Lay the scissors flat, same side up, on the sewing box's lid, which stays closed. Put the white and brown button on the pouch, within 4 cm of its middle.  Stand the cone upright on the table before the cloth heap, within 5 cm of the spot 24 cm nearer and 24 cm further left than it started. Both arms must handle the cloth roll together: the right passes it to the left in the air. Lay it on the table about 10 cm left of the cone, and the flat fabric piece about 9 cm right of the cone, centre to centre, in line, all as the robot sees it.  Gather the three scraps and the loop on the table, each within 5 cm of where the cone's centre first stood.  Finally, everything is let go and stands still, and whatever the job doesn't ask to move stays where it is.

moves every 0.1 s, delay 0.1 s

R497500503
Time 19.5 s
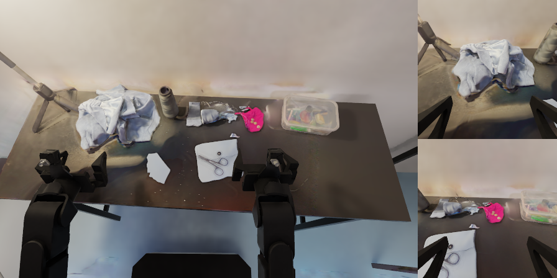C565 R531634307499535594600501501099e543648191 L418638307502539592600501498099e405647191

R495501506498500500500
R486502515496500500495
R479504522495500500495
R466510531492498501494
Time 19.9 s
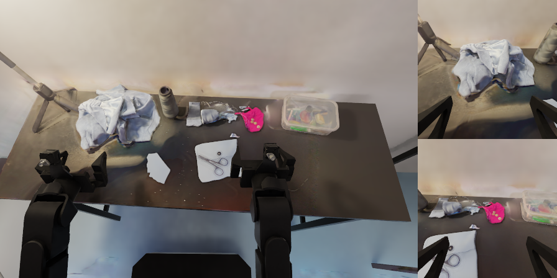C565 R527634311499539592600500501094e540648198 L418638307502539592600501498099e405647191

R462515535490498500500
R458521540489498500495
R455526541488498500500
R459531537488498500495e486490545
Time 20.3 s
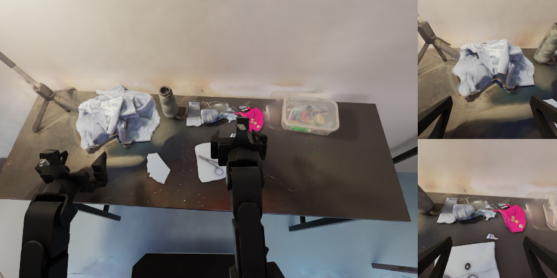C565 R513640326498551586600499503088e533646214 L418638307502539592600501498099e405647191

R463533533489498500500e492488541
R472533527491498499500
R481533524493499500500
R485525514495499501500
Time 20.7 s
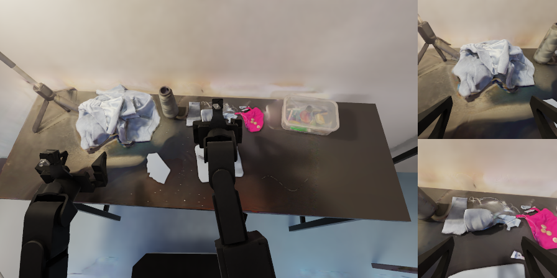C565 R503650338498559581600499504084e529643227 L418638307502539592600501498099e405647191

R490517507496499501500e505495512
R494508502e507497507
R498503502
R507502502
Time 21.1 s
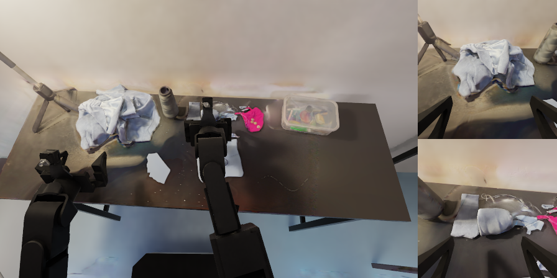C565 R498653339494561579600501506084e528641231 L418638307502539592600501498099e405647191

R507502502
R506502502
R506502502
R505501502
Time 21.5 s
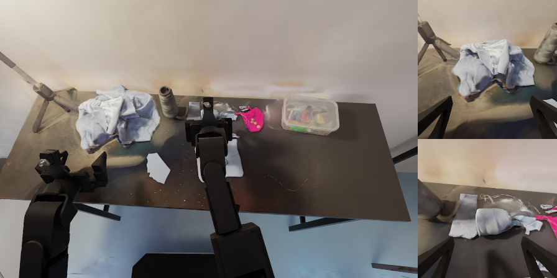C565 R499653340495562579600500506084e528641231 L418638307502539592600501498099e405647191

R503501501
R502500500
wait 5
R501506508500503500500
R502512516500506500500
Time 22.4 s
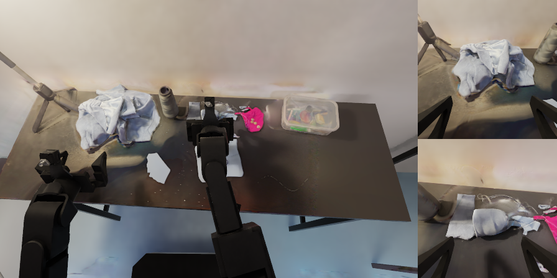C565 R500654341497561579600500504084e529640233 L418638307502539592600501498099e405647191

R499518521499504500500
R494520521499502501500e497489522
R490519516e499489520
R490517513498498499500
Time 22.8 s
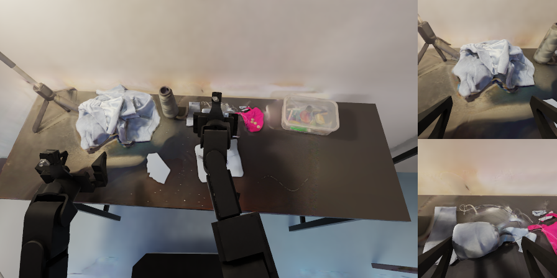C565 R503659350502560580600501497084e529638238 L418638307502539592600501498099e405647191

R491511506498498500494
R492507500498499500494
R491502498499499501489
R491502498499499501489
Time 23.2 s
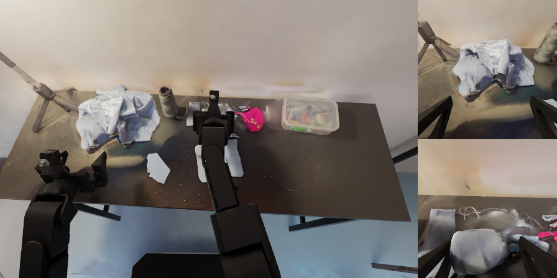C565 R503662352502561579600500497074e529636241 L418638307502539592600501498099e405647191

R492502499499499500489
R492501499500499500489
R494501499500499500489
R495500499500499500489
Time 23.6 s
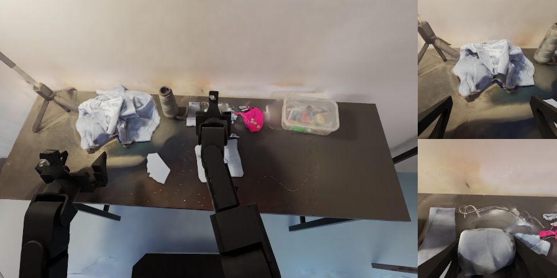C565 R503662351503561579600499497055e528636241 L418638307502539592600501498099e405647191

R496500499500499501489
R497500500500499501489
R498500500500500501494
R498500500500500500494
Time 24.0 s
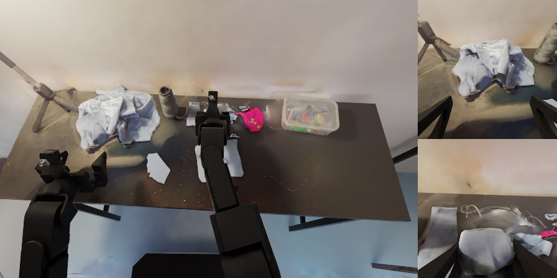C565 R502662351502561579600500498052e528636241 L418638307502539592600501498099e405647191

R498500500500500500494
R498500500500500500505
hold
hold
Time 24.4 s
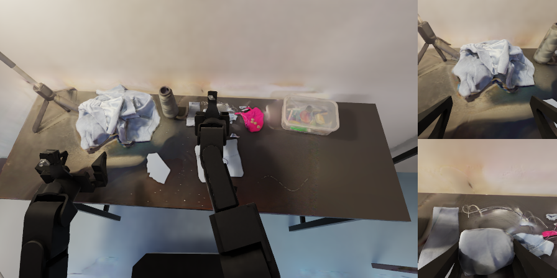C565 R502662351502561579600500498052e528636241 L418638307502539592600501498099e405647191

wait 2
R500496499 L502498500499502499500
R500493499 L504497501498504499500
R499481496501499500500 L507491502495508498492
R498469494503498500500 L510483504494511496492
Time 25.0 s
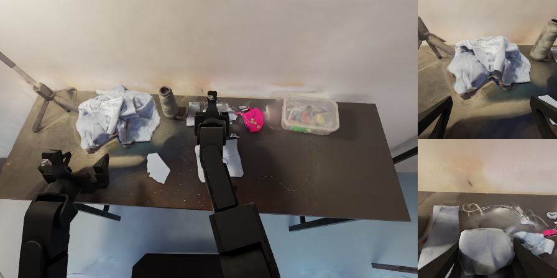C565 R501661350501564577600500498052e529636241 L422640306510546588600496491096e403646193

R494460491508494500500e517503494 L513472508494515495491
R490464485510491499500e522505489 L518471507491519493495
R487470476513485498500 L516471509491520494493
R484472472516482499500 L518473508489521493496
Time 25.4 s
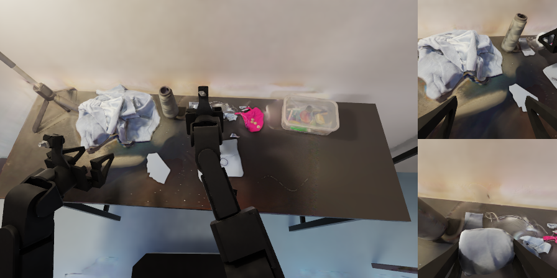C565 R493647346489553584599500513052e533637237 L431631307539555573592481465085e396644205

R477472466518479500500 L518480509487521493493
R473471464519477499500 L519484510487521493495
R474472463520477499500 L520488509486521493493e469472544
R473474463520477499500 L520490509486521493495e467467544
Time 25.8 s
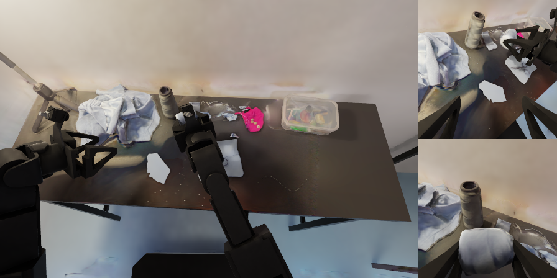C565 R480637333460529587590492544052e542640230 L443622307569558543570459442076e389637222

R473480462519477499500 L512496508487519497500
R472483462518477499500 L514496509488516495500
R476488466516479498500 L518501506490512495500e492481527
R479491470515481498500 L519503507493509496500e490481522
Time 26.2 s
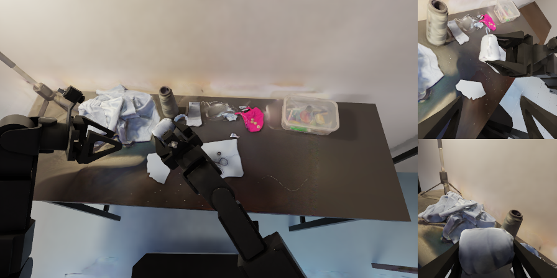C565 R466629319433507574571478567052e550639228 L450619309581556515551444434073e383628235

R486494478512486497500 L507507503496506501500
R491496485509491497500 L500505506
R498495493506495498500 L500502503e485485505
R502498497503498498500 Le480481506
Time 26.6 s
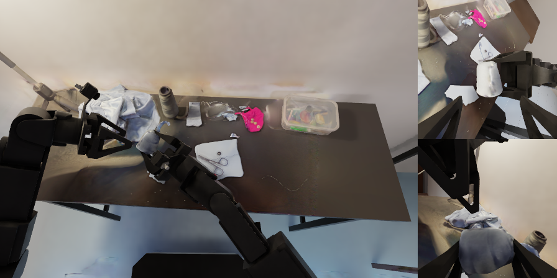C565 R459628311422500563560468574052e553638228 L454621309583554509546441434073e380624239

R505498500 L493502501500500504500
R505499500 L496498503
R505499500 L501497502
R505499500 L501497502
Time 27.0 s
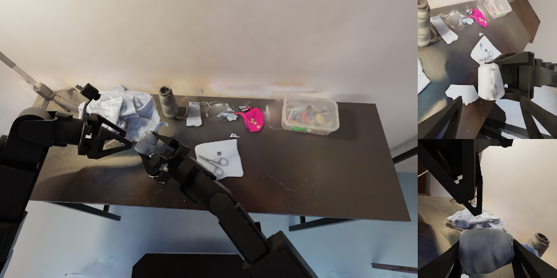C565 R459628311422500563559468574052e554637229 L452622309581557509548442434073e376621240

R505499500 L500498501
R504498500
R502496500
R501497500
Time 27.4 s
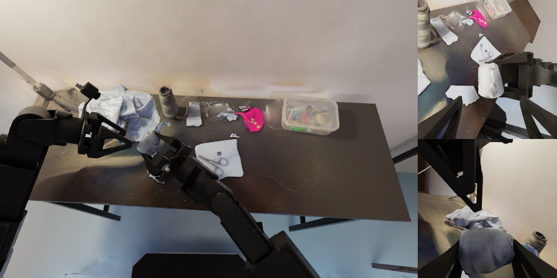C565 R460628311422500563559466573052e554637229 L452621309581557509548442434073e376621240

hold
hold
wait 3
L508505502
L516511503
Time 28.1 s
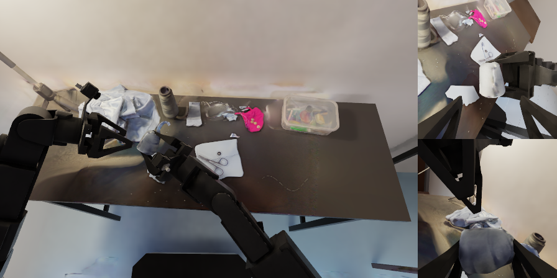C565 R460628311422500563559466573052e555637229 L452621310581557510548443434073e377620241

L523516502e503495510
L526518502e502493511
L517517500498502502500
L509513503
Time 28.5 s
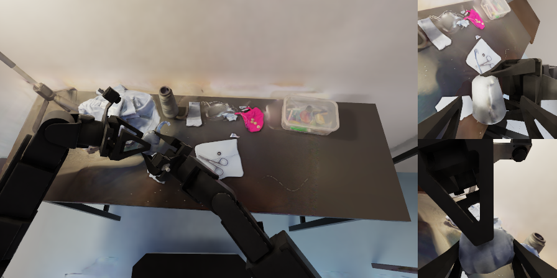C565 R460628311422500563559466573052e555637229 L462627310582557509547442433073e379620243

L505508503499500500495
L505503500499500499495e500498503
L502502501500500500490e498497502
L500501500500501501490
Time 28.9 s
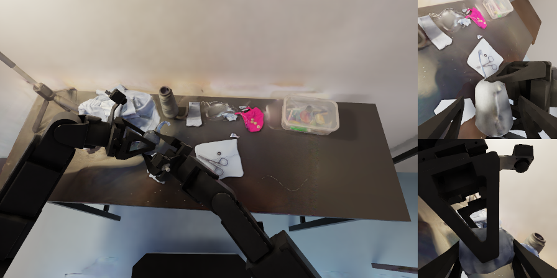C565 R460628311422500563559466573052e555637229 L464629310582557508547442434065e379619244

L496501501500499501490
L497501501500499500490
L497501500500500500490
L497502500499500501490
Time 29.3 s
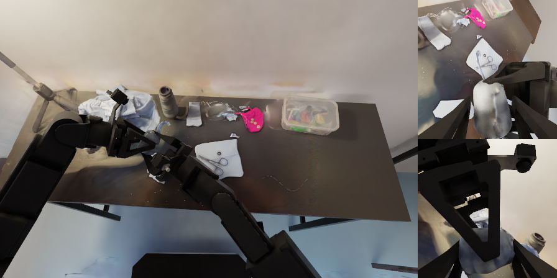C565 R460628311422500563559466573052e555637229 L464629311582557509547442434048e379619245

L498502500499499500490
L499501501500499500490
L499501500500500500490
L500501499500500500490
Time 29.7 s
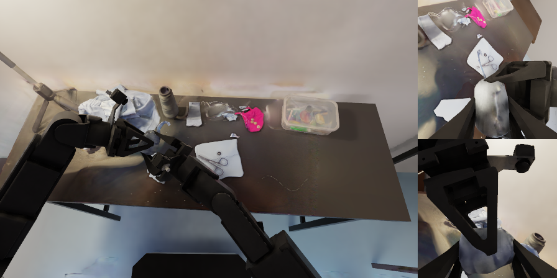C565 R460628311422500563559466573052e555637229 L464629311581557508547442433036e379619245

L499502500499500500490
L500501499499500500495
L499501500500500500495
L500501500500500500495
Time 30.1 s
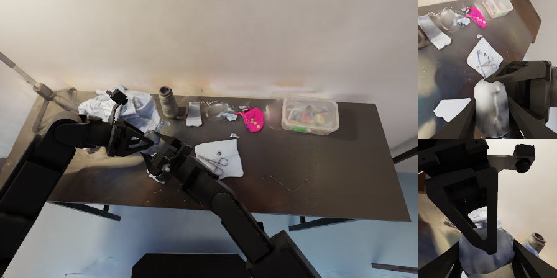C565 R460628311422500563559466573052e555637229 L464629311582557508547442434036e379619245

L499501500500500500505
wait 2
R500500500500500500527
R500500500500500500527
R500500500500500500517
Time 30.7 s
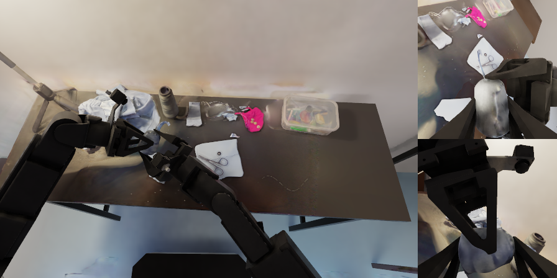C565 R460628311422500563559466573076e555637229 L463629311581558509548442434036e379619244

L503498500
L503498499
L503499499
L503499499
R508500493 L502498500
R516500487
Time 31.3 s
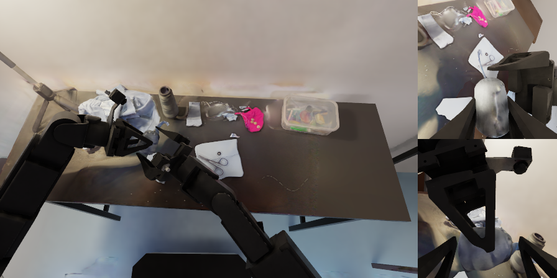C565 R461627311422500563559465573077e557637227 L463629311581558509548442434035e378619244

R525502479 L498497500
R530503476 L495494500e490490503
R526500479 L485489500500499501500e482484501
R520498483 L472488500501499505500
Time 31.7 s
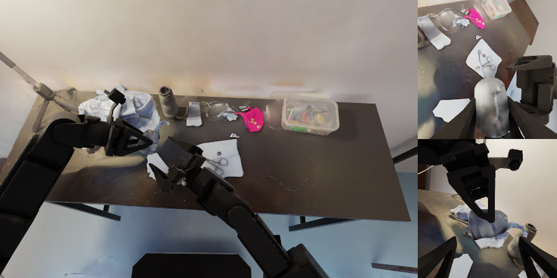C565 R472629302422501563558465573077e564636221 L461629311582557508548441435035e376617244

R509496491 L466489497502498507500
R504498496 L464495495502498509500
L453503490503497513500e464475483
L443511487503495516500e460471476
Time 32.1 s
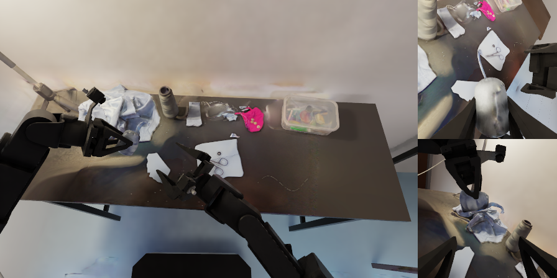C565 R474628300422500563558464573077e568635217 L446627310575565513556448436035e365610239

L435519483501495520500
L439523481500495518500
L441529479500496517500
L438531479500495518500
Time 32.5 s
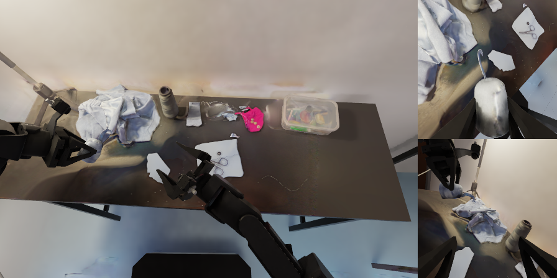C565 R474627300422500563559465573077e568635217 L420635305554582521573468440035e352600229

L436532480500494518500
L438533480500495518500
L443534481499496517500
L447534482498495515500
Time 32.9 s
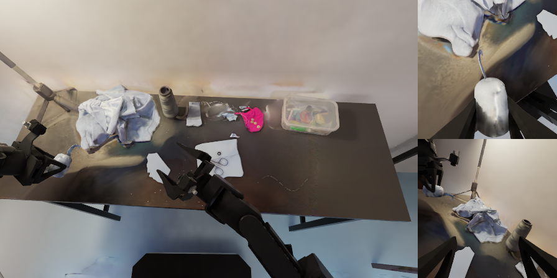C565 R474628300422500563559465573077e568635217 L396646300530591527582490444035e344592219

L457532485498495511500
L466529486498497509500
L480523491498498505500
L490521493497498502500
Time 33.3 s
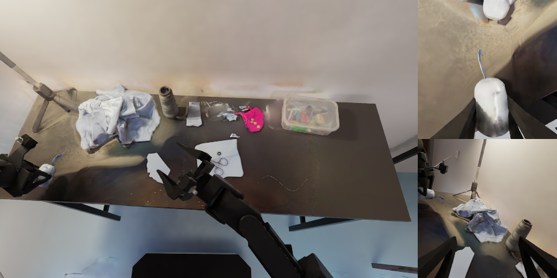C565 R474628300422500563559465573077e568635217 L383655297518594529586500448035e342590215

L494519495
L497518495
L501516495
L503513495
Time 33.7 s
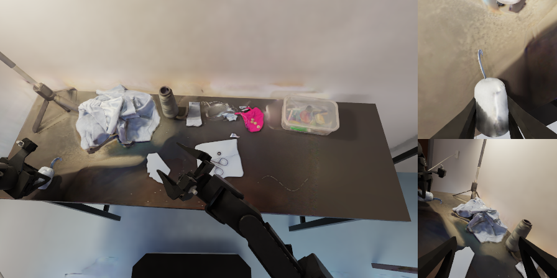C565 R474628300422500563559465573077e568635217 L381659297516594529586501449035e342590215

L501509495
L501508495
L501507495
L501507496
L501507496
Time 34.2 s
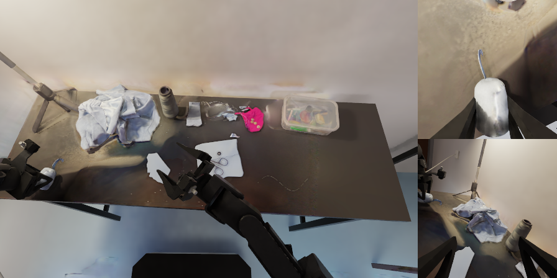C565 R474628300422500563559465573077e568635217 L381660296516595528586500449035e343591215

L501506497
L501504497
L500502498
L500502499
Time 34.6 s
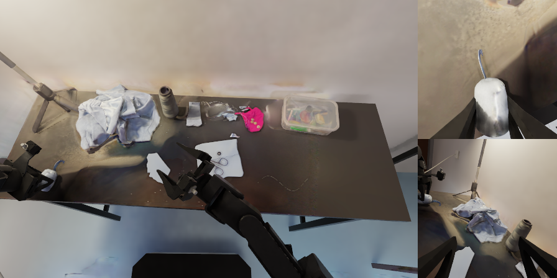C565 R474628300422500563559465573077e568635217 L382661296516595528586500449035e343591215

hold
L500501499500500500533
L500501499500500500533
L500500500500500500521
L500498502
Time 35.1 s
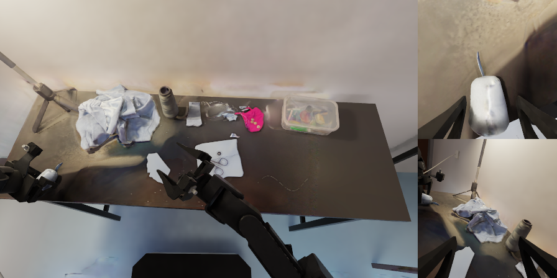C565 R474628300422500563559465573077e568635217 L382662295516595527586500449066e343591215

L500497502
L500497502
L500498502
R501501501498500499495 L500494502
R503503502496500497495 L500490502
R508505505494500493490 L501479501501501500500
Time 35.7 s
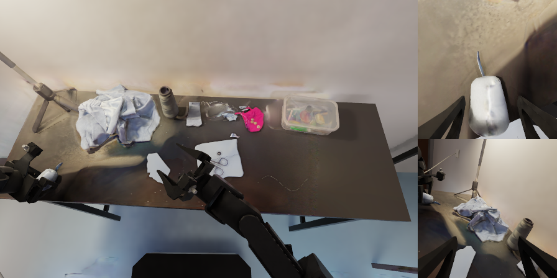C565 R474629300422504562558468575073e569635218 L382662295516595526586500449066e342591215

R513507507491500489490 L502468501501502500500
R519508512488501485490 L508462504502507500500
R521508514486501483490 L513462508503511499500
R523510515485501481490 L526472509503518497500
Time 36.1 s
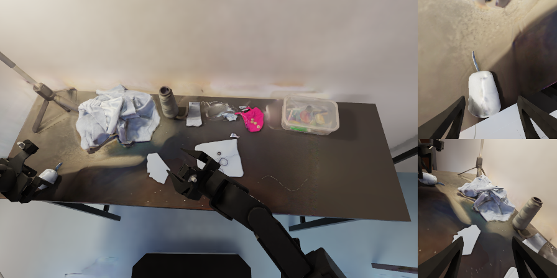C565 R479636301425533558552475581056e572631222 L385653294519595523582498442066e342589216

R525514515483501480490 L533482508503523497500
R525519516482500479490 L541490509502526497500
R525526517481501478490 L548496509501529496500
R526528517480502478490 L546497511501529496505
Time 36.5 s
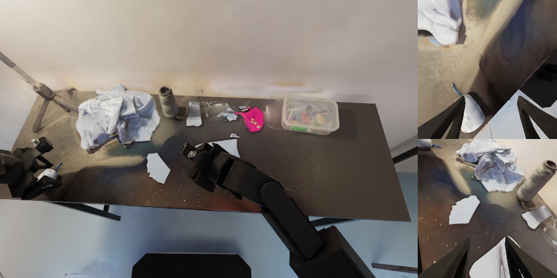C565 R488642305440566544546484587039e574624233 L402648295532594515552496415066e346591224

R526529515479501479490 L542497512501528497505
R523528516482501481490 L542499513501528497505
R520528515485502483490 L544501512501528497500
R512528510488502488494 L544503512501528497500
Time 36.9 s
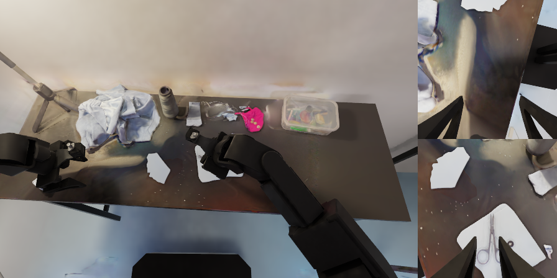C565 R499652309462589524545495589023e573618243 L421648297540592499509495401072e356596240

R505527507490501492500 L543503511500528497500
R503521504494500495500 L544504512500527497500
R503513505497501497500e500490511 L544505513501528497500
R501506504e503488510 L546506512500528496500
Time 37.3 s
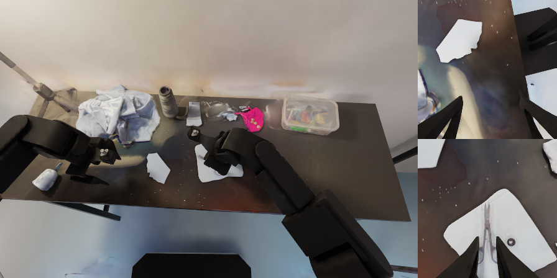C565 R499660310467593515545501589021e571616247 L438651298539590482464497407072e372596257

R503502504 L546506513500527496500e545462553
R507501505 L538498511500526498505
R508503503 L536500509502527499505e546449543
R507503503 L539506499500523496500
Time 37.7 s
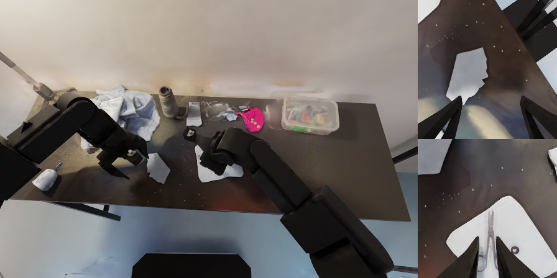C565 R498660310468593515544501590021e571614249 L456655302539586467435500424076e390588273

R506501503e505490505 L519516501503518503500
R502500502e505490506 L505513501500507502500
R503499502 L494511504500501504500
L497501505
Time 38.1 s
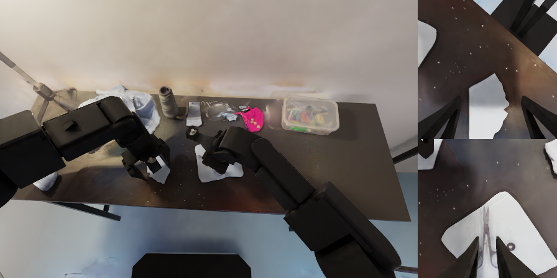C565 R500660311469594515545500590021e572612250 L461661301530588462423499437076e401580280

L499498505e502491503
L500497503e502491503
L499496505
L500496505
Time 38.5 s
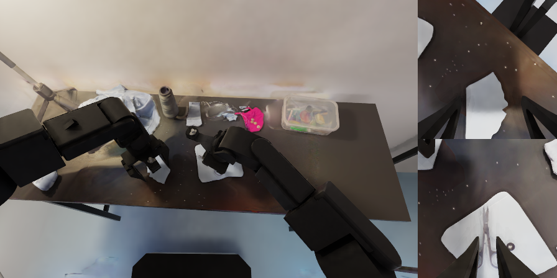C565 R500660311469594515544500590021e572612250 L461661301530587462423498436076e402579280

L500496504
L500497504
L500498502
hold
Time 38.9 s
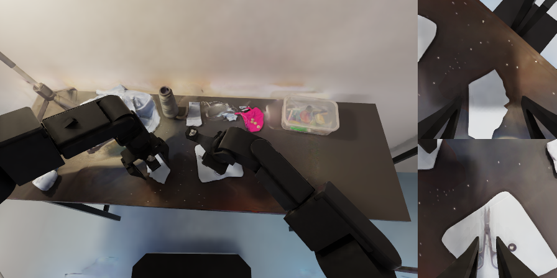C565 R500661310469594515545500590021e572612250 L461661302530588463423499436076e402578281

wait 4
R499504500500499500500 L500504501
R498507499 L500507502
R499509499500499499500 L500509502
R497509499 L500509500
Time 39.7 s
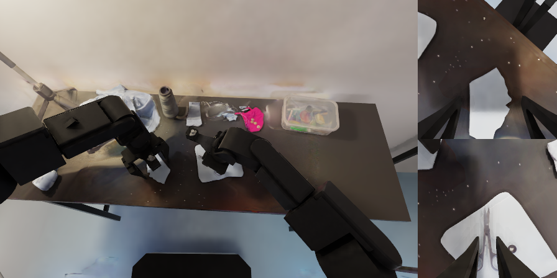C565 R499662310468594515544501590021e572612250 L461662303530588463423500436076e403578281

R498509499500498499500 L500509499
R498509498 L500509497
R498507499 L500508497
R497506499 L500508496
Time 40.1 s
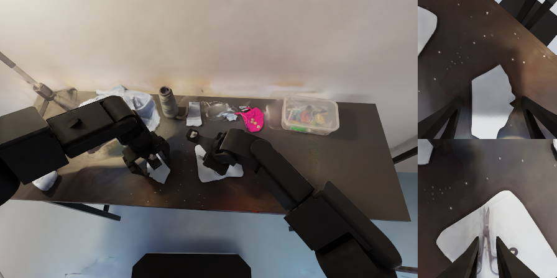C565 R500664311468594514543501590021e572612250 L461663304530588464423500436076e404578281

R498506498 L500509496e503500501
R498507498 L500509495e503500501
R498505499e499499502 L499506495
R498504498e499498502 L500503499
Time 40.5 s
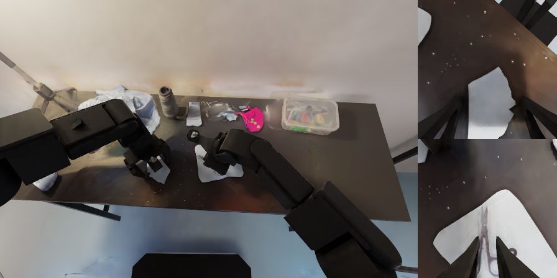C565 R500664311468594515543500590021e572611251 L461665303530588463423499436076e405579281

R497504497 L500502499
R497504497 L500502499
R497504497 L500502498
R497502498 L500502498
R498502498 L501502498
R499502498
R500502498
R500502499
R499502499
R500502499500500500495 L500501500
R501502499500500500495 L500502500
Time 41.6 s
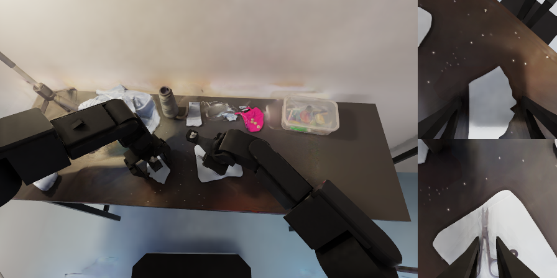C565 R499664311468594515542500591019e572611251 L461665303530588463423499436076e405579281

R501502499500500499492 L500502499
R500502499500500499493 L500502499
R501502499500500499494 L500502498500501499495
R502502499500500499495 L500502499500501500495
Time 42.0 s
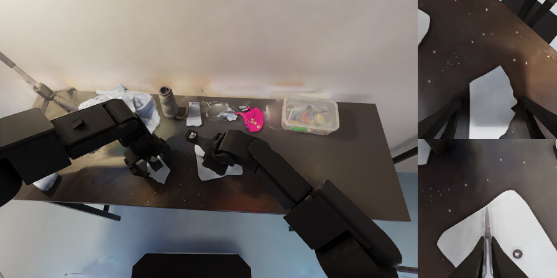C565 R499664311468594515542500591008e572611251 L462666304530588464423500436075e406579281

R502502499500500499495 L499502498500500500491
R501502499500500499495 L499501498500500500491
R501502499500500499495 L500501498500500500491
R501502499500500499506 L499501499500500500491
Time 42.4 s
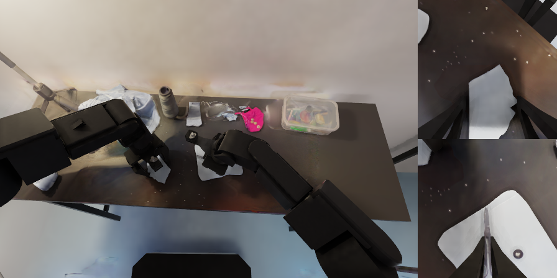C565 R499664311468594515542500591007e572611251 L461666304530588464423500436062e406579281

R501502499 L500501498500500499491
R501502499 L500501498499500499491
R502502499 L500501498499500500491
R502502499 L500501499500500500491
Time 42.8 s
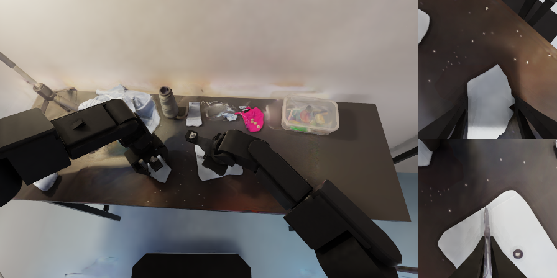C565 R499664311468594515542500591007e572611251 L461666303530588464423500436057e406579281

R501502499 L499501500500500500491
R501502499 L499501499500500500495
R501502499 L500501499500500500495
R502502499 L500501499500500500495
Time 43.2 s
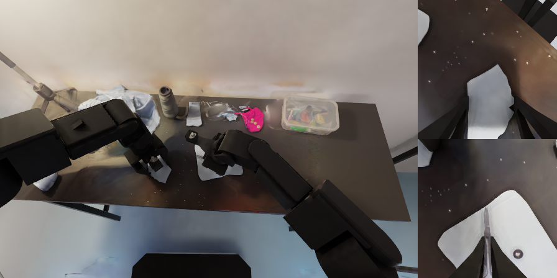C565 R499664311468594515542500591007e572611251 L461666303530588464423500436056e406579281

R502502499 L500501499500500500506
R501502499
R501502499
R501502499
R502502499
R502502499
R501502499
R501502499
R501502499
R501499502 L501498502
R500496505501500500500 L502495505501500499500
R499491510503501500500 L503490510503500499500
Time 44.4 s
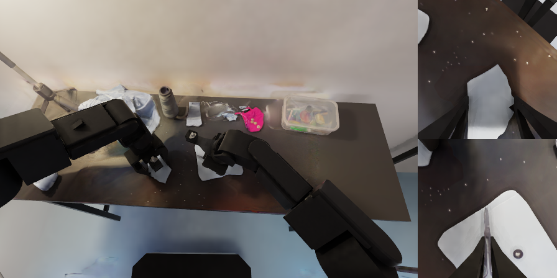C565 R499664311469594515542499591007e572611251 L461666303530588464423500436057e406579281

R498487514504501501500 L504485514504500499500
R501481513503501501500 L501482511503498499500
R503474512 L500479508502496499500
R515471513501505502500 L496479502500489499500
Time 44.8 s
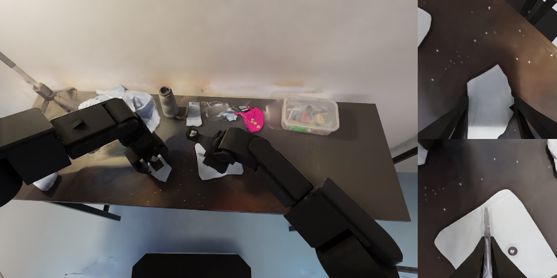C565 R500662313470594516543498590007e573609252 L463664303531588465424501435057e402580280

R525469515500508502500 L487483499500483500500
R544469522501512501500 L483489496499477498500
R555470529502515501500 L482496490498472497500e451522472
R560471535502516501500 L482496496500470497500e453509473
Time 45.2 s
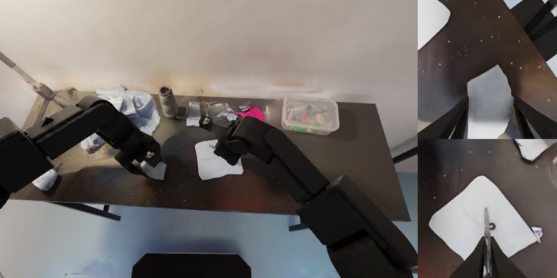C565 R513655318472594517554501584007e578605251 L460659301544586475451500413057e389586273

R563475539502517501500e520474500 L470496501502472504500
R565479542502519501500e516474503 L478494497500470500500
R568481541501519499500 L482497491501472500500
R565486538500518500500 L485494490501472498500
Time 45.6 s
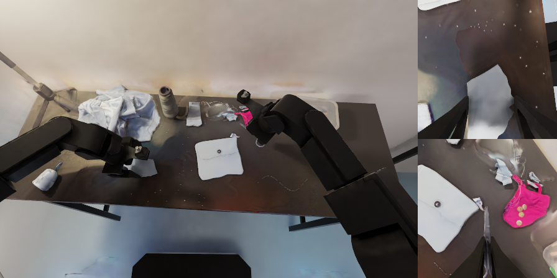C565 R537649331478595523572500570007e584597251 L450659302546589497495499400057e372589262

R564487539501518501500 L485493492501472498500
R565488539502519502500 L486493493501472498500
R563491537502519501500 L487493492501472498500
R551495529501515501500 L487493492501472499500e484516468
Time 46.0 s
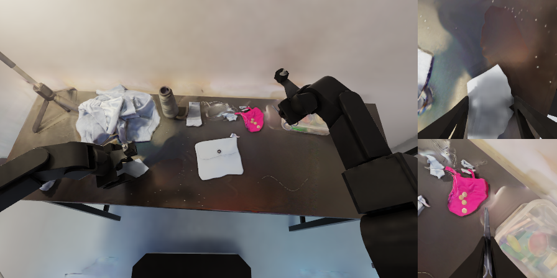C565 R561647344484594529586499552007e584590255 L442659302542589519540500409057e362595249

R538497524500512501500 L487494492501472499500e488518470
R517500517500507501500 L489495494502472497500
R506501512501504502500 L487495494501472498500
R501506506 L486495496501474499500
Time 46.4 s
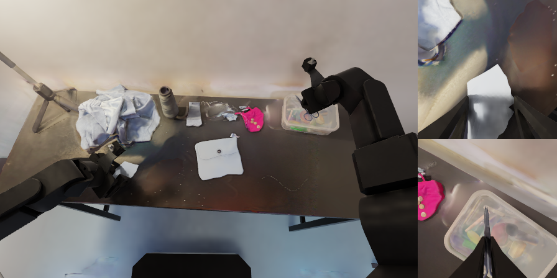C565 R572648350486594531591500542007e582586259 L435660299530589535577499436057e358601239

R500508504 L490495497502478499500
R496506504 L495498498502484499500
R495505504 L499501499501489499500
R495501504 L504504501501494498500
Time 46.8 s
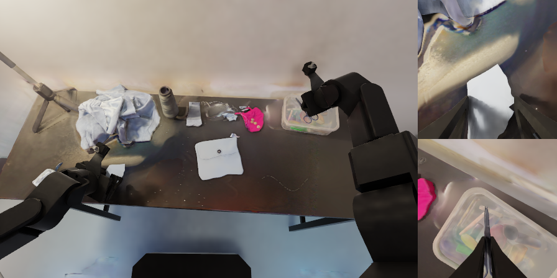C565 R574652350486594531591500541007e580586261 L429662298518589542591501459057e358606234

R496499504 L505506503
R496498504 L501508504
R495498504 L500509505
R495497503 L499507504e504507498
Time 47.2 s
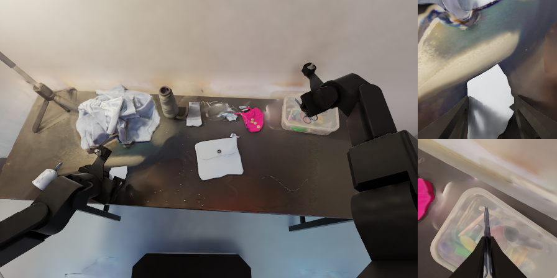C565 R574653350486594531591500541007e579586261 L430664297519588543592499460057e360608233

R495497503 L500504504e504507498
R495497503 L500501504
R496497503 L499500505
R497497503 L499500505
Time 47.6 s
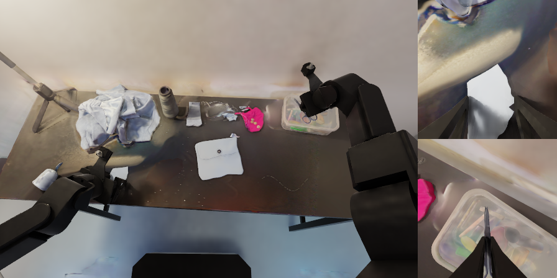C565 R573653351486594531591500541007e579586261 L431665297520588543592499460057e360610233

R499498502 L499500505
R501498501 L499500505
R502498501 L500500503
R502498501 L500500502
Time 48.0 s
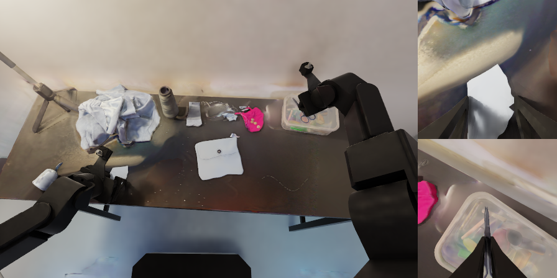C565 R572653351486594531591500541007e579586262 L431665298519588544592499461057e360610233

R502499500
hold
hold
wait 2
R501500499500500500514 L500500501500500500514
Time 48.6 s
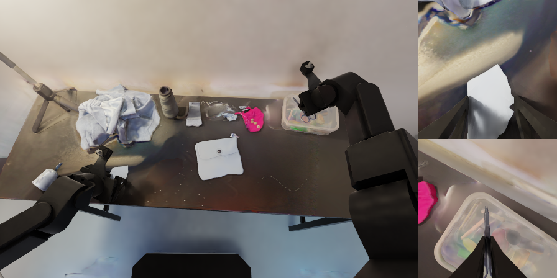C565 R572652351486594531591500541007e579586262 L431665298519588544592499461057e361610233

R500500500500500500513 L499499501500500500513
R499500500500500500508 L499500501500500501509
L497500501
L497500501
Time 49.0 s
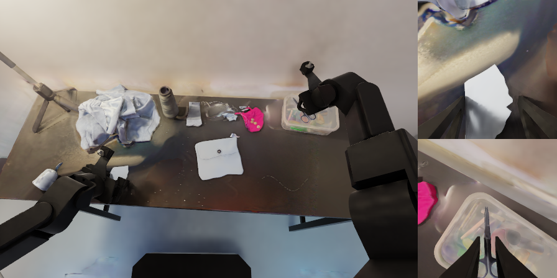C565 R572652351486594531591500541019e579586262 L431665298520588543592499460068e361610233

L497500501
R499496501 L497497501
R499493500 L497493501
R498484500 L499482503501499500500
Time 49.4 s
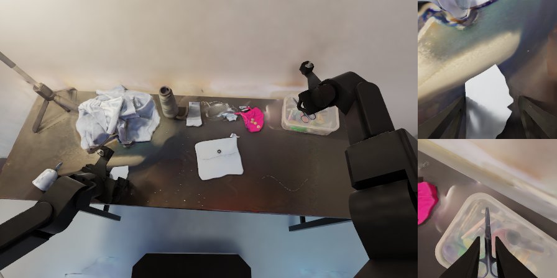C565 R572652351486594531591500541019e579585261 L431666298519588543592499460069e361610233

R497475500 L503471506
R492474497500498500500 L513462516506502497500
R485479494499497499500 L519458526509503496500
R469492491498494498500 L525458534510503496500
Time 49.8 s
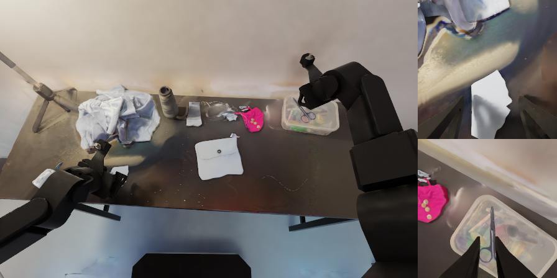C565 R569642350487595529591499542019e581586260 L432657302518587545592500462069e363609237

R459506486496492498500 L534457541512503494500
R451519482494491498500 L537458547513502493500
R447525481494491497500 L533461550513502495500
R445531484494490498500 L532466551513502495500
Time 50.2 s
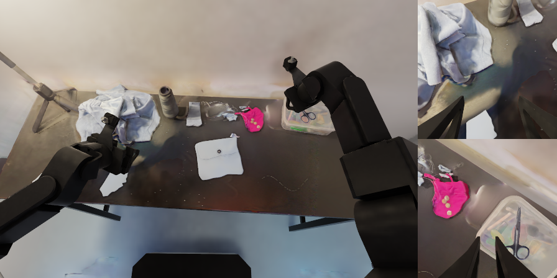C565 R555646345490597522587498548019e580590259 L446643319527578557591499458069e371609247

R452535486495491498500 L532468552513501495500e532504526
R473534489496495498500 L528477546510500496500e531505522
R485531491497497498500 L528483541508501494500
R494522495498499498500 L520490535507501497500
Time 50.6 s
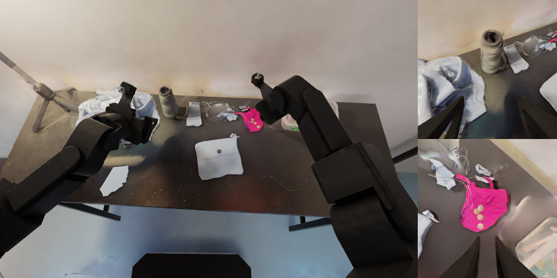C565 R541656342489598518583499556019e574595261 L459634337534566568590500456069e382610256

R498516496 L513497532505499498500
R501511496 L508501520503500499500
R501509496 L505501510
R500509496 L502496505
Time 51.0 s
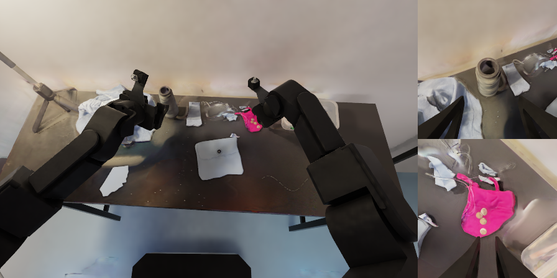C565 R541658342489598518583499556019e573596261 L462636345534563570590500457069e388610260

R500509496 L503493503
R500509496 L505490502
R500509496e498498502 L504491501
R499507497e499497502 L504491501
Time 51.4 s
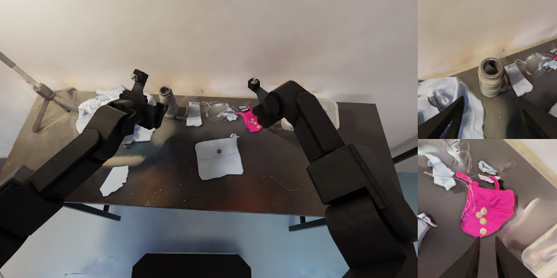C565 R541660341491598517582498556019e573596261 L462636346533563571590500457069e389610260

L503493500
R500498502 L503495499
R500498501 L502497499
R500498501 L502497499
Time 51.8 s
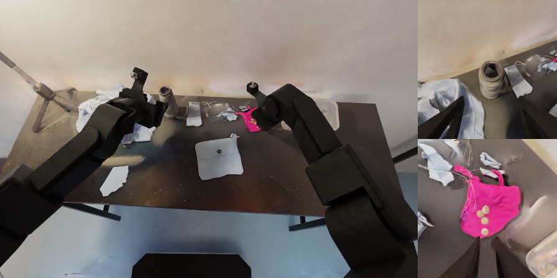C565 R541661340491598516582499557019e573596261 L462635346534562571590500457069e389609261

R500498501 L502498500
R500498501 L501498500
R501498501
R501498501
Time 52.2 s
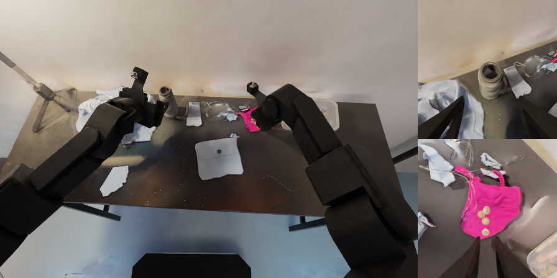C565 R541661340490598516583499556019e573596261 L463635346534562571590500457069e389609261

hold
hold
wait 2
R498506500502500502507 L502505506500500500506
R496513501504500504507 L505511512500500500506
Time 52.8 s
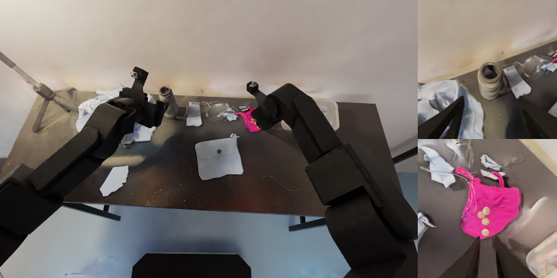C565 R540661342489598518582499557021e573596261 L464634346535561571590500456071e390609261

R499515497503500503505 L506517517499499500505
R502516493 L502521517498498501500
R503512494 L498518512498498501500
R503507498 L498515510
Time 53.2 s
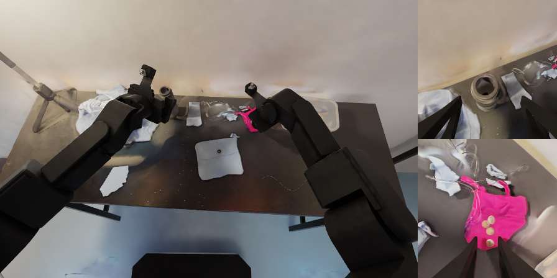C565 R538664342485597521582500557025e573597261 L467638352536560572590500455075e394609263

R505506499 L498513509
R506506498 L500512509
R505505498 L500511507
R504505498 L498510506
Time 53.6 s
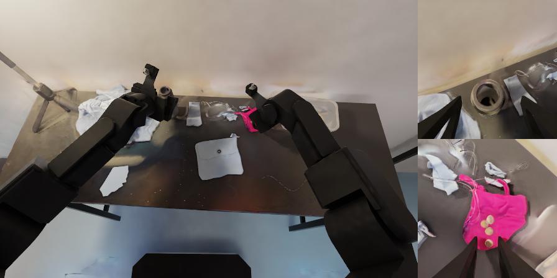C565 R539664342485597521582500557025e573597261 L468640355536560572590500456075e397609265

R504506498 L498510506
R504507498 L498510506
R503506498 L500511506
R503506497 L499509504
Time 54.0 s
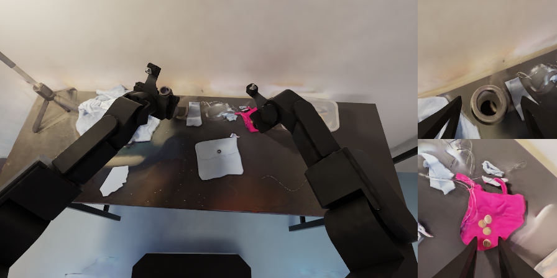C565 R540664342486597522583500556025e573597261 L469642357536560572590500456075e398609266

R502505497 L497507502
R501505497 L496505501
R501505497 L496505501
R501504498 L496505501
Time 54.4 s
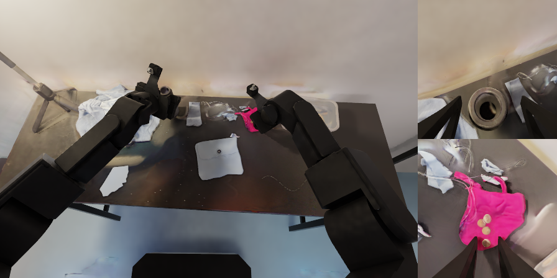C565 R540665341486597521583500556025e573597261 L469642357536560572590500456075e399609266

R501502499 L496505501
L497504501
L498503500
hold
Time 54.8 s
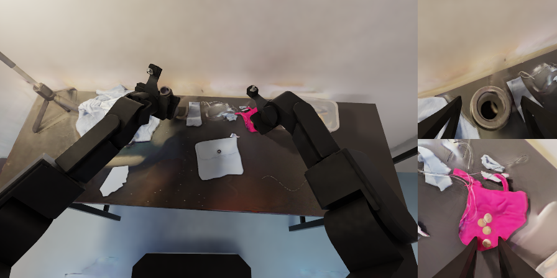C565 R540666341486597521583500556025e573598260 L468644357535561571590500456075e399608266

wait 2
R499502500 L499500500500500500495
R499503500 L499501500500499500495
R499502500 L499500500500500500492
L500501500500500500492
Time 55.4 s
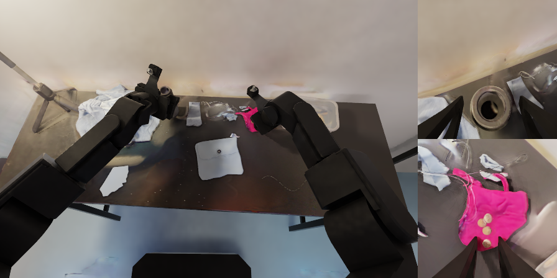C565 R540666341486597521583499556025e573598260 L468644357535561571590500456068e399608266

R499501500500500501495 L499501500500499500492
R499501499500500501495 L499501500499500500492
R499502499500500500492 L500501500499500500492
R499502499500500500492 L499500501500499500492
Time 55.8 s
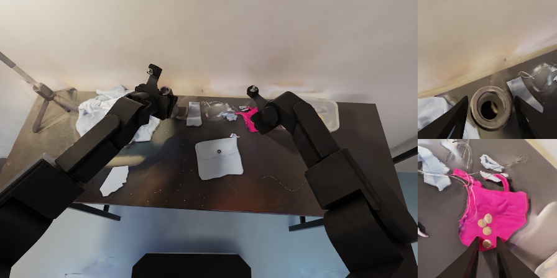C565 R540666341486597521583500556019e573598260 L468644357535561571590499456055e399608266

R499501499500500500492 L500499500500500500492
R499501499500500500494 L501499500500500500492
R499501499500499500495 L501499500500500500492
R499502499500499500495 L501499500500500500492
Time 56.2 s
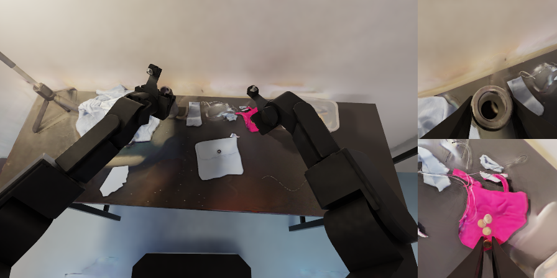C565 R540666341486597521583500556009e573598260 L468644357535561571590499456043e399608266

R499501499500500500495 L501499500500500500492
R500501499499500500495 L501499500500500500495
R499501499500500500506 L501499500500500500495
L502499500500500500506
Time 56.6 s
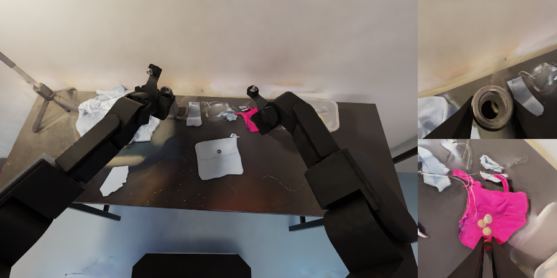C565 R540666341486597522583499556009e573598260 L468644357535561571590499457043e399608266

hold
hold
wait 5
R499498501 L500495500
R499495504 L500492500
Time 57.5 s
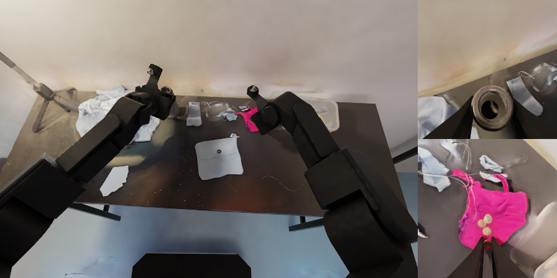C565 R540666341486597522583499556009e573598260 L468644357534562571590499457043e399608266

R500490508502499500500 L498481498
R500485512503500500500 L499471495
R499480508 L495468486503501499500
R496476504 L486474478503499499500
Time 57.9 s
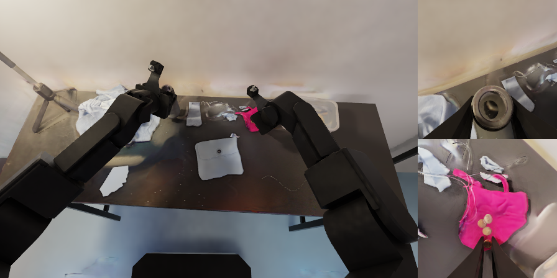C565 R541666341487597521583499556009e573598260 L470637354535562570590499456043e397608265

R486471493502499501500 L476485463502497500500
R477468484502498502500 L475496450
R470474471501497502500 L472503441499499499500
R463479464501498502500 L466499442500497499500e462519456
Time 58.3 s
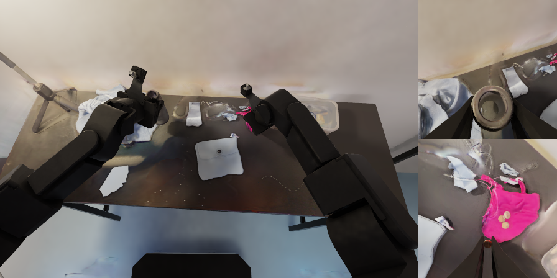C565 R533659334489598519584499555009e575601257 L460632339530562572592500461043e385611257

R452481461503497503500 L461496445501498499500e460515453
R449483460504496502500 L460499446501498499500
R456488465504496501500 L452503450500497500500
R459491470503496502500e497503500 L448504452500497500500
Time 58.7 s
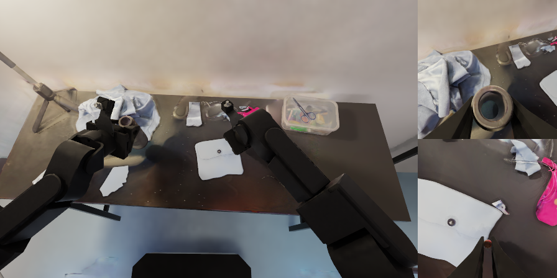C565 R517657319488597520584500554009e576607251 L443632320527561574594500465043e369613239

R467495478502496501500e497497505 L443508455500497500500
R473496483502495501500 L440510457500497501500
R485495494502497502500 L441511463499496502500
R491497498502497501500 L446510468499497502500e468474448
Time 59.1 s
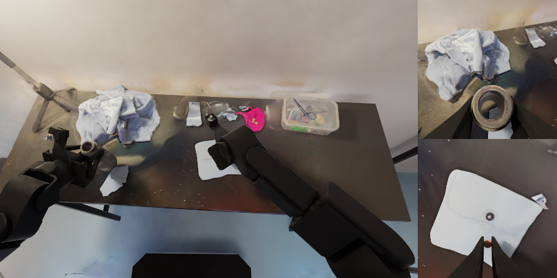C565 R508659312486597520583500555009e575608251 L420635305524561576596499471043e353608220

R496501500e502489508 L459510476e478479460
R497502501e502488509 L467513482499498501500
R501501503 L480513490
R503498508 L487516494
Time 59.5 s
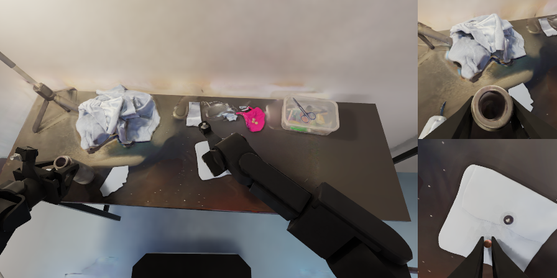C565 R505663309485597520582501558009e574608252 L409638299523559577596499472043e346601208

R504499507 L492517496
R505500506 L493518495498499501500
R505498505e503488507 L495515495
R505497505e504487508 L497512495
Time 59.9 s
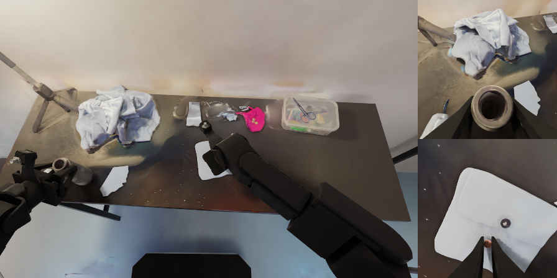C565 R505665310484597520582501557009e574608252 L407641299522559577596500473043e346601207

R505493506 L499509495
R507494506 L499508495
R508494506 L499508495
R508494506 L499508495
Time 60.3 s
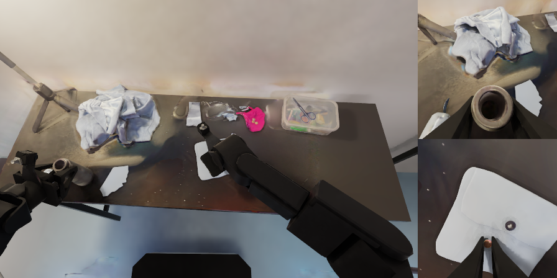C565 R504664310485597520581501558009e574607253 L407642299522559577596500473043e346601207

R506494506 L499508495
R503496503 L499506496
L499503499
hold
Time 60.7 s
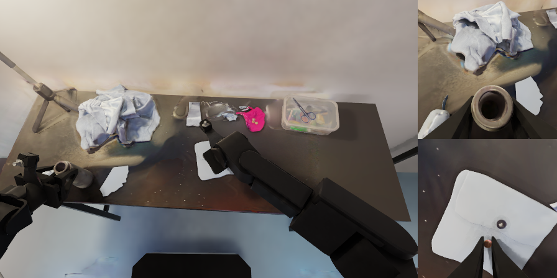C565 R506663311485597521582500557009e574605254 L407643298522561576596500473043e346601206

hold
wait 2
R500500500500500500514 L499501499499499500529
R499500500500500500513 L499501499499499500529
R499500500500500500509 L501500500500500500519
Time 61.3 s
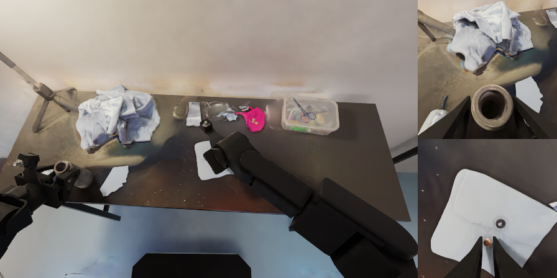C565 R506663311486597521582500557020e575605254 L407644298522561576596500473068e346601206

hold
hold
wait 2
R499496500 L499497497
R499493500 L499495495
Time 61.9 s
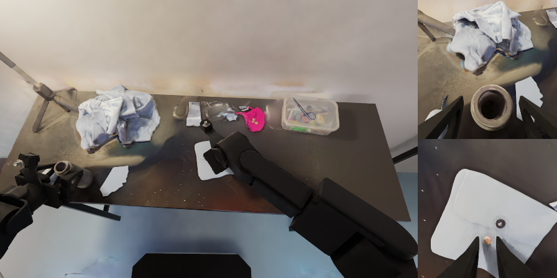C565 R506663311486597521582500557021e575605254 L407644298522561576596500473071e345601205

R500485502500501500500 L497486485
R500478503501502501500 L495475478
R502478509503507501505 L494463467
R506481513504511500505e501489507 L495458461
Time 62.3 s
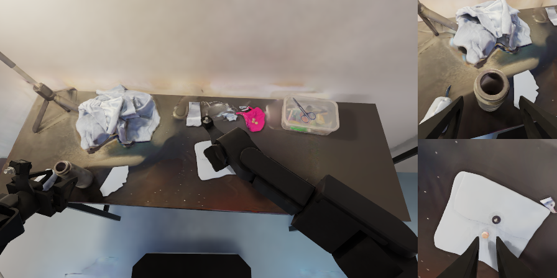C565 R508658313488597521586499552023e575603255 L404639290520562576597499475071e342595202

R509488519505516500510e497492508 L501465466501503500500
R511491524506520499507 L504474477501504500500
R512500526506524498510 L504484491
R512503529506526498507 L503492495e499497496
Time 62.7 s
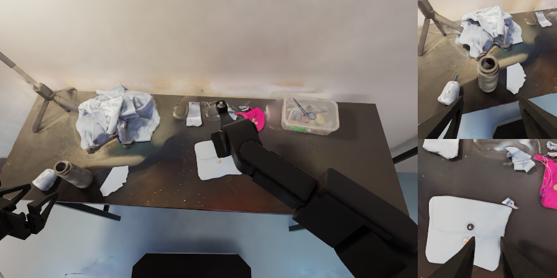C565 R516654322500595531597493522034e573601258 L404631280522562575596499473071e338583196

R506506527505523500511 L501494500e500501497
R508508525505521500508 L501494500
R509514519504516499507 L503495500
R505518513502512499500e483507505 L503496500
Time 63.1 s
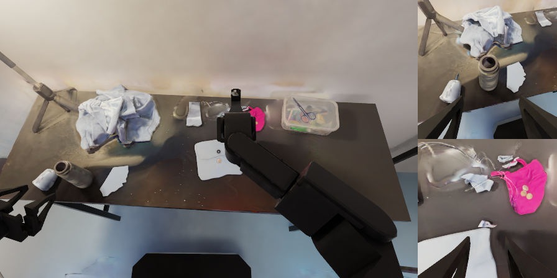C565 R520656332510592538599492492045e566604261 L403630280521562576596500473071e337583196

R501517506500507500500e487506503 L502496500
R497514501 L501497500
R496508499
R495506497
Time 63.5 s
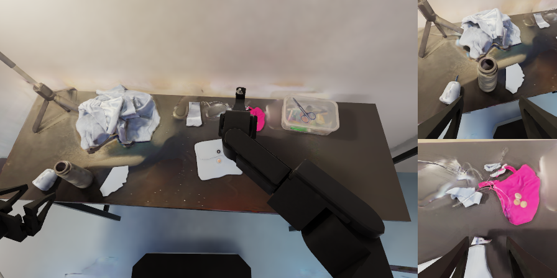C565 R523659335514591538599491485046e563605262 L403629280522561576596499473071e337583196

R493505497
R493505497
R493505497
R493505497
R495505497
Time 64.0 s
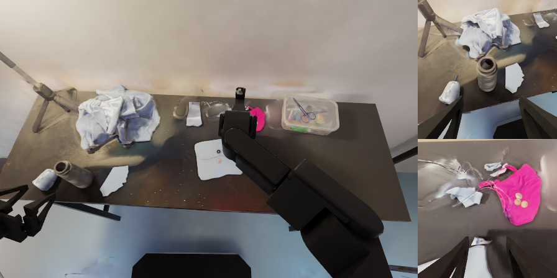C565 R521660335513592538599491486046e563605262 L403629280522561576596499473071e337583196

R498503498
hold
hold
hold
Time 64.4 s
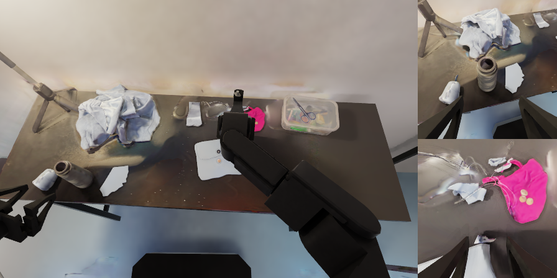C565 R521661334513592537599491486046e563606261 L403629280522561576596499473071e337583196

R499505500501498502500
R498509500501496504500
R501511498500496504500
R505508499500497502500
R506506500500498502500
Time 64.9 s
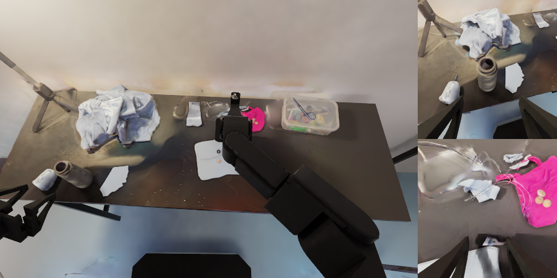C565 R517664334505592539600498494046e563608259 L403629280522561576596499473071e337583196

R507506501500498502500
R510506500
R512506500
R512507499
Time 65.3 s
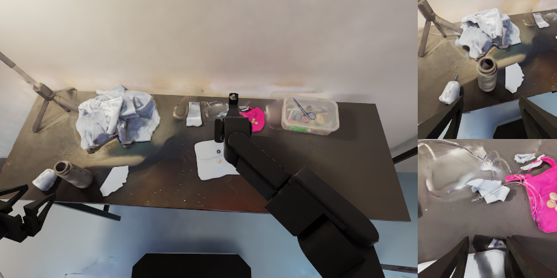C565 R516665335501592540600501497046e563609259 L403629280522561576596499473071e337583196

R511508498
R511508497
R510508496
R510508496
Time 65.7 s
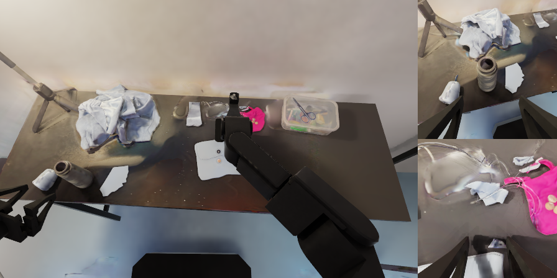C565 R517665335501591541600501497046e563609259 L403629280522561576596499473071e337583196

R510508496
R510507496
R510508496
R509507496
R509507496
R506501498
R503496499
R505494500501504499500
R505491501504506499500
R504492501505505500500
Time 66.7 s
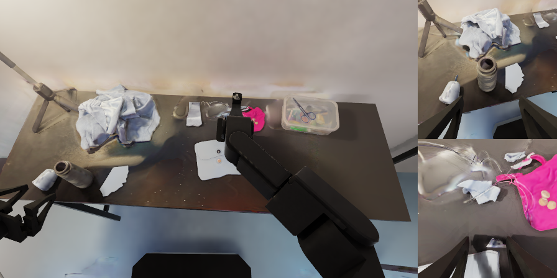C565 R519665334505592539599500489046e563609258 L403629280522561576596499473071e337583196

R503493502506504500500
R501491504504502500500
R498491504
R497491504
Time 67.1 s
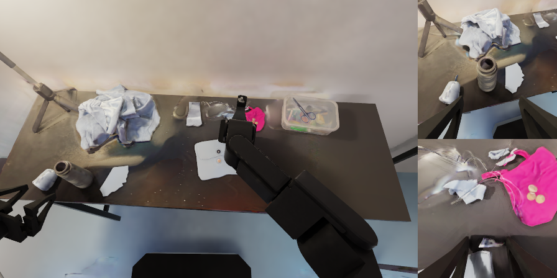C565 R521666334507591541599500484046e563611257 L403629280522561576596499473071e337583196

R497491504503499500500
R497491504
R497491503
R498493503
R500496503
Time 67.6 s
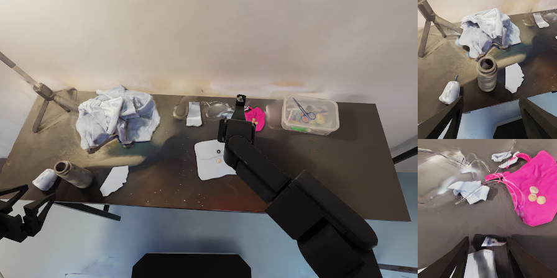C565 R520665334506590543599500485046e563611257 L403629280522561576596499473071e337583196

R501498502
R501498501
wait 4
R504501500500501500500
R506503500500502500500
R507505499500503500500
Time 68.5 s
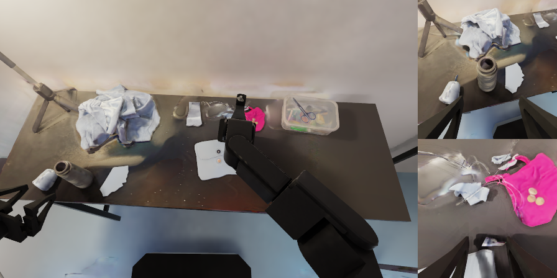C565 R521664335506590544599501484046e564611257 L403629280522561576596499473071e337583196

R506507497
R504508497
R503510496
R502511496
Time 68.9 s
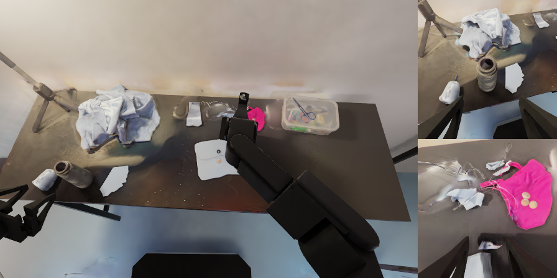C565 R522663336507589545599501483046e564611257 L403629280522561576596499473071e337583196

R502512495
R502512495497502500504
R502513495497502500500
R500512496
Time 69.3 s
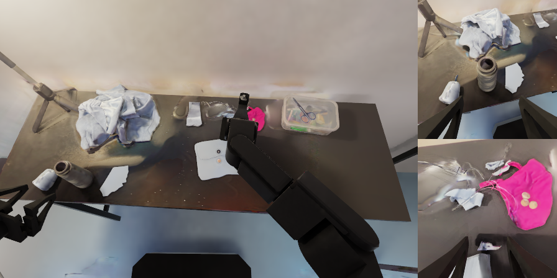C565 R522664336507589545598501483049e564611257 L403629280522561576596499473071e337583196

R499511495
R500510495
R499510495
R498510495
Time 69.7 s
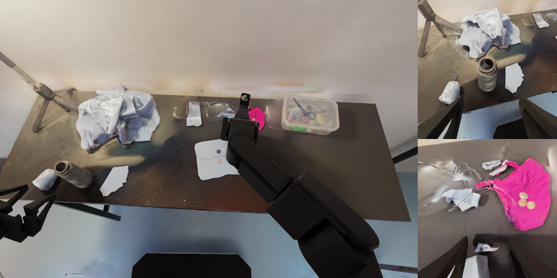C565 R523665335508589545598500482049e564611257 L403629280522561576596499473071e337583196

R500508496
R499504498
R499503498
R499503498
R499503499
R499503499
R500503498499500500495
R499503498499500500495
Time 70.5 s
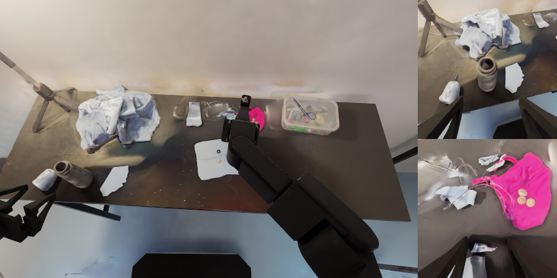C565 R523666335508589544598500482048e564611256 L403629280522561576596499473071e337583196

R500503498499500500495
R500503499500500500495
R500503499500500500495
R500503498499500500495
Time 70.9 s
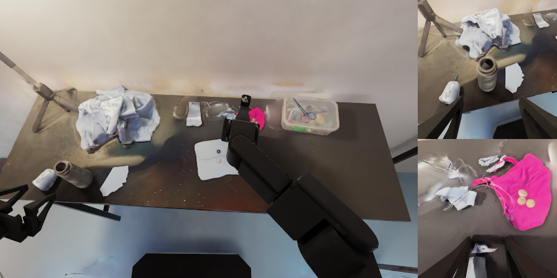C565 R524666335508589544598500481040e564612256 L403629280522561576596499473071e337583196

R499503498499500500495
R499502498499499500495
R498502498500499500495
R498502498500499500495
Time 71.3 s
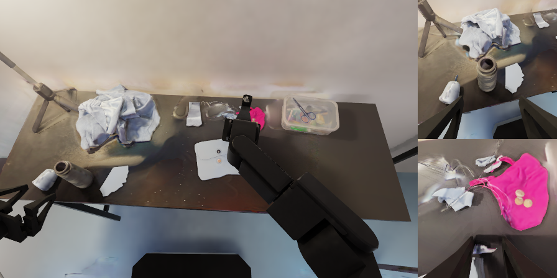C565 R524666335509589544598500480034e564612256 L403629280522561576596499473071e337583196

R497502498499498500495
R497502498499498500495
R497502498500499500495
R497501498500499500495
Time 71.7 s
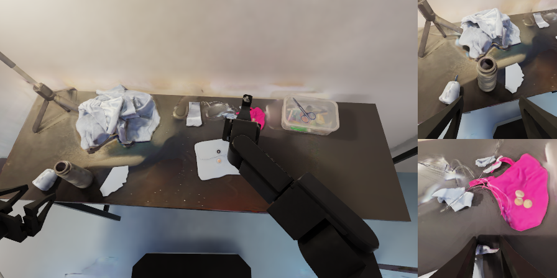C565 R525666335509589544598500480027e564611256 L403629280522561576596499473071e337583196

R497501497500499500495
R496501498500498500495
R496501498500498500495
R496502498500498500495
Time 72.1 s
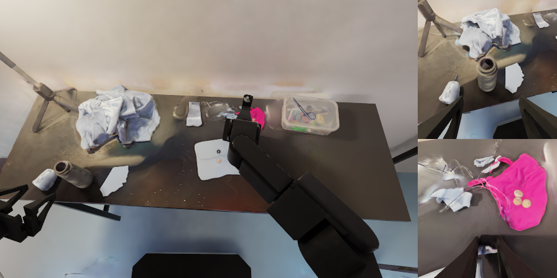C565 R525666335509589544598500480023e564611256 L403629280522561576596499473071e337583196

R496501498500498500495
R496502497500498500508
R496501498
R496501497
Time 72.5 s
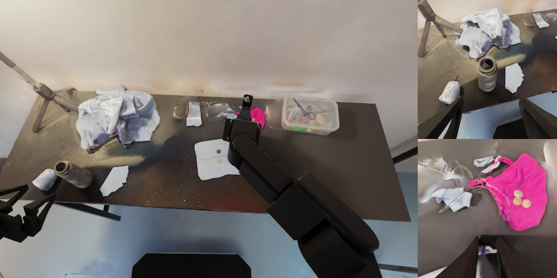C565 R525666335509589544598500480022e564611256 L403629280522561576596499473071e337583196

R496501497
R496502497
R496501498
R496501497
R496502497
R496499500
R496495502
R496490507502498500500
R496485511504499500500
R492479511503498500500
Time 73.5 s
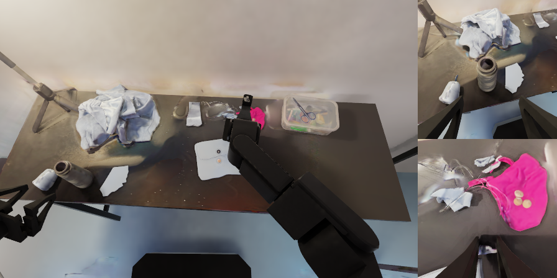C565 R525666335509590544598500480022e564611257 L403629280522561576596499473071e337583196

R489474510503496500500
R475470513503491500500
R465472511502486500500
R448474515502481500500
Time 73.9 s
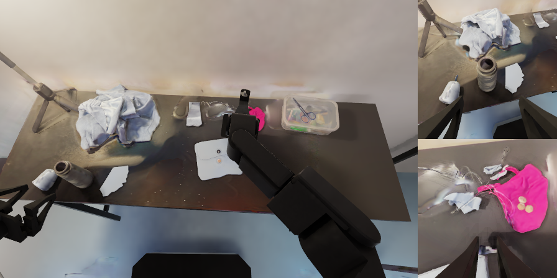C565 R519661338505590542599499489022e561608260 L403629280522561576596499473071e337583196

R439477519502478500500
R434484525502476500500
R438490529501477500500
R447497529501480499500
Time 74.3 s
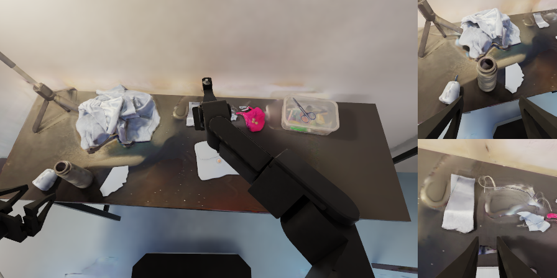C565 R493657345488590541597501524022e550603268 L403629280522561576596499473071e337583196

R451499529502481499500e452484520
R463502523501486498500e458486515
R473503520501491498500
R489499516502495499500
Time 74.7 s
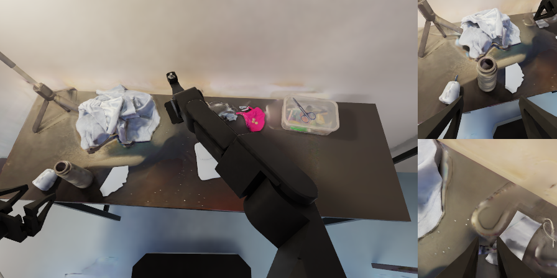C565 R474660352478590537588502548022e534598275 L403629280522561576596499473071e337583196

R498496513502498498500
R500500508
R498501506
R495499505
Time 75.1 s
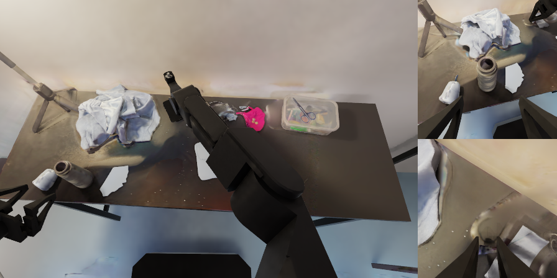C565 R475663354479590537588501548022e529596276 L403629280522561576596499473071e337583196

R496499504
R498500504
R497499504
R496497504
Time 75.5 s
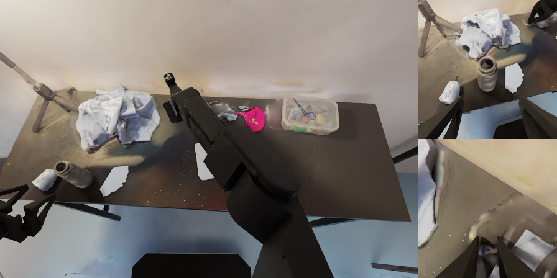C565 R475665355479590537588501548022e527596276 L403629280522561576596499473071e337583196

R496495503
R496494503
R496493503
R496494503
R496494503
R496493503
R496494502
R496494502
R496496501
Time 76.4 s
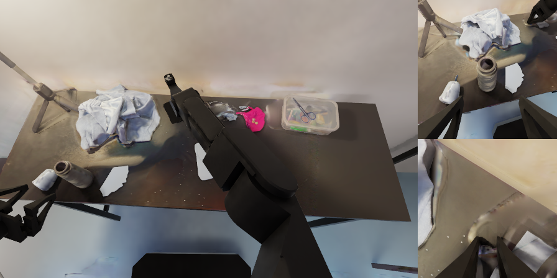C565 R475666355479590538588500548022e527596276 L403629280522561576596499473071e337583196

R497496501
R498497501
R499497502
R499497501
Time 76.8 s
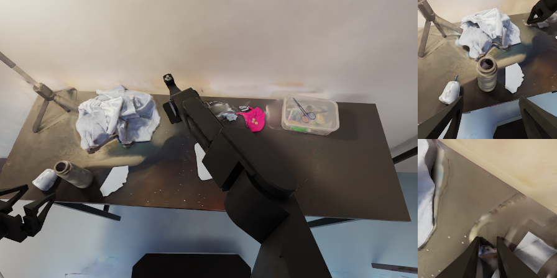C565 R474665355479590538587500549022e526596276 L403629280522561576596499473071e337583196

R499497501
R499498501
hold
hold
hold
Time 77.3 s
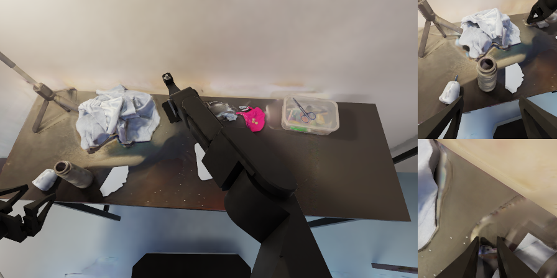C565 R474665355479590538587500549022e526596276 L403629280522561576596499473071e337583196

hold
hold
R501500500500501500514
R501500500500501500513
R500500500500500501508
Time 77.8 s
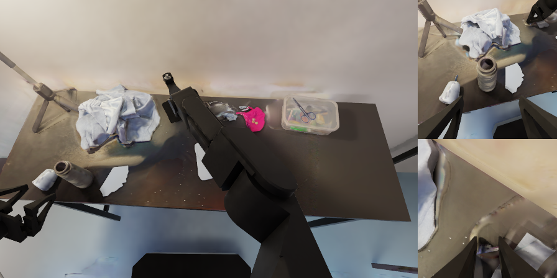C565 R474665355479590539588499548033e526596276 L403629280522561576596499473071e337583196

hold
hold
hold
R501498499
R500494499
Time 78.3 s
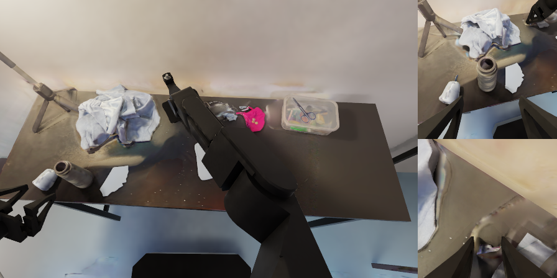C565 R473664355479590539587499549034e527596276 L403629280522561576596499473071e337583196

R502485499
R507478500
R522478501500501500500
R533479502
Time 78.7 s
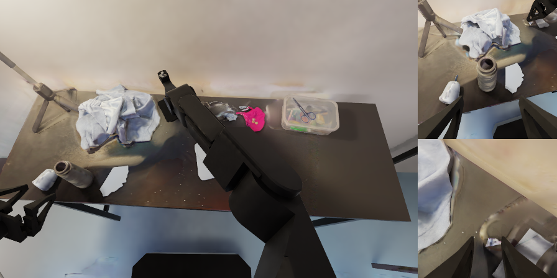C565 R474659353479591537587499550034e532596276 L403629280522561576596499473071e337583196

R546483500499502499508
R554487497498502499508
R561492496498502500508
R565496495498502500505
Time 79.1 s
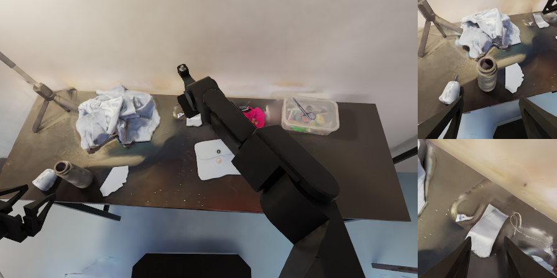C565 R493653353482592536587498549042e547595273 L403629280522561576596499473071e337583196

R561504494498503499507
R554511491497503499505e533508483
R538517491497501500504e521510486
R530520495
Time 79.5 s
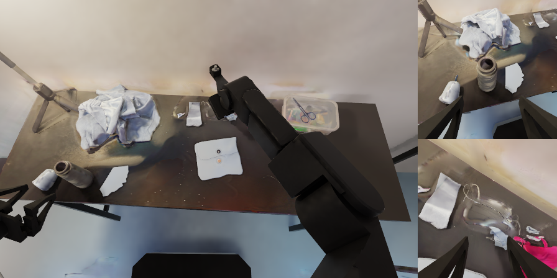C565 R512655350483593534588498548049e560595269 L403629280522561576596499473071e337583196

R521517497
R519514499498504499500
R515511499498503499500
R512508499498502499500
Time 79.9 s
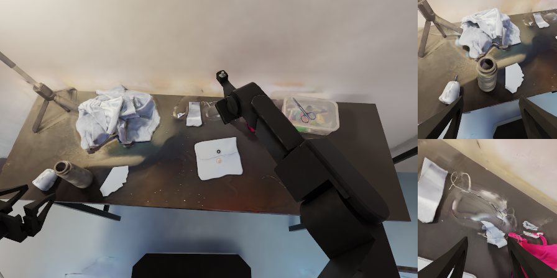C565 R515658350483593534588499548049e562597267 L403629280522561576596499473071e337583196

R510506499
R510505499
R509505499
R509505499
R508505499
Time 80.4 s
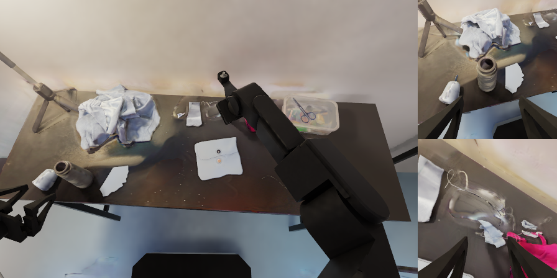C565 R516659350483593533588499548049e562597267 L403629280522561576596499473071e337583196

R506503499
R504502499
R502501500
hold
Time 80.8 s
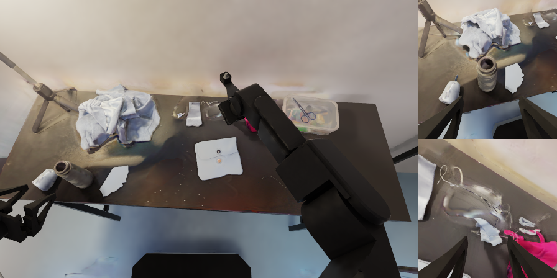C565 R517660349484593533588499547049e563597267 L403629280522561576596499473071e337583196

hold
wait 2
R500505499501500501500
R501510499502501502500
R503512498
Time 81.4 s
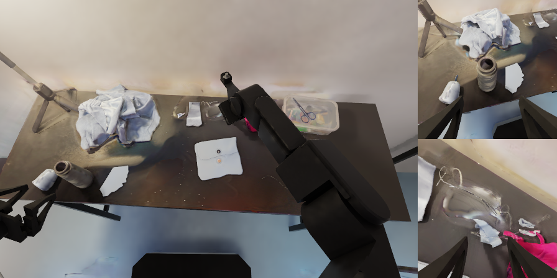C565 R517661350482592535588500547049e563598267 L403629280522561576596499473071e337583196

R504511498501500500500
R503507501
R503507500501500500500
R503507499
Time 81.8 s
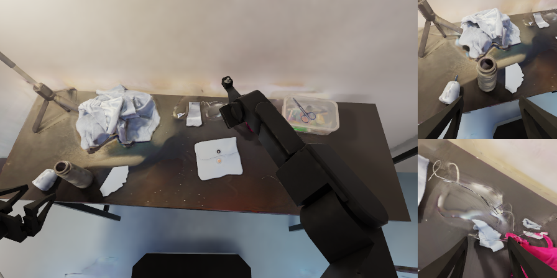C565 R518664350481591536589500546049e563599266 L403629280522561576596499473071e337583196

R501507499
R500504500
R500503500
R498503500
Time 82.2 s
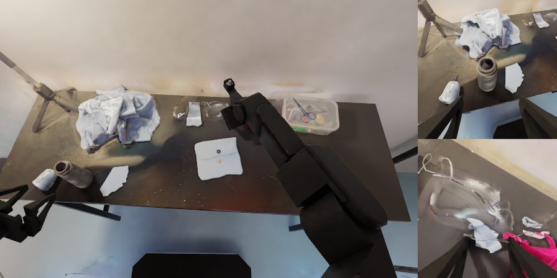C565 R519666349481591536589500546049e563600265 L403629280522561576596499473071e337583196

R498504500
R497503500
R498503499
R499503500
R498503500
R498503499
R499504499
R498503499
R498503499
R497504499501499500495
R497503500501499500495
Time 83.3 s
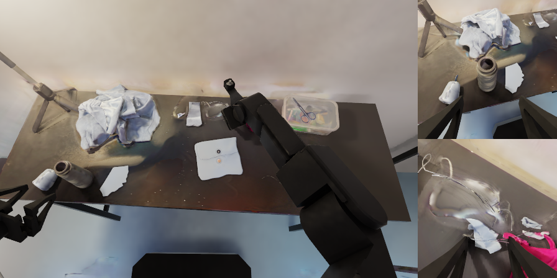C565 R519666350481591537589500546048e563600265 L403629280522561576596499473071e337583196

R498503498499499499495
R498503498499500500495
R500502499500500500495
R499502499500500500495
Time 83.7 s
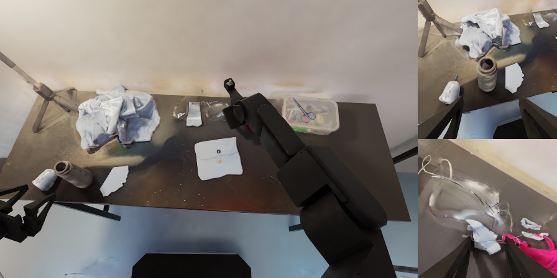C565 R519666350481591537589500546040e563600265 L403629280522561576596499473071e337583196

R498502499500500500495
R499502499500500500495
R499502499500499500495
R499502499500499500495
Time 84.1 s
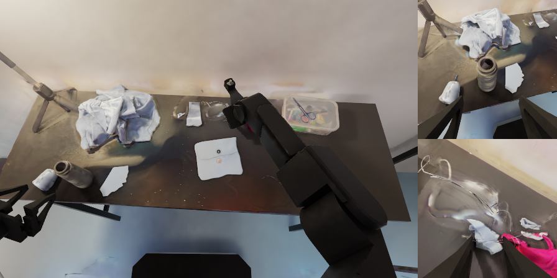C565 R519666350481591537589500546035e563600265 L403629280522561576596499473071e337583196

R499503499500500500495
R500502499500500500508
R500502498
R499503498
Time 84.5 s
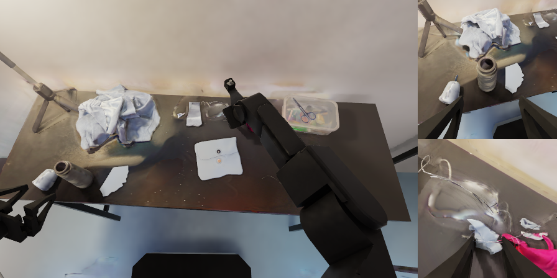C565 R519666350481591537589500546034e563600265 L403629280522561576596499473071e337583196

R498502498
R499502498
R499503498
R498502498
R499503498
R499500500
R499496503
R499491507502500500500
R500486511503500500500
R497480509
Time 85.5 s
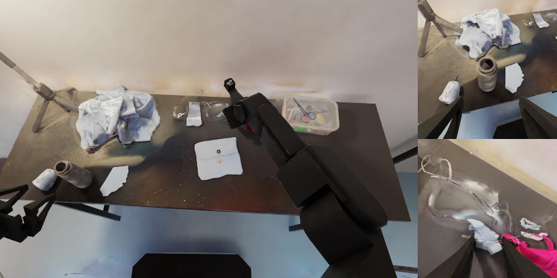C565 R519666350481591537589500546034e563600265 L403629280522561576596499473071e337583196

R493475507503501500500
R477472504504501501500
R461469500505499503500
R445473501506499504500
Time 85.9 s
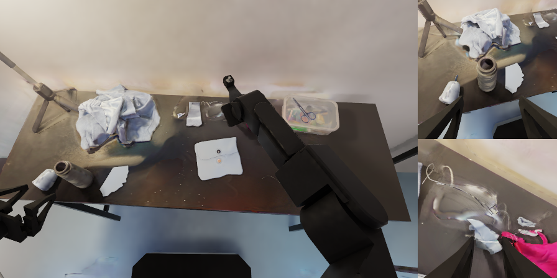C565 R517661350484591539591498541034e560600266 L403629280522561576596499473071e337583196

R429477502507499505500
R416485506507498506500
R417490511508499505500
R429497517507502504500e440505512
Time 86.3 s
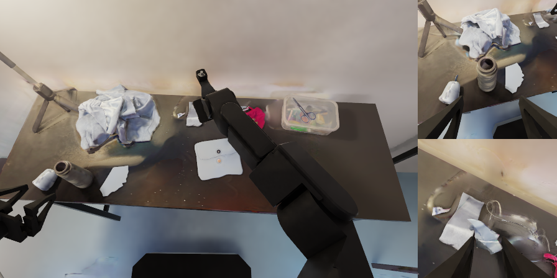C565 R489656353480586548592500540034e547602269 L403629280522561576596499473071e337583196

R440502520506502503500e438499511
R455503519503504504500
R468503519502503501500
R485499517503503500500
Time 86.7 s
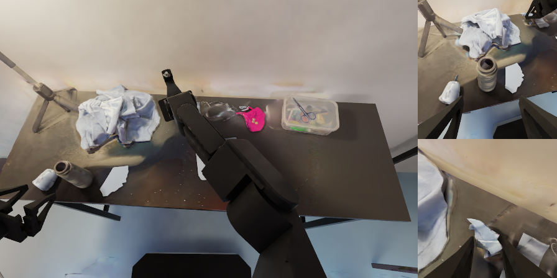C565 R469660359478582553592500538034e527603273 L403629280522561576596499473071e337583196

R494498511501503500500
R498500506
R499500506
R495498505
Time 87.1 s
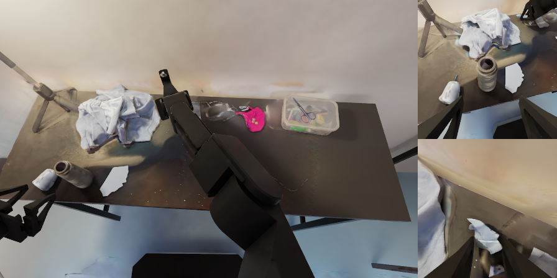C565 R469664360480582554593499536034e521600274 L403629280522561576596499473071e337583196

R493498505
R494497505
R495497505
R496497503
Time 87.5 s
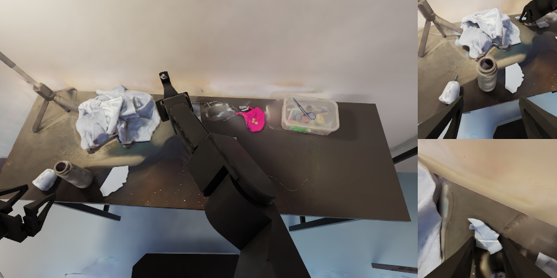C565 R468665361479581555593499536034e519600274 L403629280522561576596499473071e337583196

R497496502
R496495503
R496495503
R497495502
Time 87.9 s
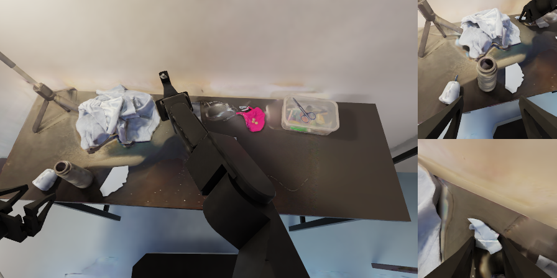C565 R468665361480581555593499536034e518599274 L403629280522561576596499473071e337583196

R497495502
R496495502
R496495502
R497497500
R498497501
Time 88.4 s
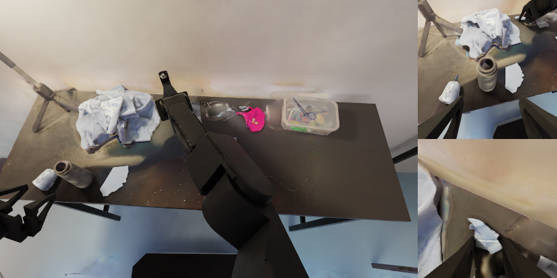C565 R467665361479581555593499536034e518599274 L403629280522561576596499473071e337583196

R499497501
R499497501
R499498501
hold
hold
R499498501
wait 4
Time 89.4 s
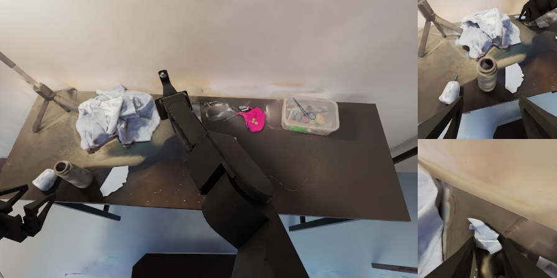C565 R467665362479581555593499536034e518599275 L403629280522561576596499473071e337583196

hold
R499500500500500500514
R499500500500500500513
R500500500500500500508
hold
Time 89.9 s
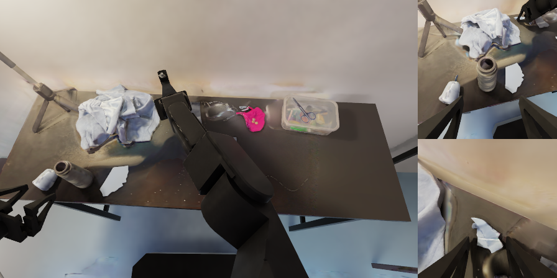C565 R467665362479581555593500536046e517599275 L403629280522561576596499473071e337583196

R502501500
R502501500
R502497500
R502493500
R503483499
R507476499501499500500
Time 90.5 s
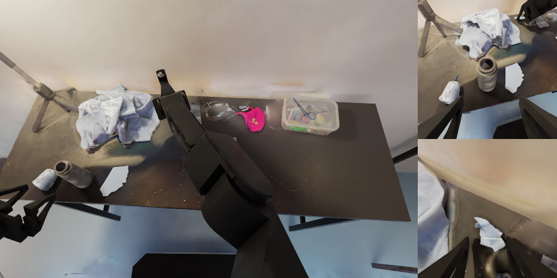C565 R465661361479582554593500536046e520599275 L403629280522561576596499473071e337583196

R525478498500498499500
R536485494498497498500
R551490492497496498500
R559494489496496498500
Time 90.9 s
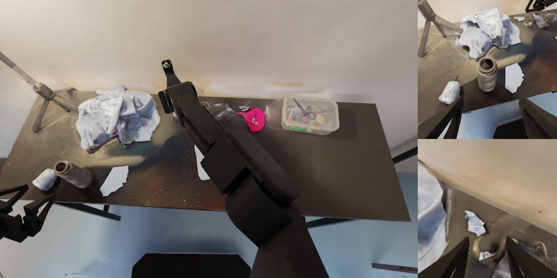C565 R477653359479584550592500540046e534599274 L403629280522561576596499473071e337583196

R567495491496496497500
R568497493495496497500
R570501497495497496500
R571503500495497496500
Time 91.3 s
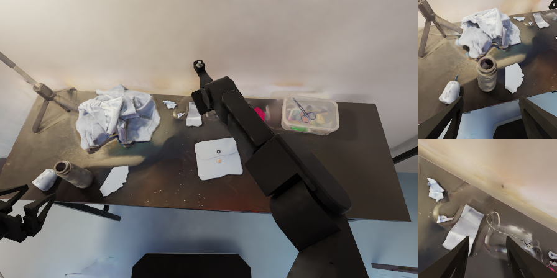C565 R502653355478589541588500547046e552598271 L403629280522561576596499473071e337583196

R568506504495498496500
R569509509495500495500
R557517507495501496500
R547524505495502496500e498494504
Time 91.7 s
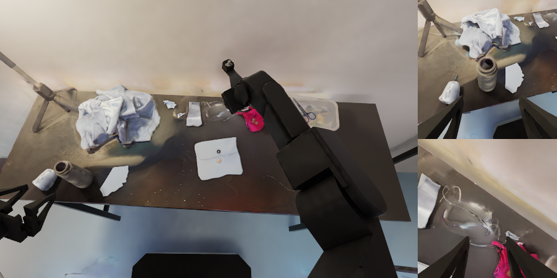C565 R522654358478591535585500552046e560593270 L403629280522561576596499473071e337583196

R531524500496502497500e495500502
R519518499497504499500
R500508498
R496504499
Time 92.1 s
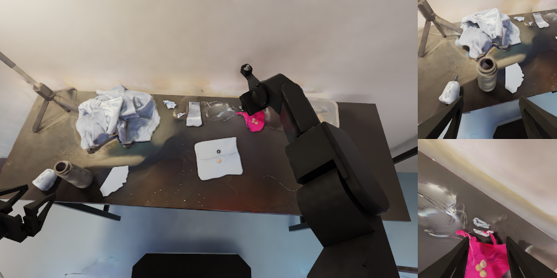C565 R532661358481593532587500550046e560592270 L403629280522561576596499473071e337583196

R499502500
R502502500
R501502500
hold
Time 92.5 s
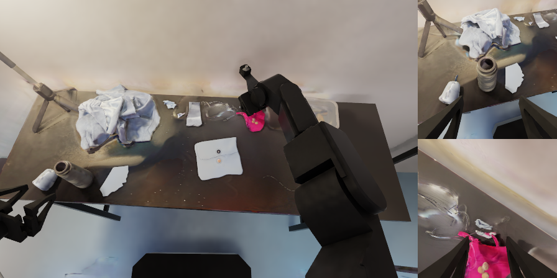C565 R532661358481593532587500550046e559592271 L403629280522561576596499473071e337583196

hold
hold
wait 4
R499505500503501501495
R498508501504502502495
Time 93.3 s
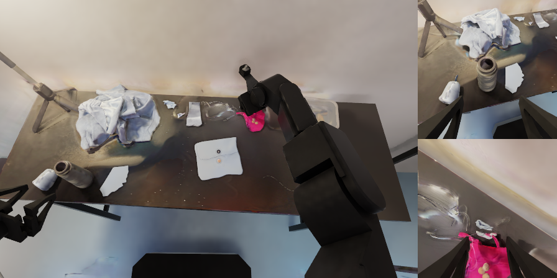C565 R531661359481592535587500549044e559592271 L403629280522561576596499473071e337583196

R498512498503502501500
R498514496502502501500
R496512495502501502500
R496509497503501502500
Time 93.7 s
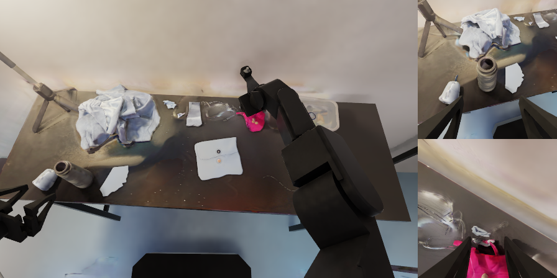C565 R531664360481590539589499545041e559594270 L403629280522561576596499473071e337583196

R497507497
R499506496
R500505497
R500506497
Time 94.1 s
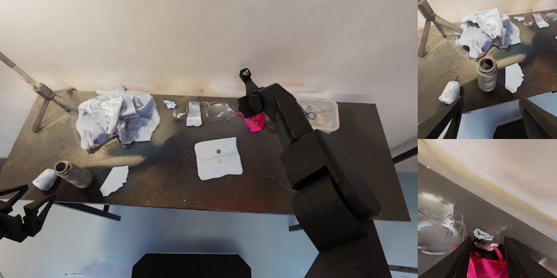C565 R530665360480589541589499545041e559596269 L403629280522561576596499473071e337583196

R501506496
R500506496
R500506496
R500506496
R500506496
R500506496
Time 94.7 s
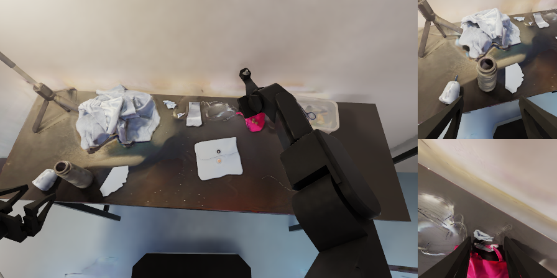C565 R530665360480589542589499545041e559596269 L403629280522561576596499473071e337583196

R500505497
R500503498
R500503498
R500503498
R500503498499500500495
R500503498499500500495
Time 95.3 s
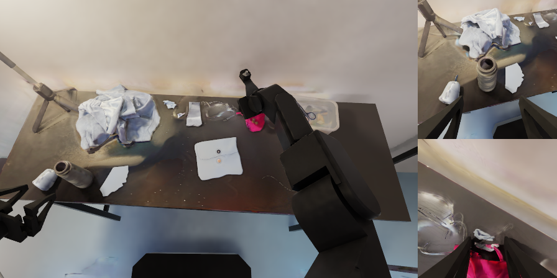C565 R530666359479589541589499546039e559596269 L403629280522561576596499473071e337583196

R501503498500500500495
R502503498500500500495
R502503498500500500495
R503503499499501499495
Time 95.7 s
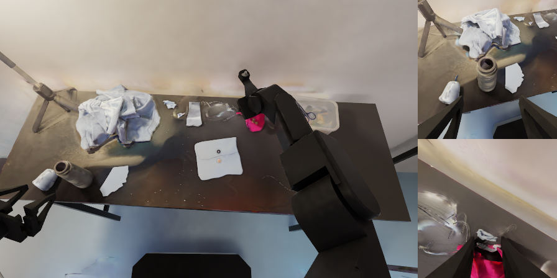C565 R529666359478589541588500547031e559596269 L403629280522561576596499473071e337583196

R504503499499501499495
R504503499500501499495
R504502499500501499495
R503502499499500499495
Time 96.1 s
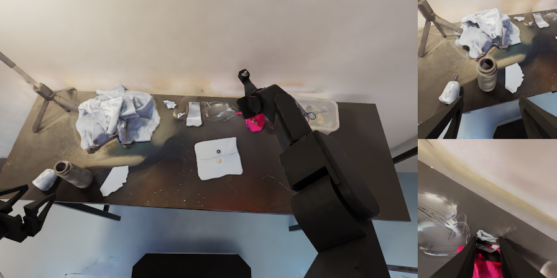C565 R529666359479588542589500546028e559596269 L403629280522561576596499473071e337583196

R503502499499500500495
R504502499499501500508
R504502499
R503502499
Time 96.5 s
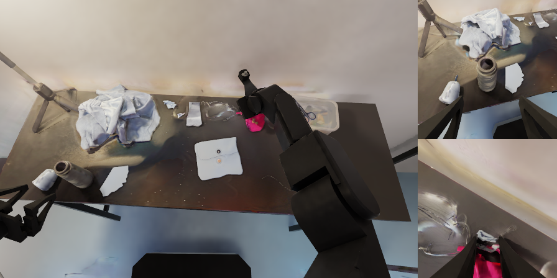C565 R529666359479588542589500546028e559596269 L403629280522561576596499473071e337583196

R503502499
R503501499
R503502499
R503502499
R503502499
R503499501500500499500
R503495503501500499500
R503491507
R502486510503500500500
R499480509
R492475506
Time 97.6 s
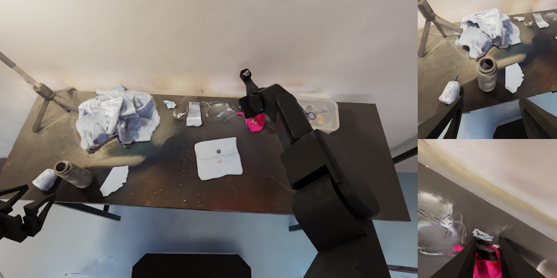C565 R531666359481589540590499544028e559596269 L403629280522561576596499473071e337583196

R474469503503498501500
R464468500502497502500
R447472497502496503500
R436475496503496503500
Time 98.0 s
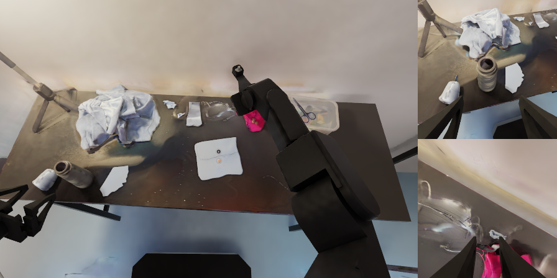C565 R524660358484591539590498543028e557597269 L403629280522561576596499473071e337583196

R421479497504494504500
R410481498504493504500
R414485498503494502500
R421490498503495501500e451504509
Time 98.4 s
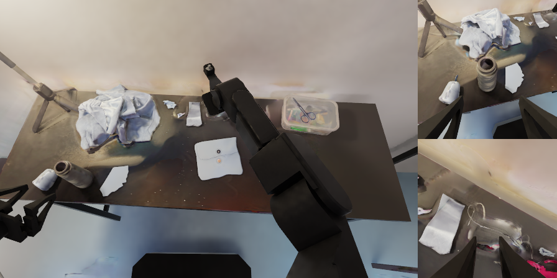C565 R496657356480590539589500546028e546600271 L403629280522561576596499473071e337583196

R431494500503496501500e451501508
R437498500501499503500
R457501501
R468500503
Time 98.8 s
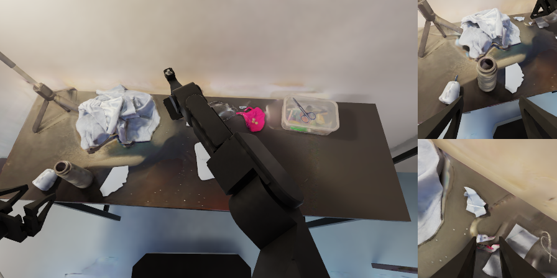C565 R472661354478590538588501548028e529601274 L403629280522561576596499473071e337583196

R483495507
R491493508
R496493508503499500500
R496495507503498500500
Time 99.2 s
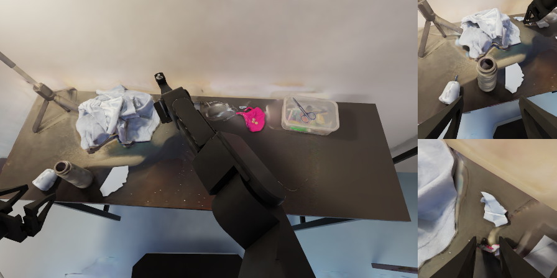C565 R469664354479590538588500547028e523601274 L403629280522561576596499473071e337583196

R494495506503498501500
R493496506503499501500
R494496506
R495497504
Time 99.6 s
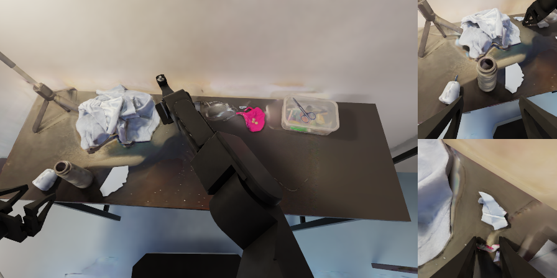C565 R468666355478589539588500548028e522600274 L403629280522561576596499473071e337583196

R496495504
R496495503
R496495503
R497496503
R497495503
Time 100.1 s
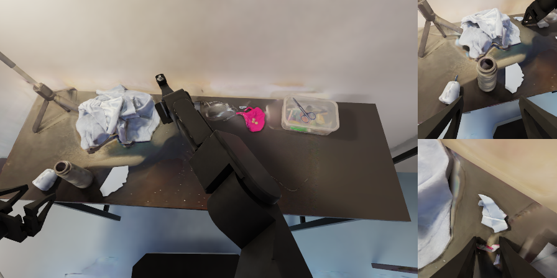C565 R468666355478589540588500548028e521600274 L403629280522561576596499473071e337583196

R497495503
R497496503
R497495503
R497495502
R497495503
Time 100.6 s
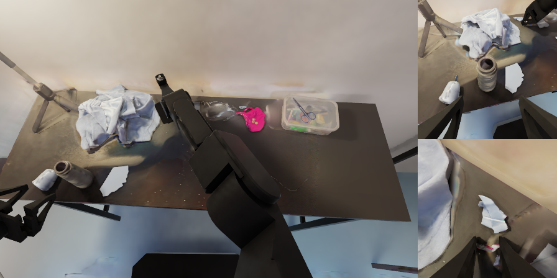C565 R468666355478589540588500548028e521600275 L403629280522561576596499473071e337583196

R497495502
R497496502
R497496502e499495503
R498496501500499500514
R499498500500499500513
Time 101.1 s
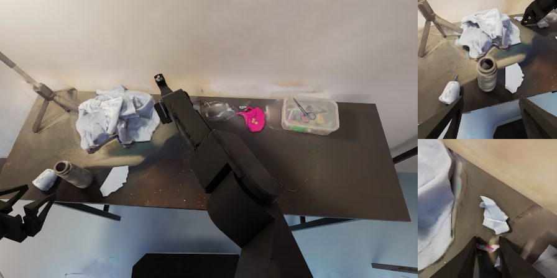C565 R467666355478589540587499549032e520599275 L403629280522561576596499473071e337583196

R500498502500500500508
R500498501
R500498501e500502499
R499498501
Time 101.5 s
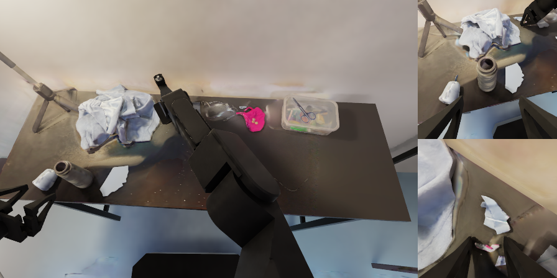C565 R468665356480589540587498549039e520599275 L403629280522561576596499473071e337583196

R497496500
R497493499
R502484499501500500500
R505474500502501500500
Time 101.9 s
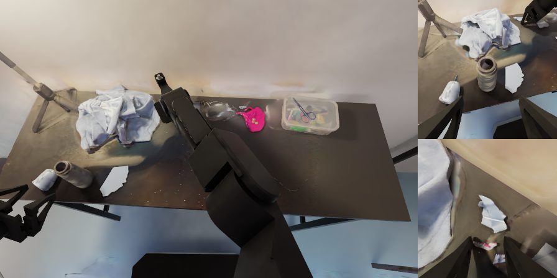C565 R467663355480590539588499548039e522599275 L403629280522561576596499473071e337583196

R517474500503503500500
R535483500502506499500
R551490498501509498500
R559490499502512497500
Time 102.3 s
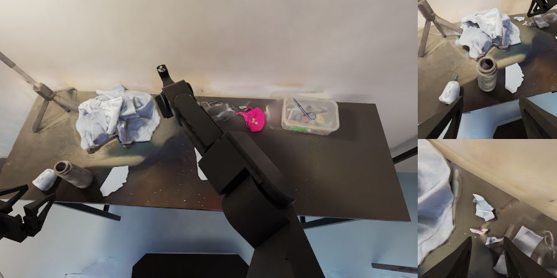C565 R477656354484590540592498540039e531601273 L403629280522561576596499473071e337583196

R564489503503513496500
R566491505503513496500
R568495508503514496500
R571500510502514495500
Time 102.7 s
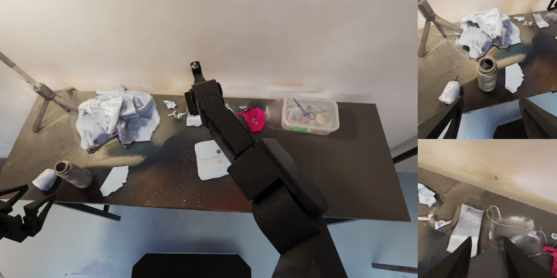C565 R501653355497590544597493521039e544604270 L403629280522561576596499473071e337583196

R566506511501513495500
R563510512501513495500
R553515511500511495500
R546518510500510496500
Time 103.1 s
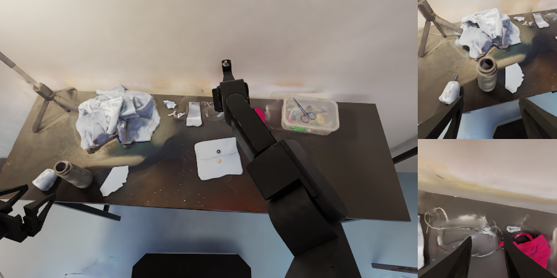C565 R520658359507589544599489507039e550603269 L403629280522561576596499473071e337583196

R531513507500506497500
R518507503500503498500
R510501503
R508499502
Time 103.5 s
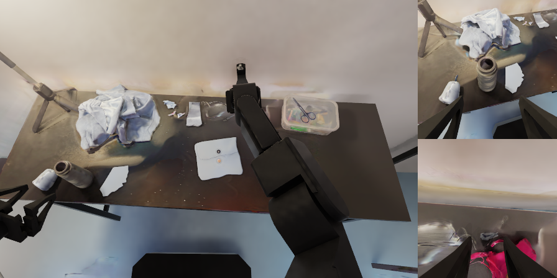C565 R528662360511589544599487502039e551603269 L403629280522561576596499473071e337583196

R508498501
R507497502
R506497502
R506497502
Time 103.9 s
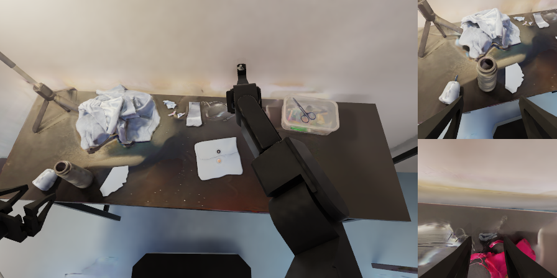C565 R528662360511589544599487501039e551603269 L403629280522561576596499473071e337583196

R504498501
R502499501
hold
hold
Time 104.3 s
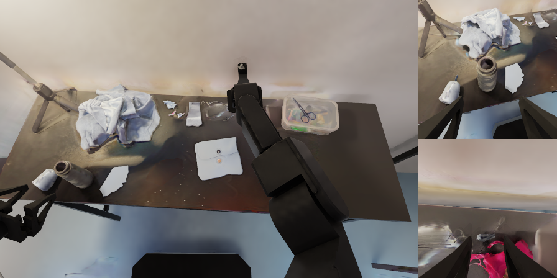C565 R529661361512589544599486501039e551603269 L403629280522561576596499473071e337583196

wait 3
R501504501501501504500
R501507502502502507500
R500512499500502508500
R500512497500501506500
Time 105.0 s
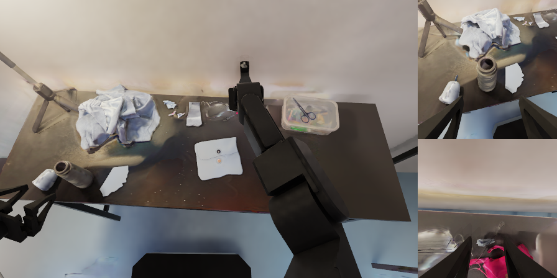C565 R529661363507588547600492500039e551603268 L403629280522561576596499473071e337583196

R501513495499502506500
R498514494499501506500
R500513495499501504500
R500512495499501503500
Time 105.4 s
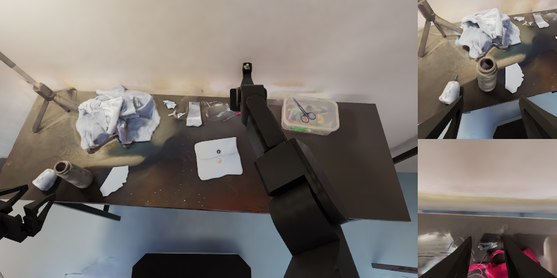C565 R529663363502588548600498499039e551604268 L403629280522561576596499473071e337583196

R500511495
R498511495
R498510495
R499508495
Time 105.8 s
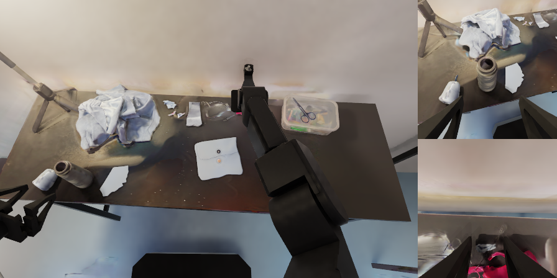C565 R530665363502587549600499498039e551605267 L403629280522561576596499473071e337583196

R499507495
R498507495
R498505496
R498503498
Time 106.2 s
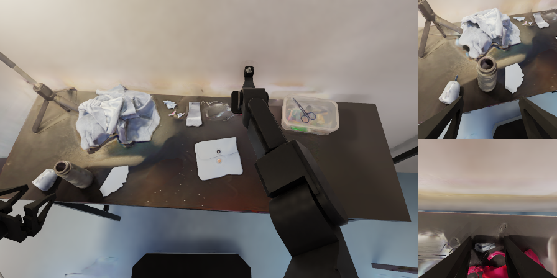C565 R530666362502588548600499498039e551605267 L403629280522561576596499473071e337583196

R498503498
R498503498
R499503498499500500495
R500503498499500500495
R501502498500500499495
R501502498499500499495
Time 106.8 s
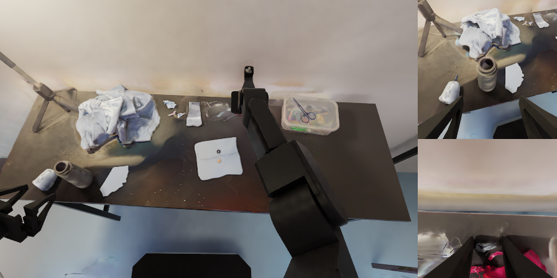C565 R529666362501588548600500498034e551605267 L403629280522561576596499473071e337583196

R500503499499500500495
R501502499500500500495
R503502499500500499495
R501503499499500499495
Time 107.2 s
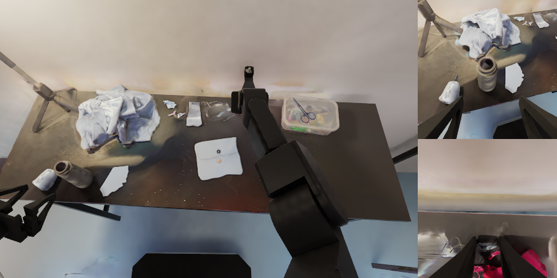C565 R529666362501588548600500498027e551605267 L403629280522561576596499473071e337583196

R500502499499500500495
R502502499500500500495
R502502499500500499495
R501502499499500499508
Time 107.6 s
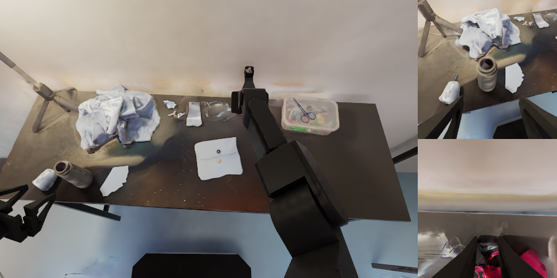C565 R529666362501588548600500498026e551605267 L403629280522561576596499473071e337583196

R501502499
R502502499
R502502499
R502502499
R502502499
R502502499
R502502499
R502499501
R502496503501500500500
R502491507
R502486510502500499500
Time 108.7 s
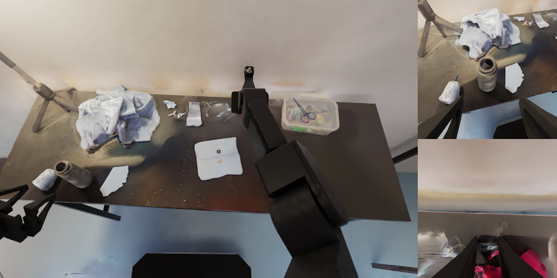C565 R529666362501588548600500498026e551605267 L403629280522561576596499473071e337583196

R499480507
R494476504502500499500
R478470498503495500500
R466468492503493500500
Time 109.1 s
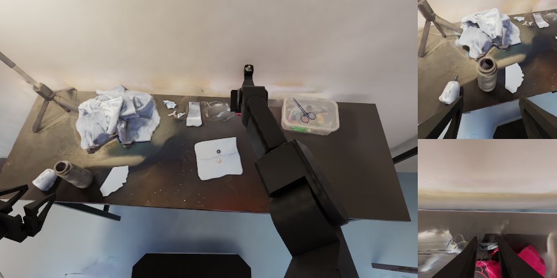C565 R526662361500589546600501498026e552606267 L403629280522561576596499473071e337583196

R454475485502490500500
R445479483502488499500
R435480486504487499500
R426482489504486501500
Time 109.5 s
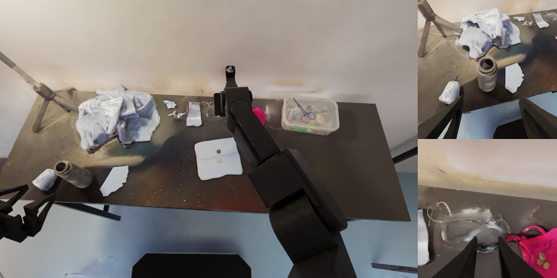C565 R511658353497589545600499509026e549609265 L403629280522561576596499473071e337583196

R418486490503485501500
R422490493503486500500e458503507
R433495497503488500500e459500507
R440502498501491501500
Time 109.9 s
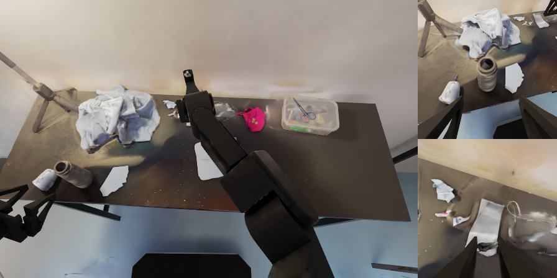C565 R480656349486588545596500529026e537610267 L403629280522561576596499473071e337583196

R460504501500494499500
R470502504500495499500
R483495509502497499500
R491494508
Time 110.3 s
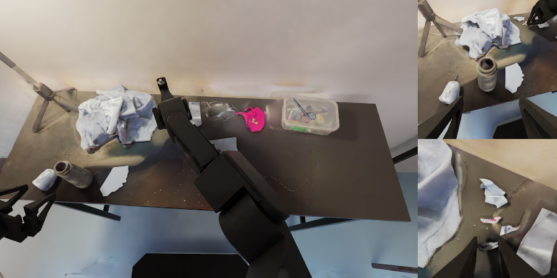C565 R468661348483589543593500536026e527610268 L403629280522561576596499473071e337583196

R495497506
R496499505
R495500504
R495501504
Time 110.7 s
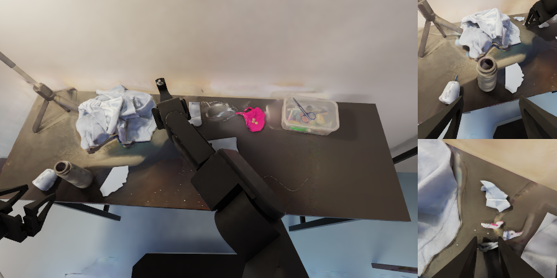C565 R468664349484589543594500535026e525609269 L403629280522561576596499473071e337583196

R495500504
R495498504
R494495504
R494494503
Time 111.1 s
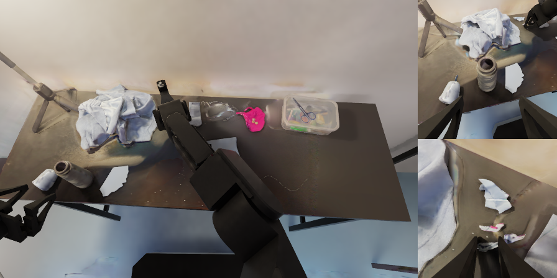C565 R468666349484589543594499535026e524609269 L403629280522561576596499473071e337583196

R494494503e499491506
R494494503e499491506
R498494504502498498500
R501494505
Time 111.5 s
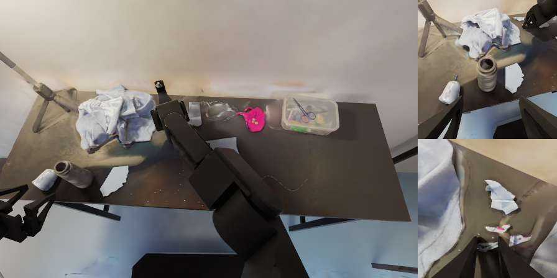C565 R466666349483589543593501536026e524608270 L403629280522561576596499473071e337583196

R501494505
R501494505
R501494505
R500494505
R500494505502500499514
R501494505502500499510
R501494505501500499505
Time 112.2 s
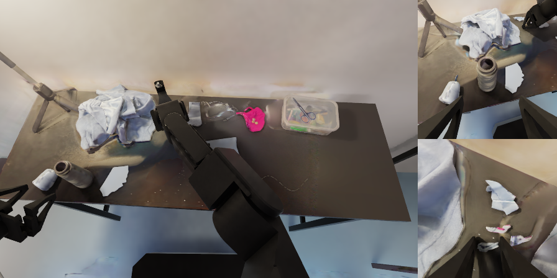C565 R466666349483588543593501536036e524608270 L403629280522561576596499473071e337583196

R501494504
R502496504
R500496503
R500492502
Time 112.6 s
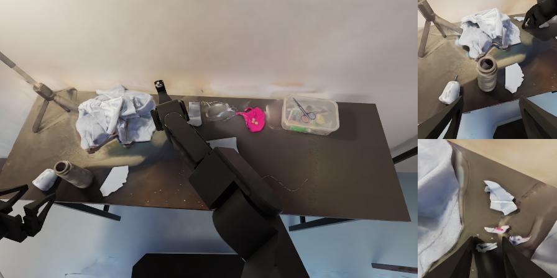C565 R467665349483589543593500536036e524607270 L403629280522561576596499473071e337583196

R499489501
R500480499
R500470497503498502500
R513467494506498502500
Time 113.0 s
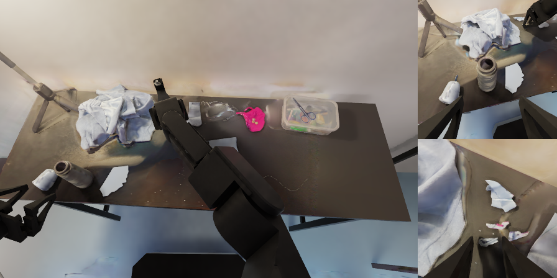C565 R466660348483589542593501536036e527608270 L403629280522561576596499473071e337583196

R525472488506499502500
R536477477506499503508
R542478469507499503508
R548474465509499504509
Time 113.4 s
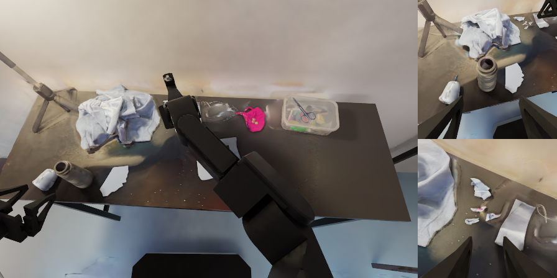C565 R481651341483586549594499535042e544611264 L403629280522561576596499473071e337583196

R550469466509499505505
R550469465510499505507
R551472465510500505505
R551478463509500504507
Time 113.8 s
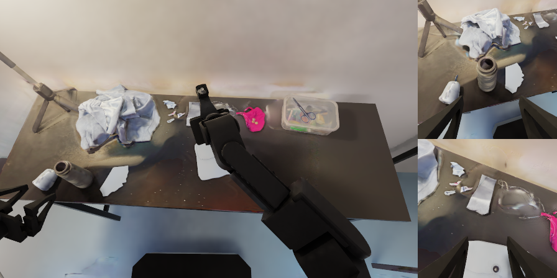C565 R502642329480579558594499534050e568615249 L403629280522561576596499473071e337583196

R552480463508500504505
R551482463507499504507
R551484465508499503505e545493443
R543488470507500503500e535493449
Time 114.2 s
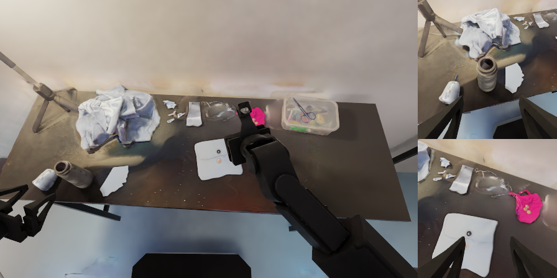C565 R524637316477571567594499534058e587614231 L403629280522561576596499473071e337583196

R534492473505501503500
R521492482503500501500
R514492488502499501500
R504494494
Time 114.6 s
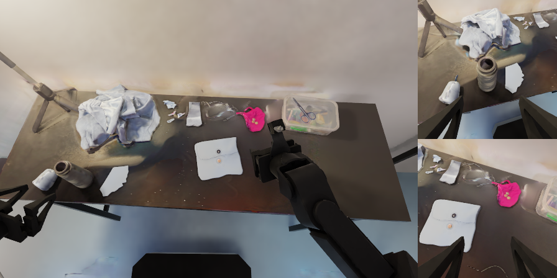C565 R534635309476567570594500533058e595611218 L403629280522561576596499473071e337583196

R502497495
R499497496
R499496497
R499496497
R499496497
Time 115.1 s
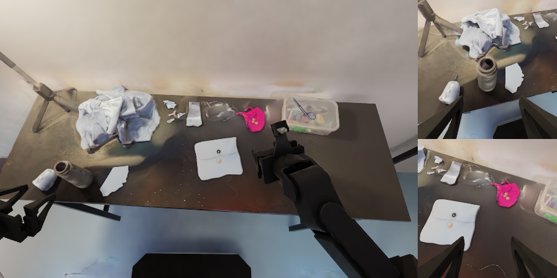C565 R534635309476567570594500533058e596610217 L403629280522561576596499473071e337583196

R500498497
R501499498
hold
hold
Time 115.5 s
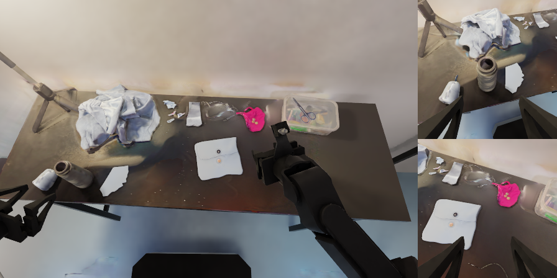C565 R534635308475567570594500533058e597610216 L403629280522561576596499473071e337583196

hold
hold
hold
hold
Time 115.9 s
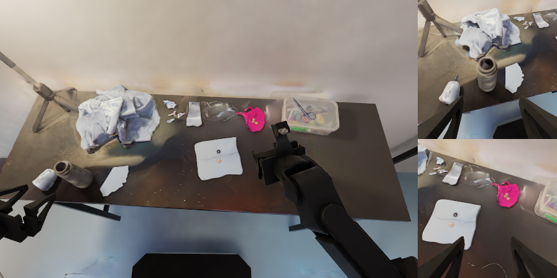C565 R534635308475567570594500533058e597610216 L403629280522561576596499473071e337583196

hold
hold
hold
hold
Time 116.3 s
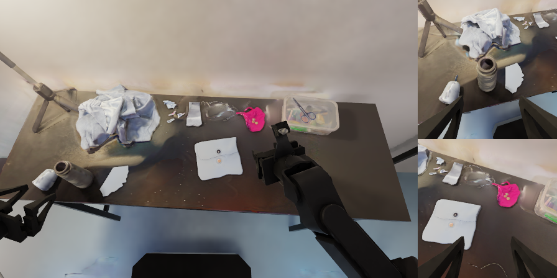C565 R534635308475567570594500533058e597610216 L403629280522561576596499473071e337583196

hold
hold
hold
hold
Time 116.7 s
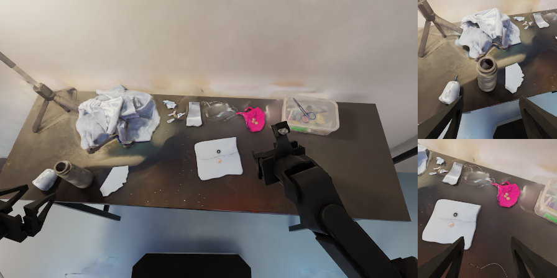C565 R534635308475567570594500533058e597610216 L403629280522561576596499473071e337583196

done
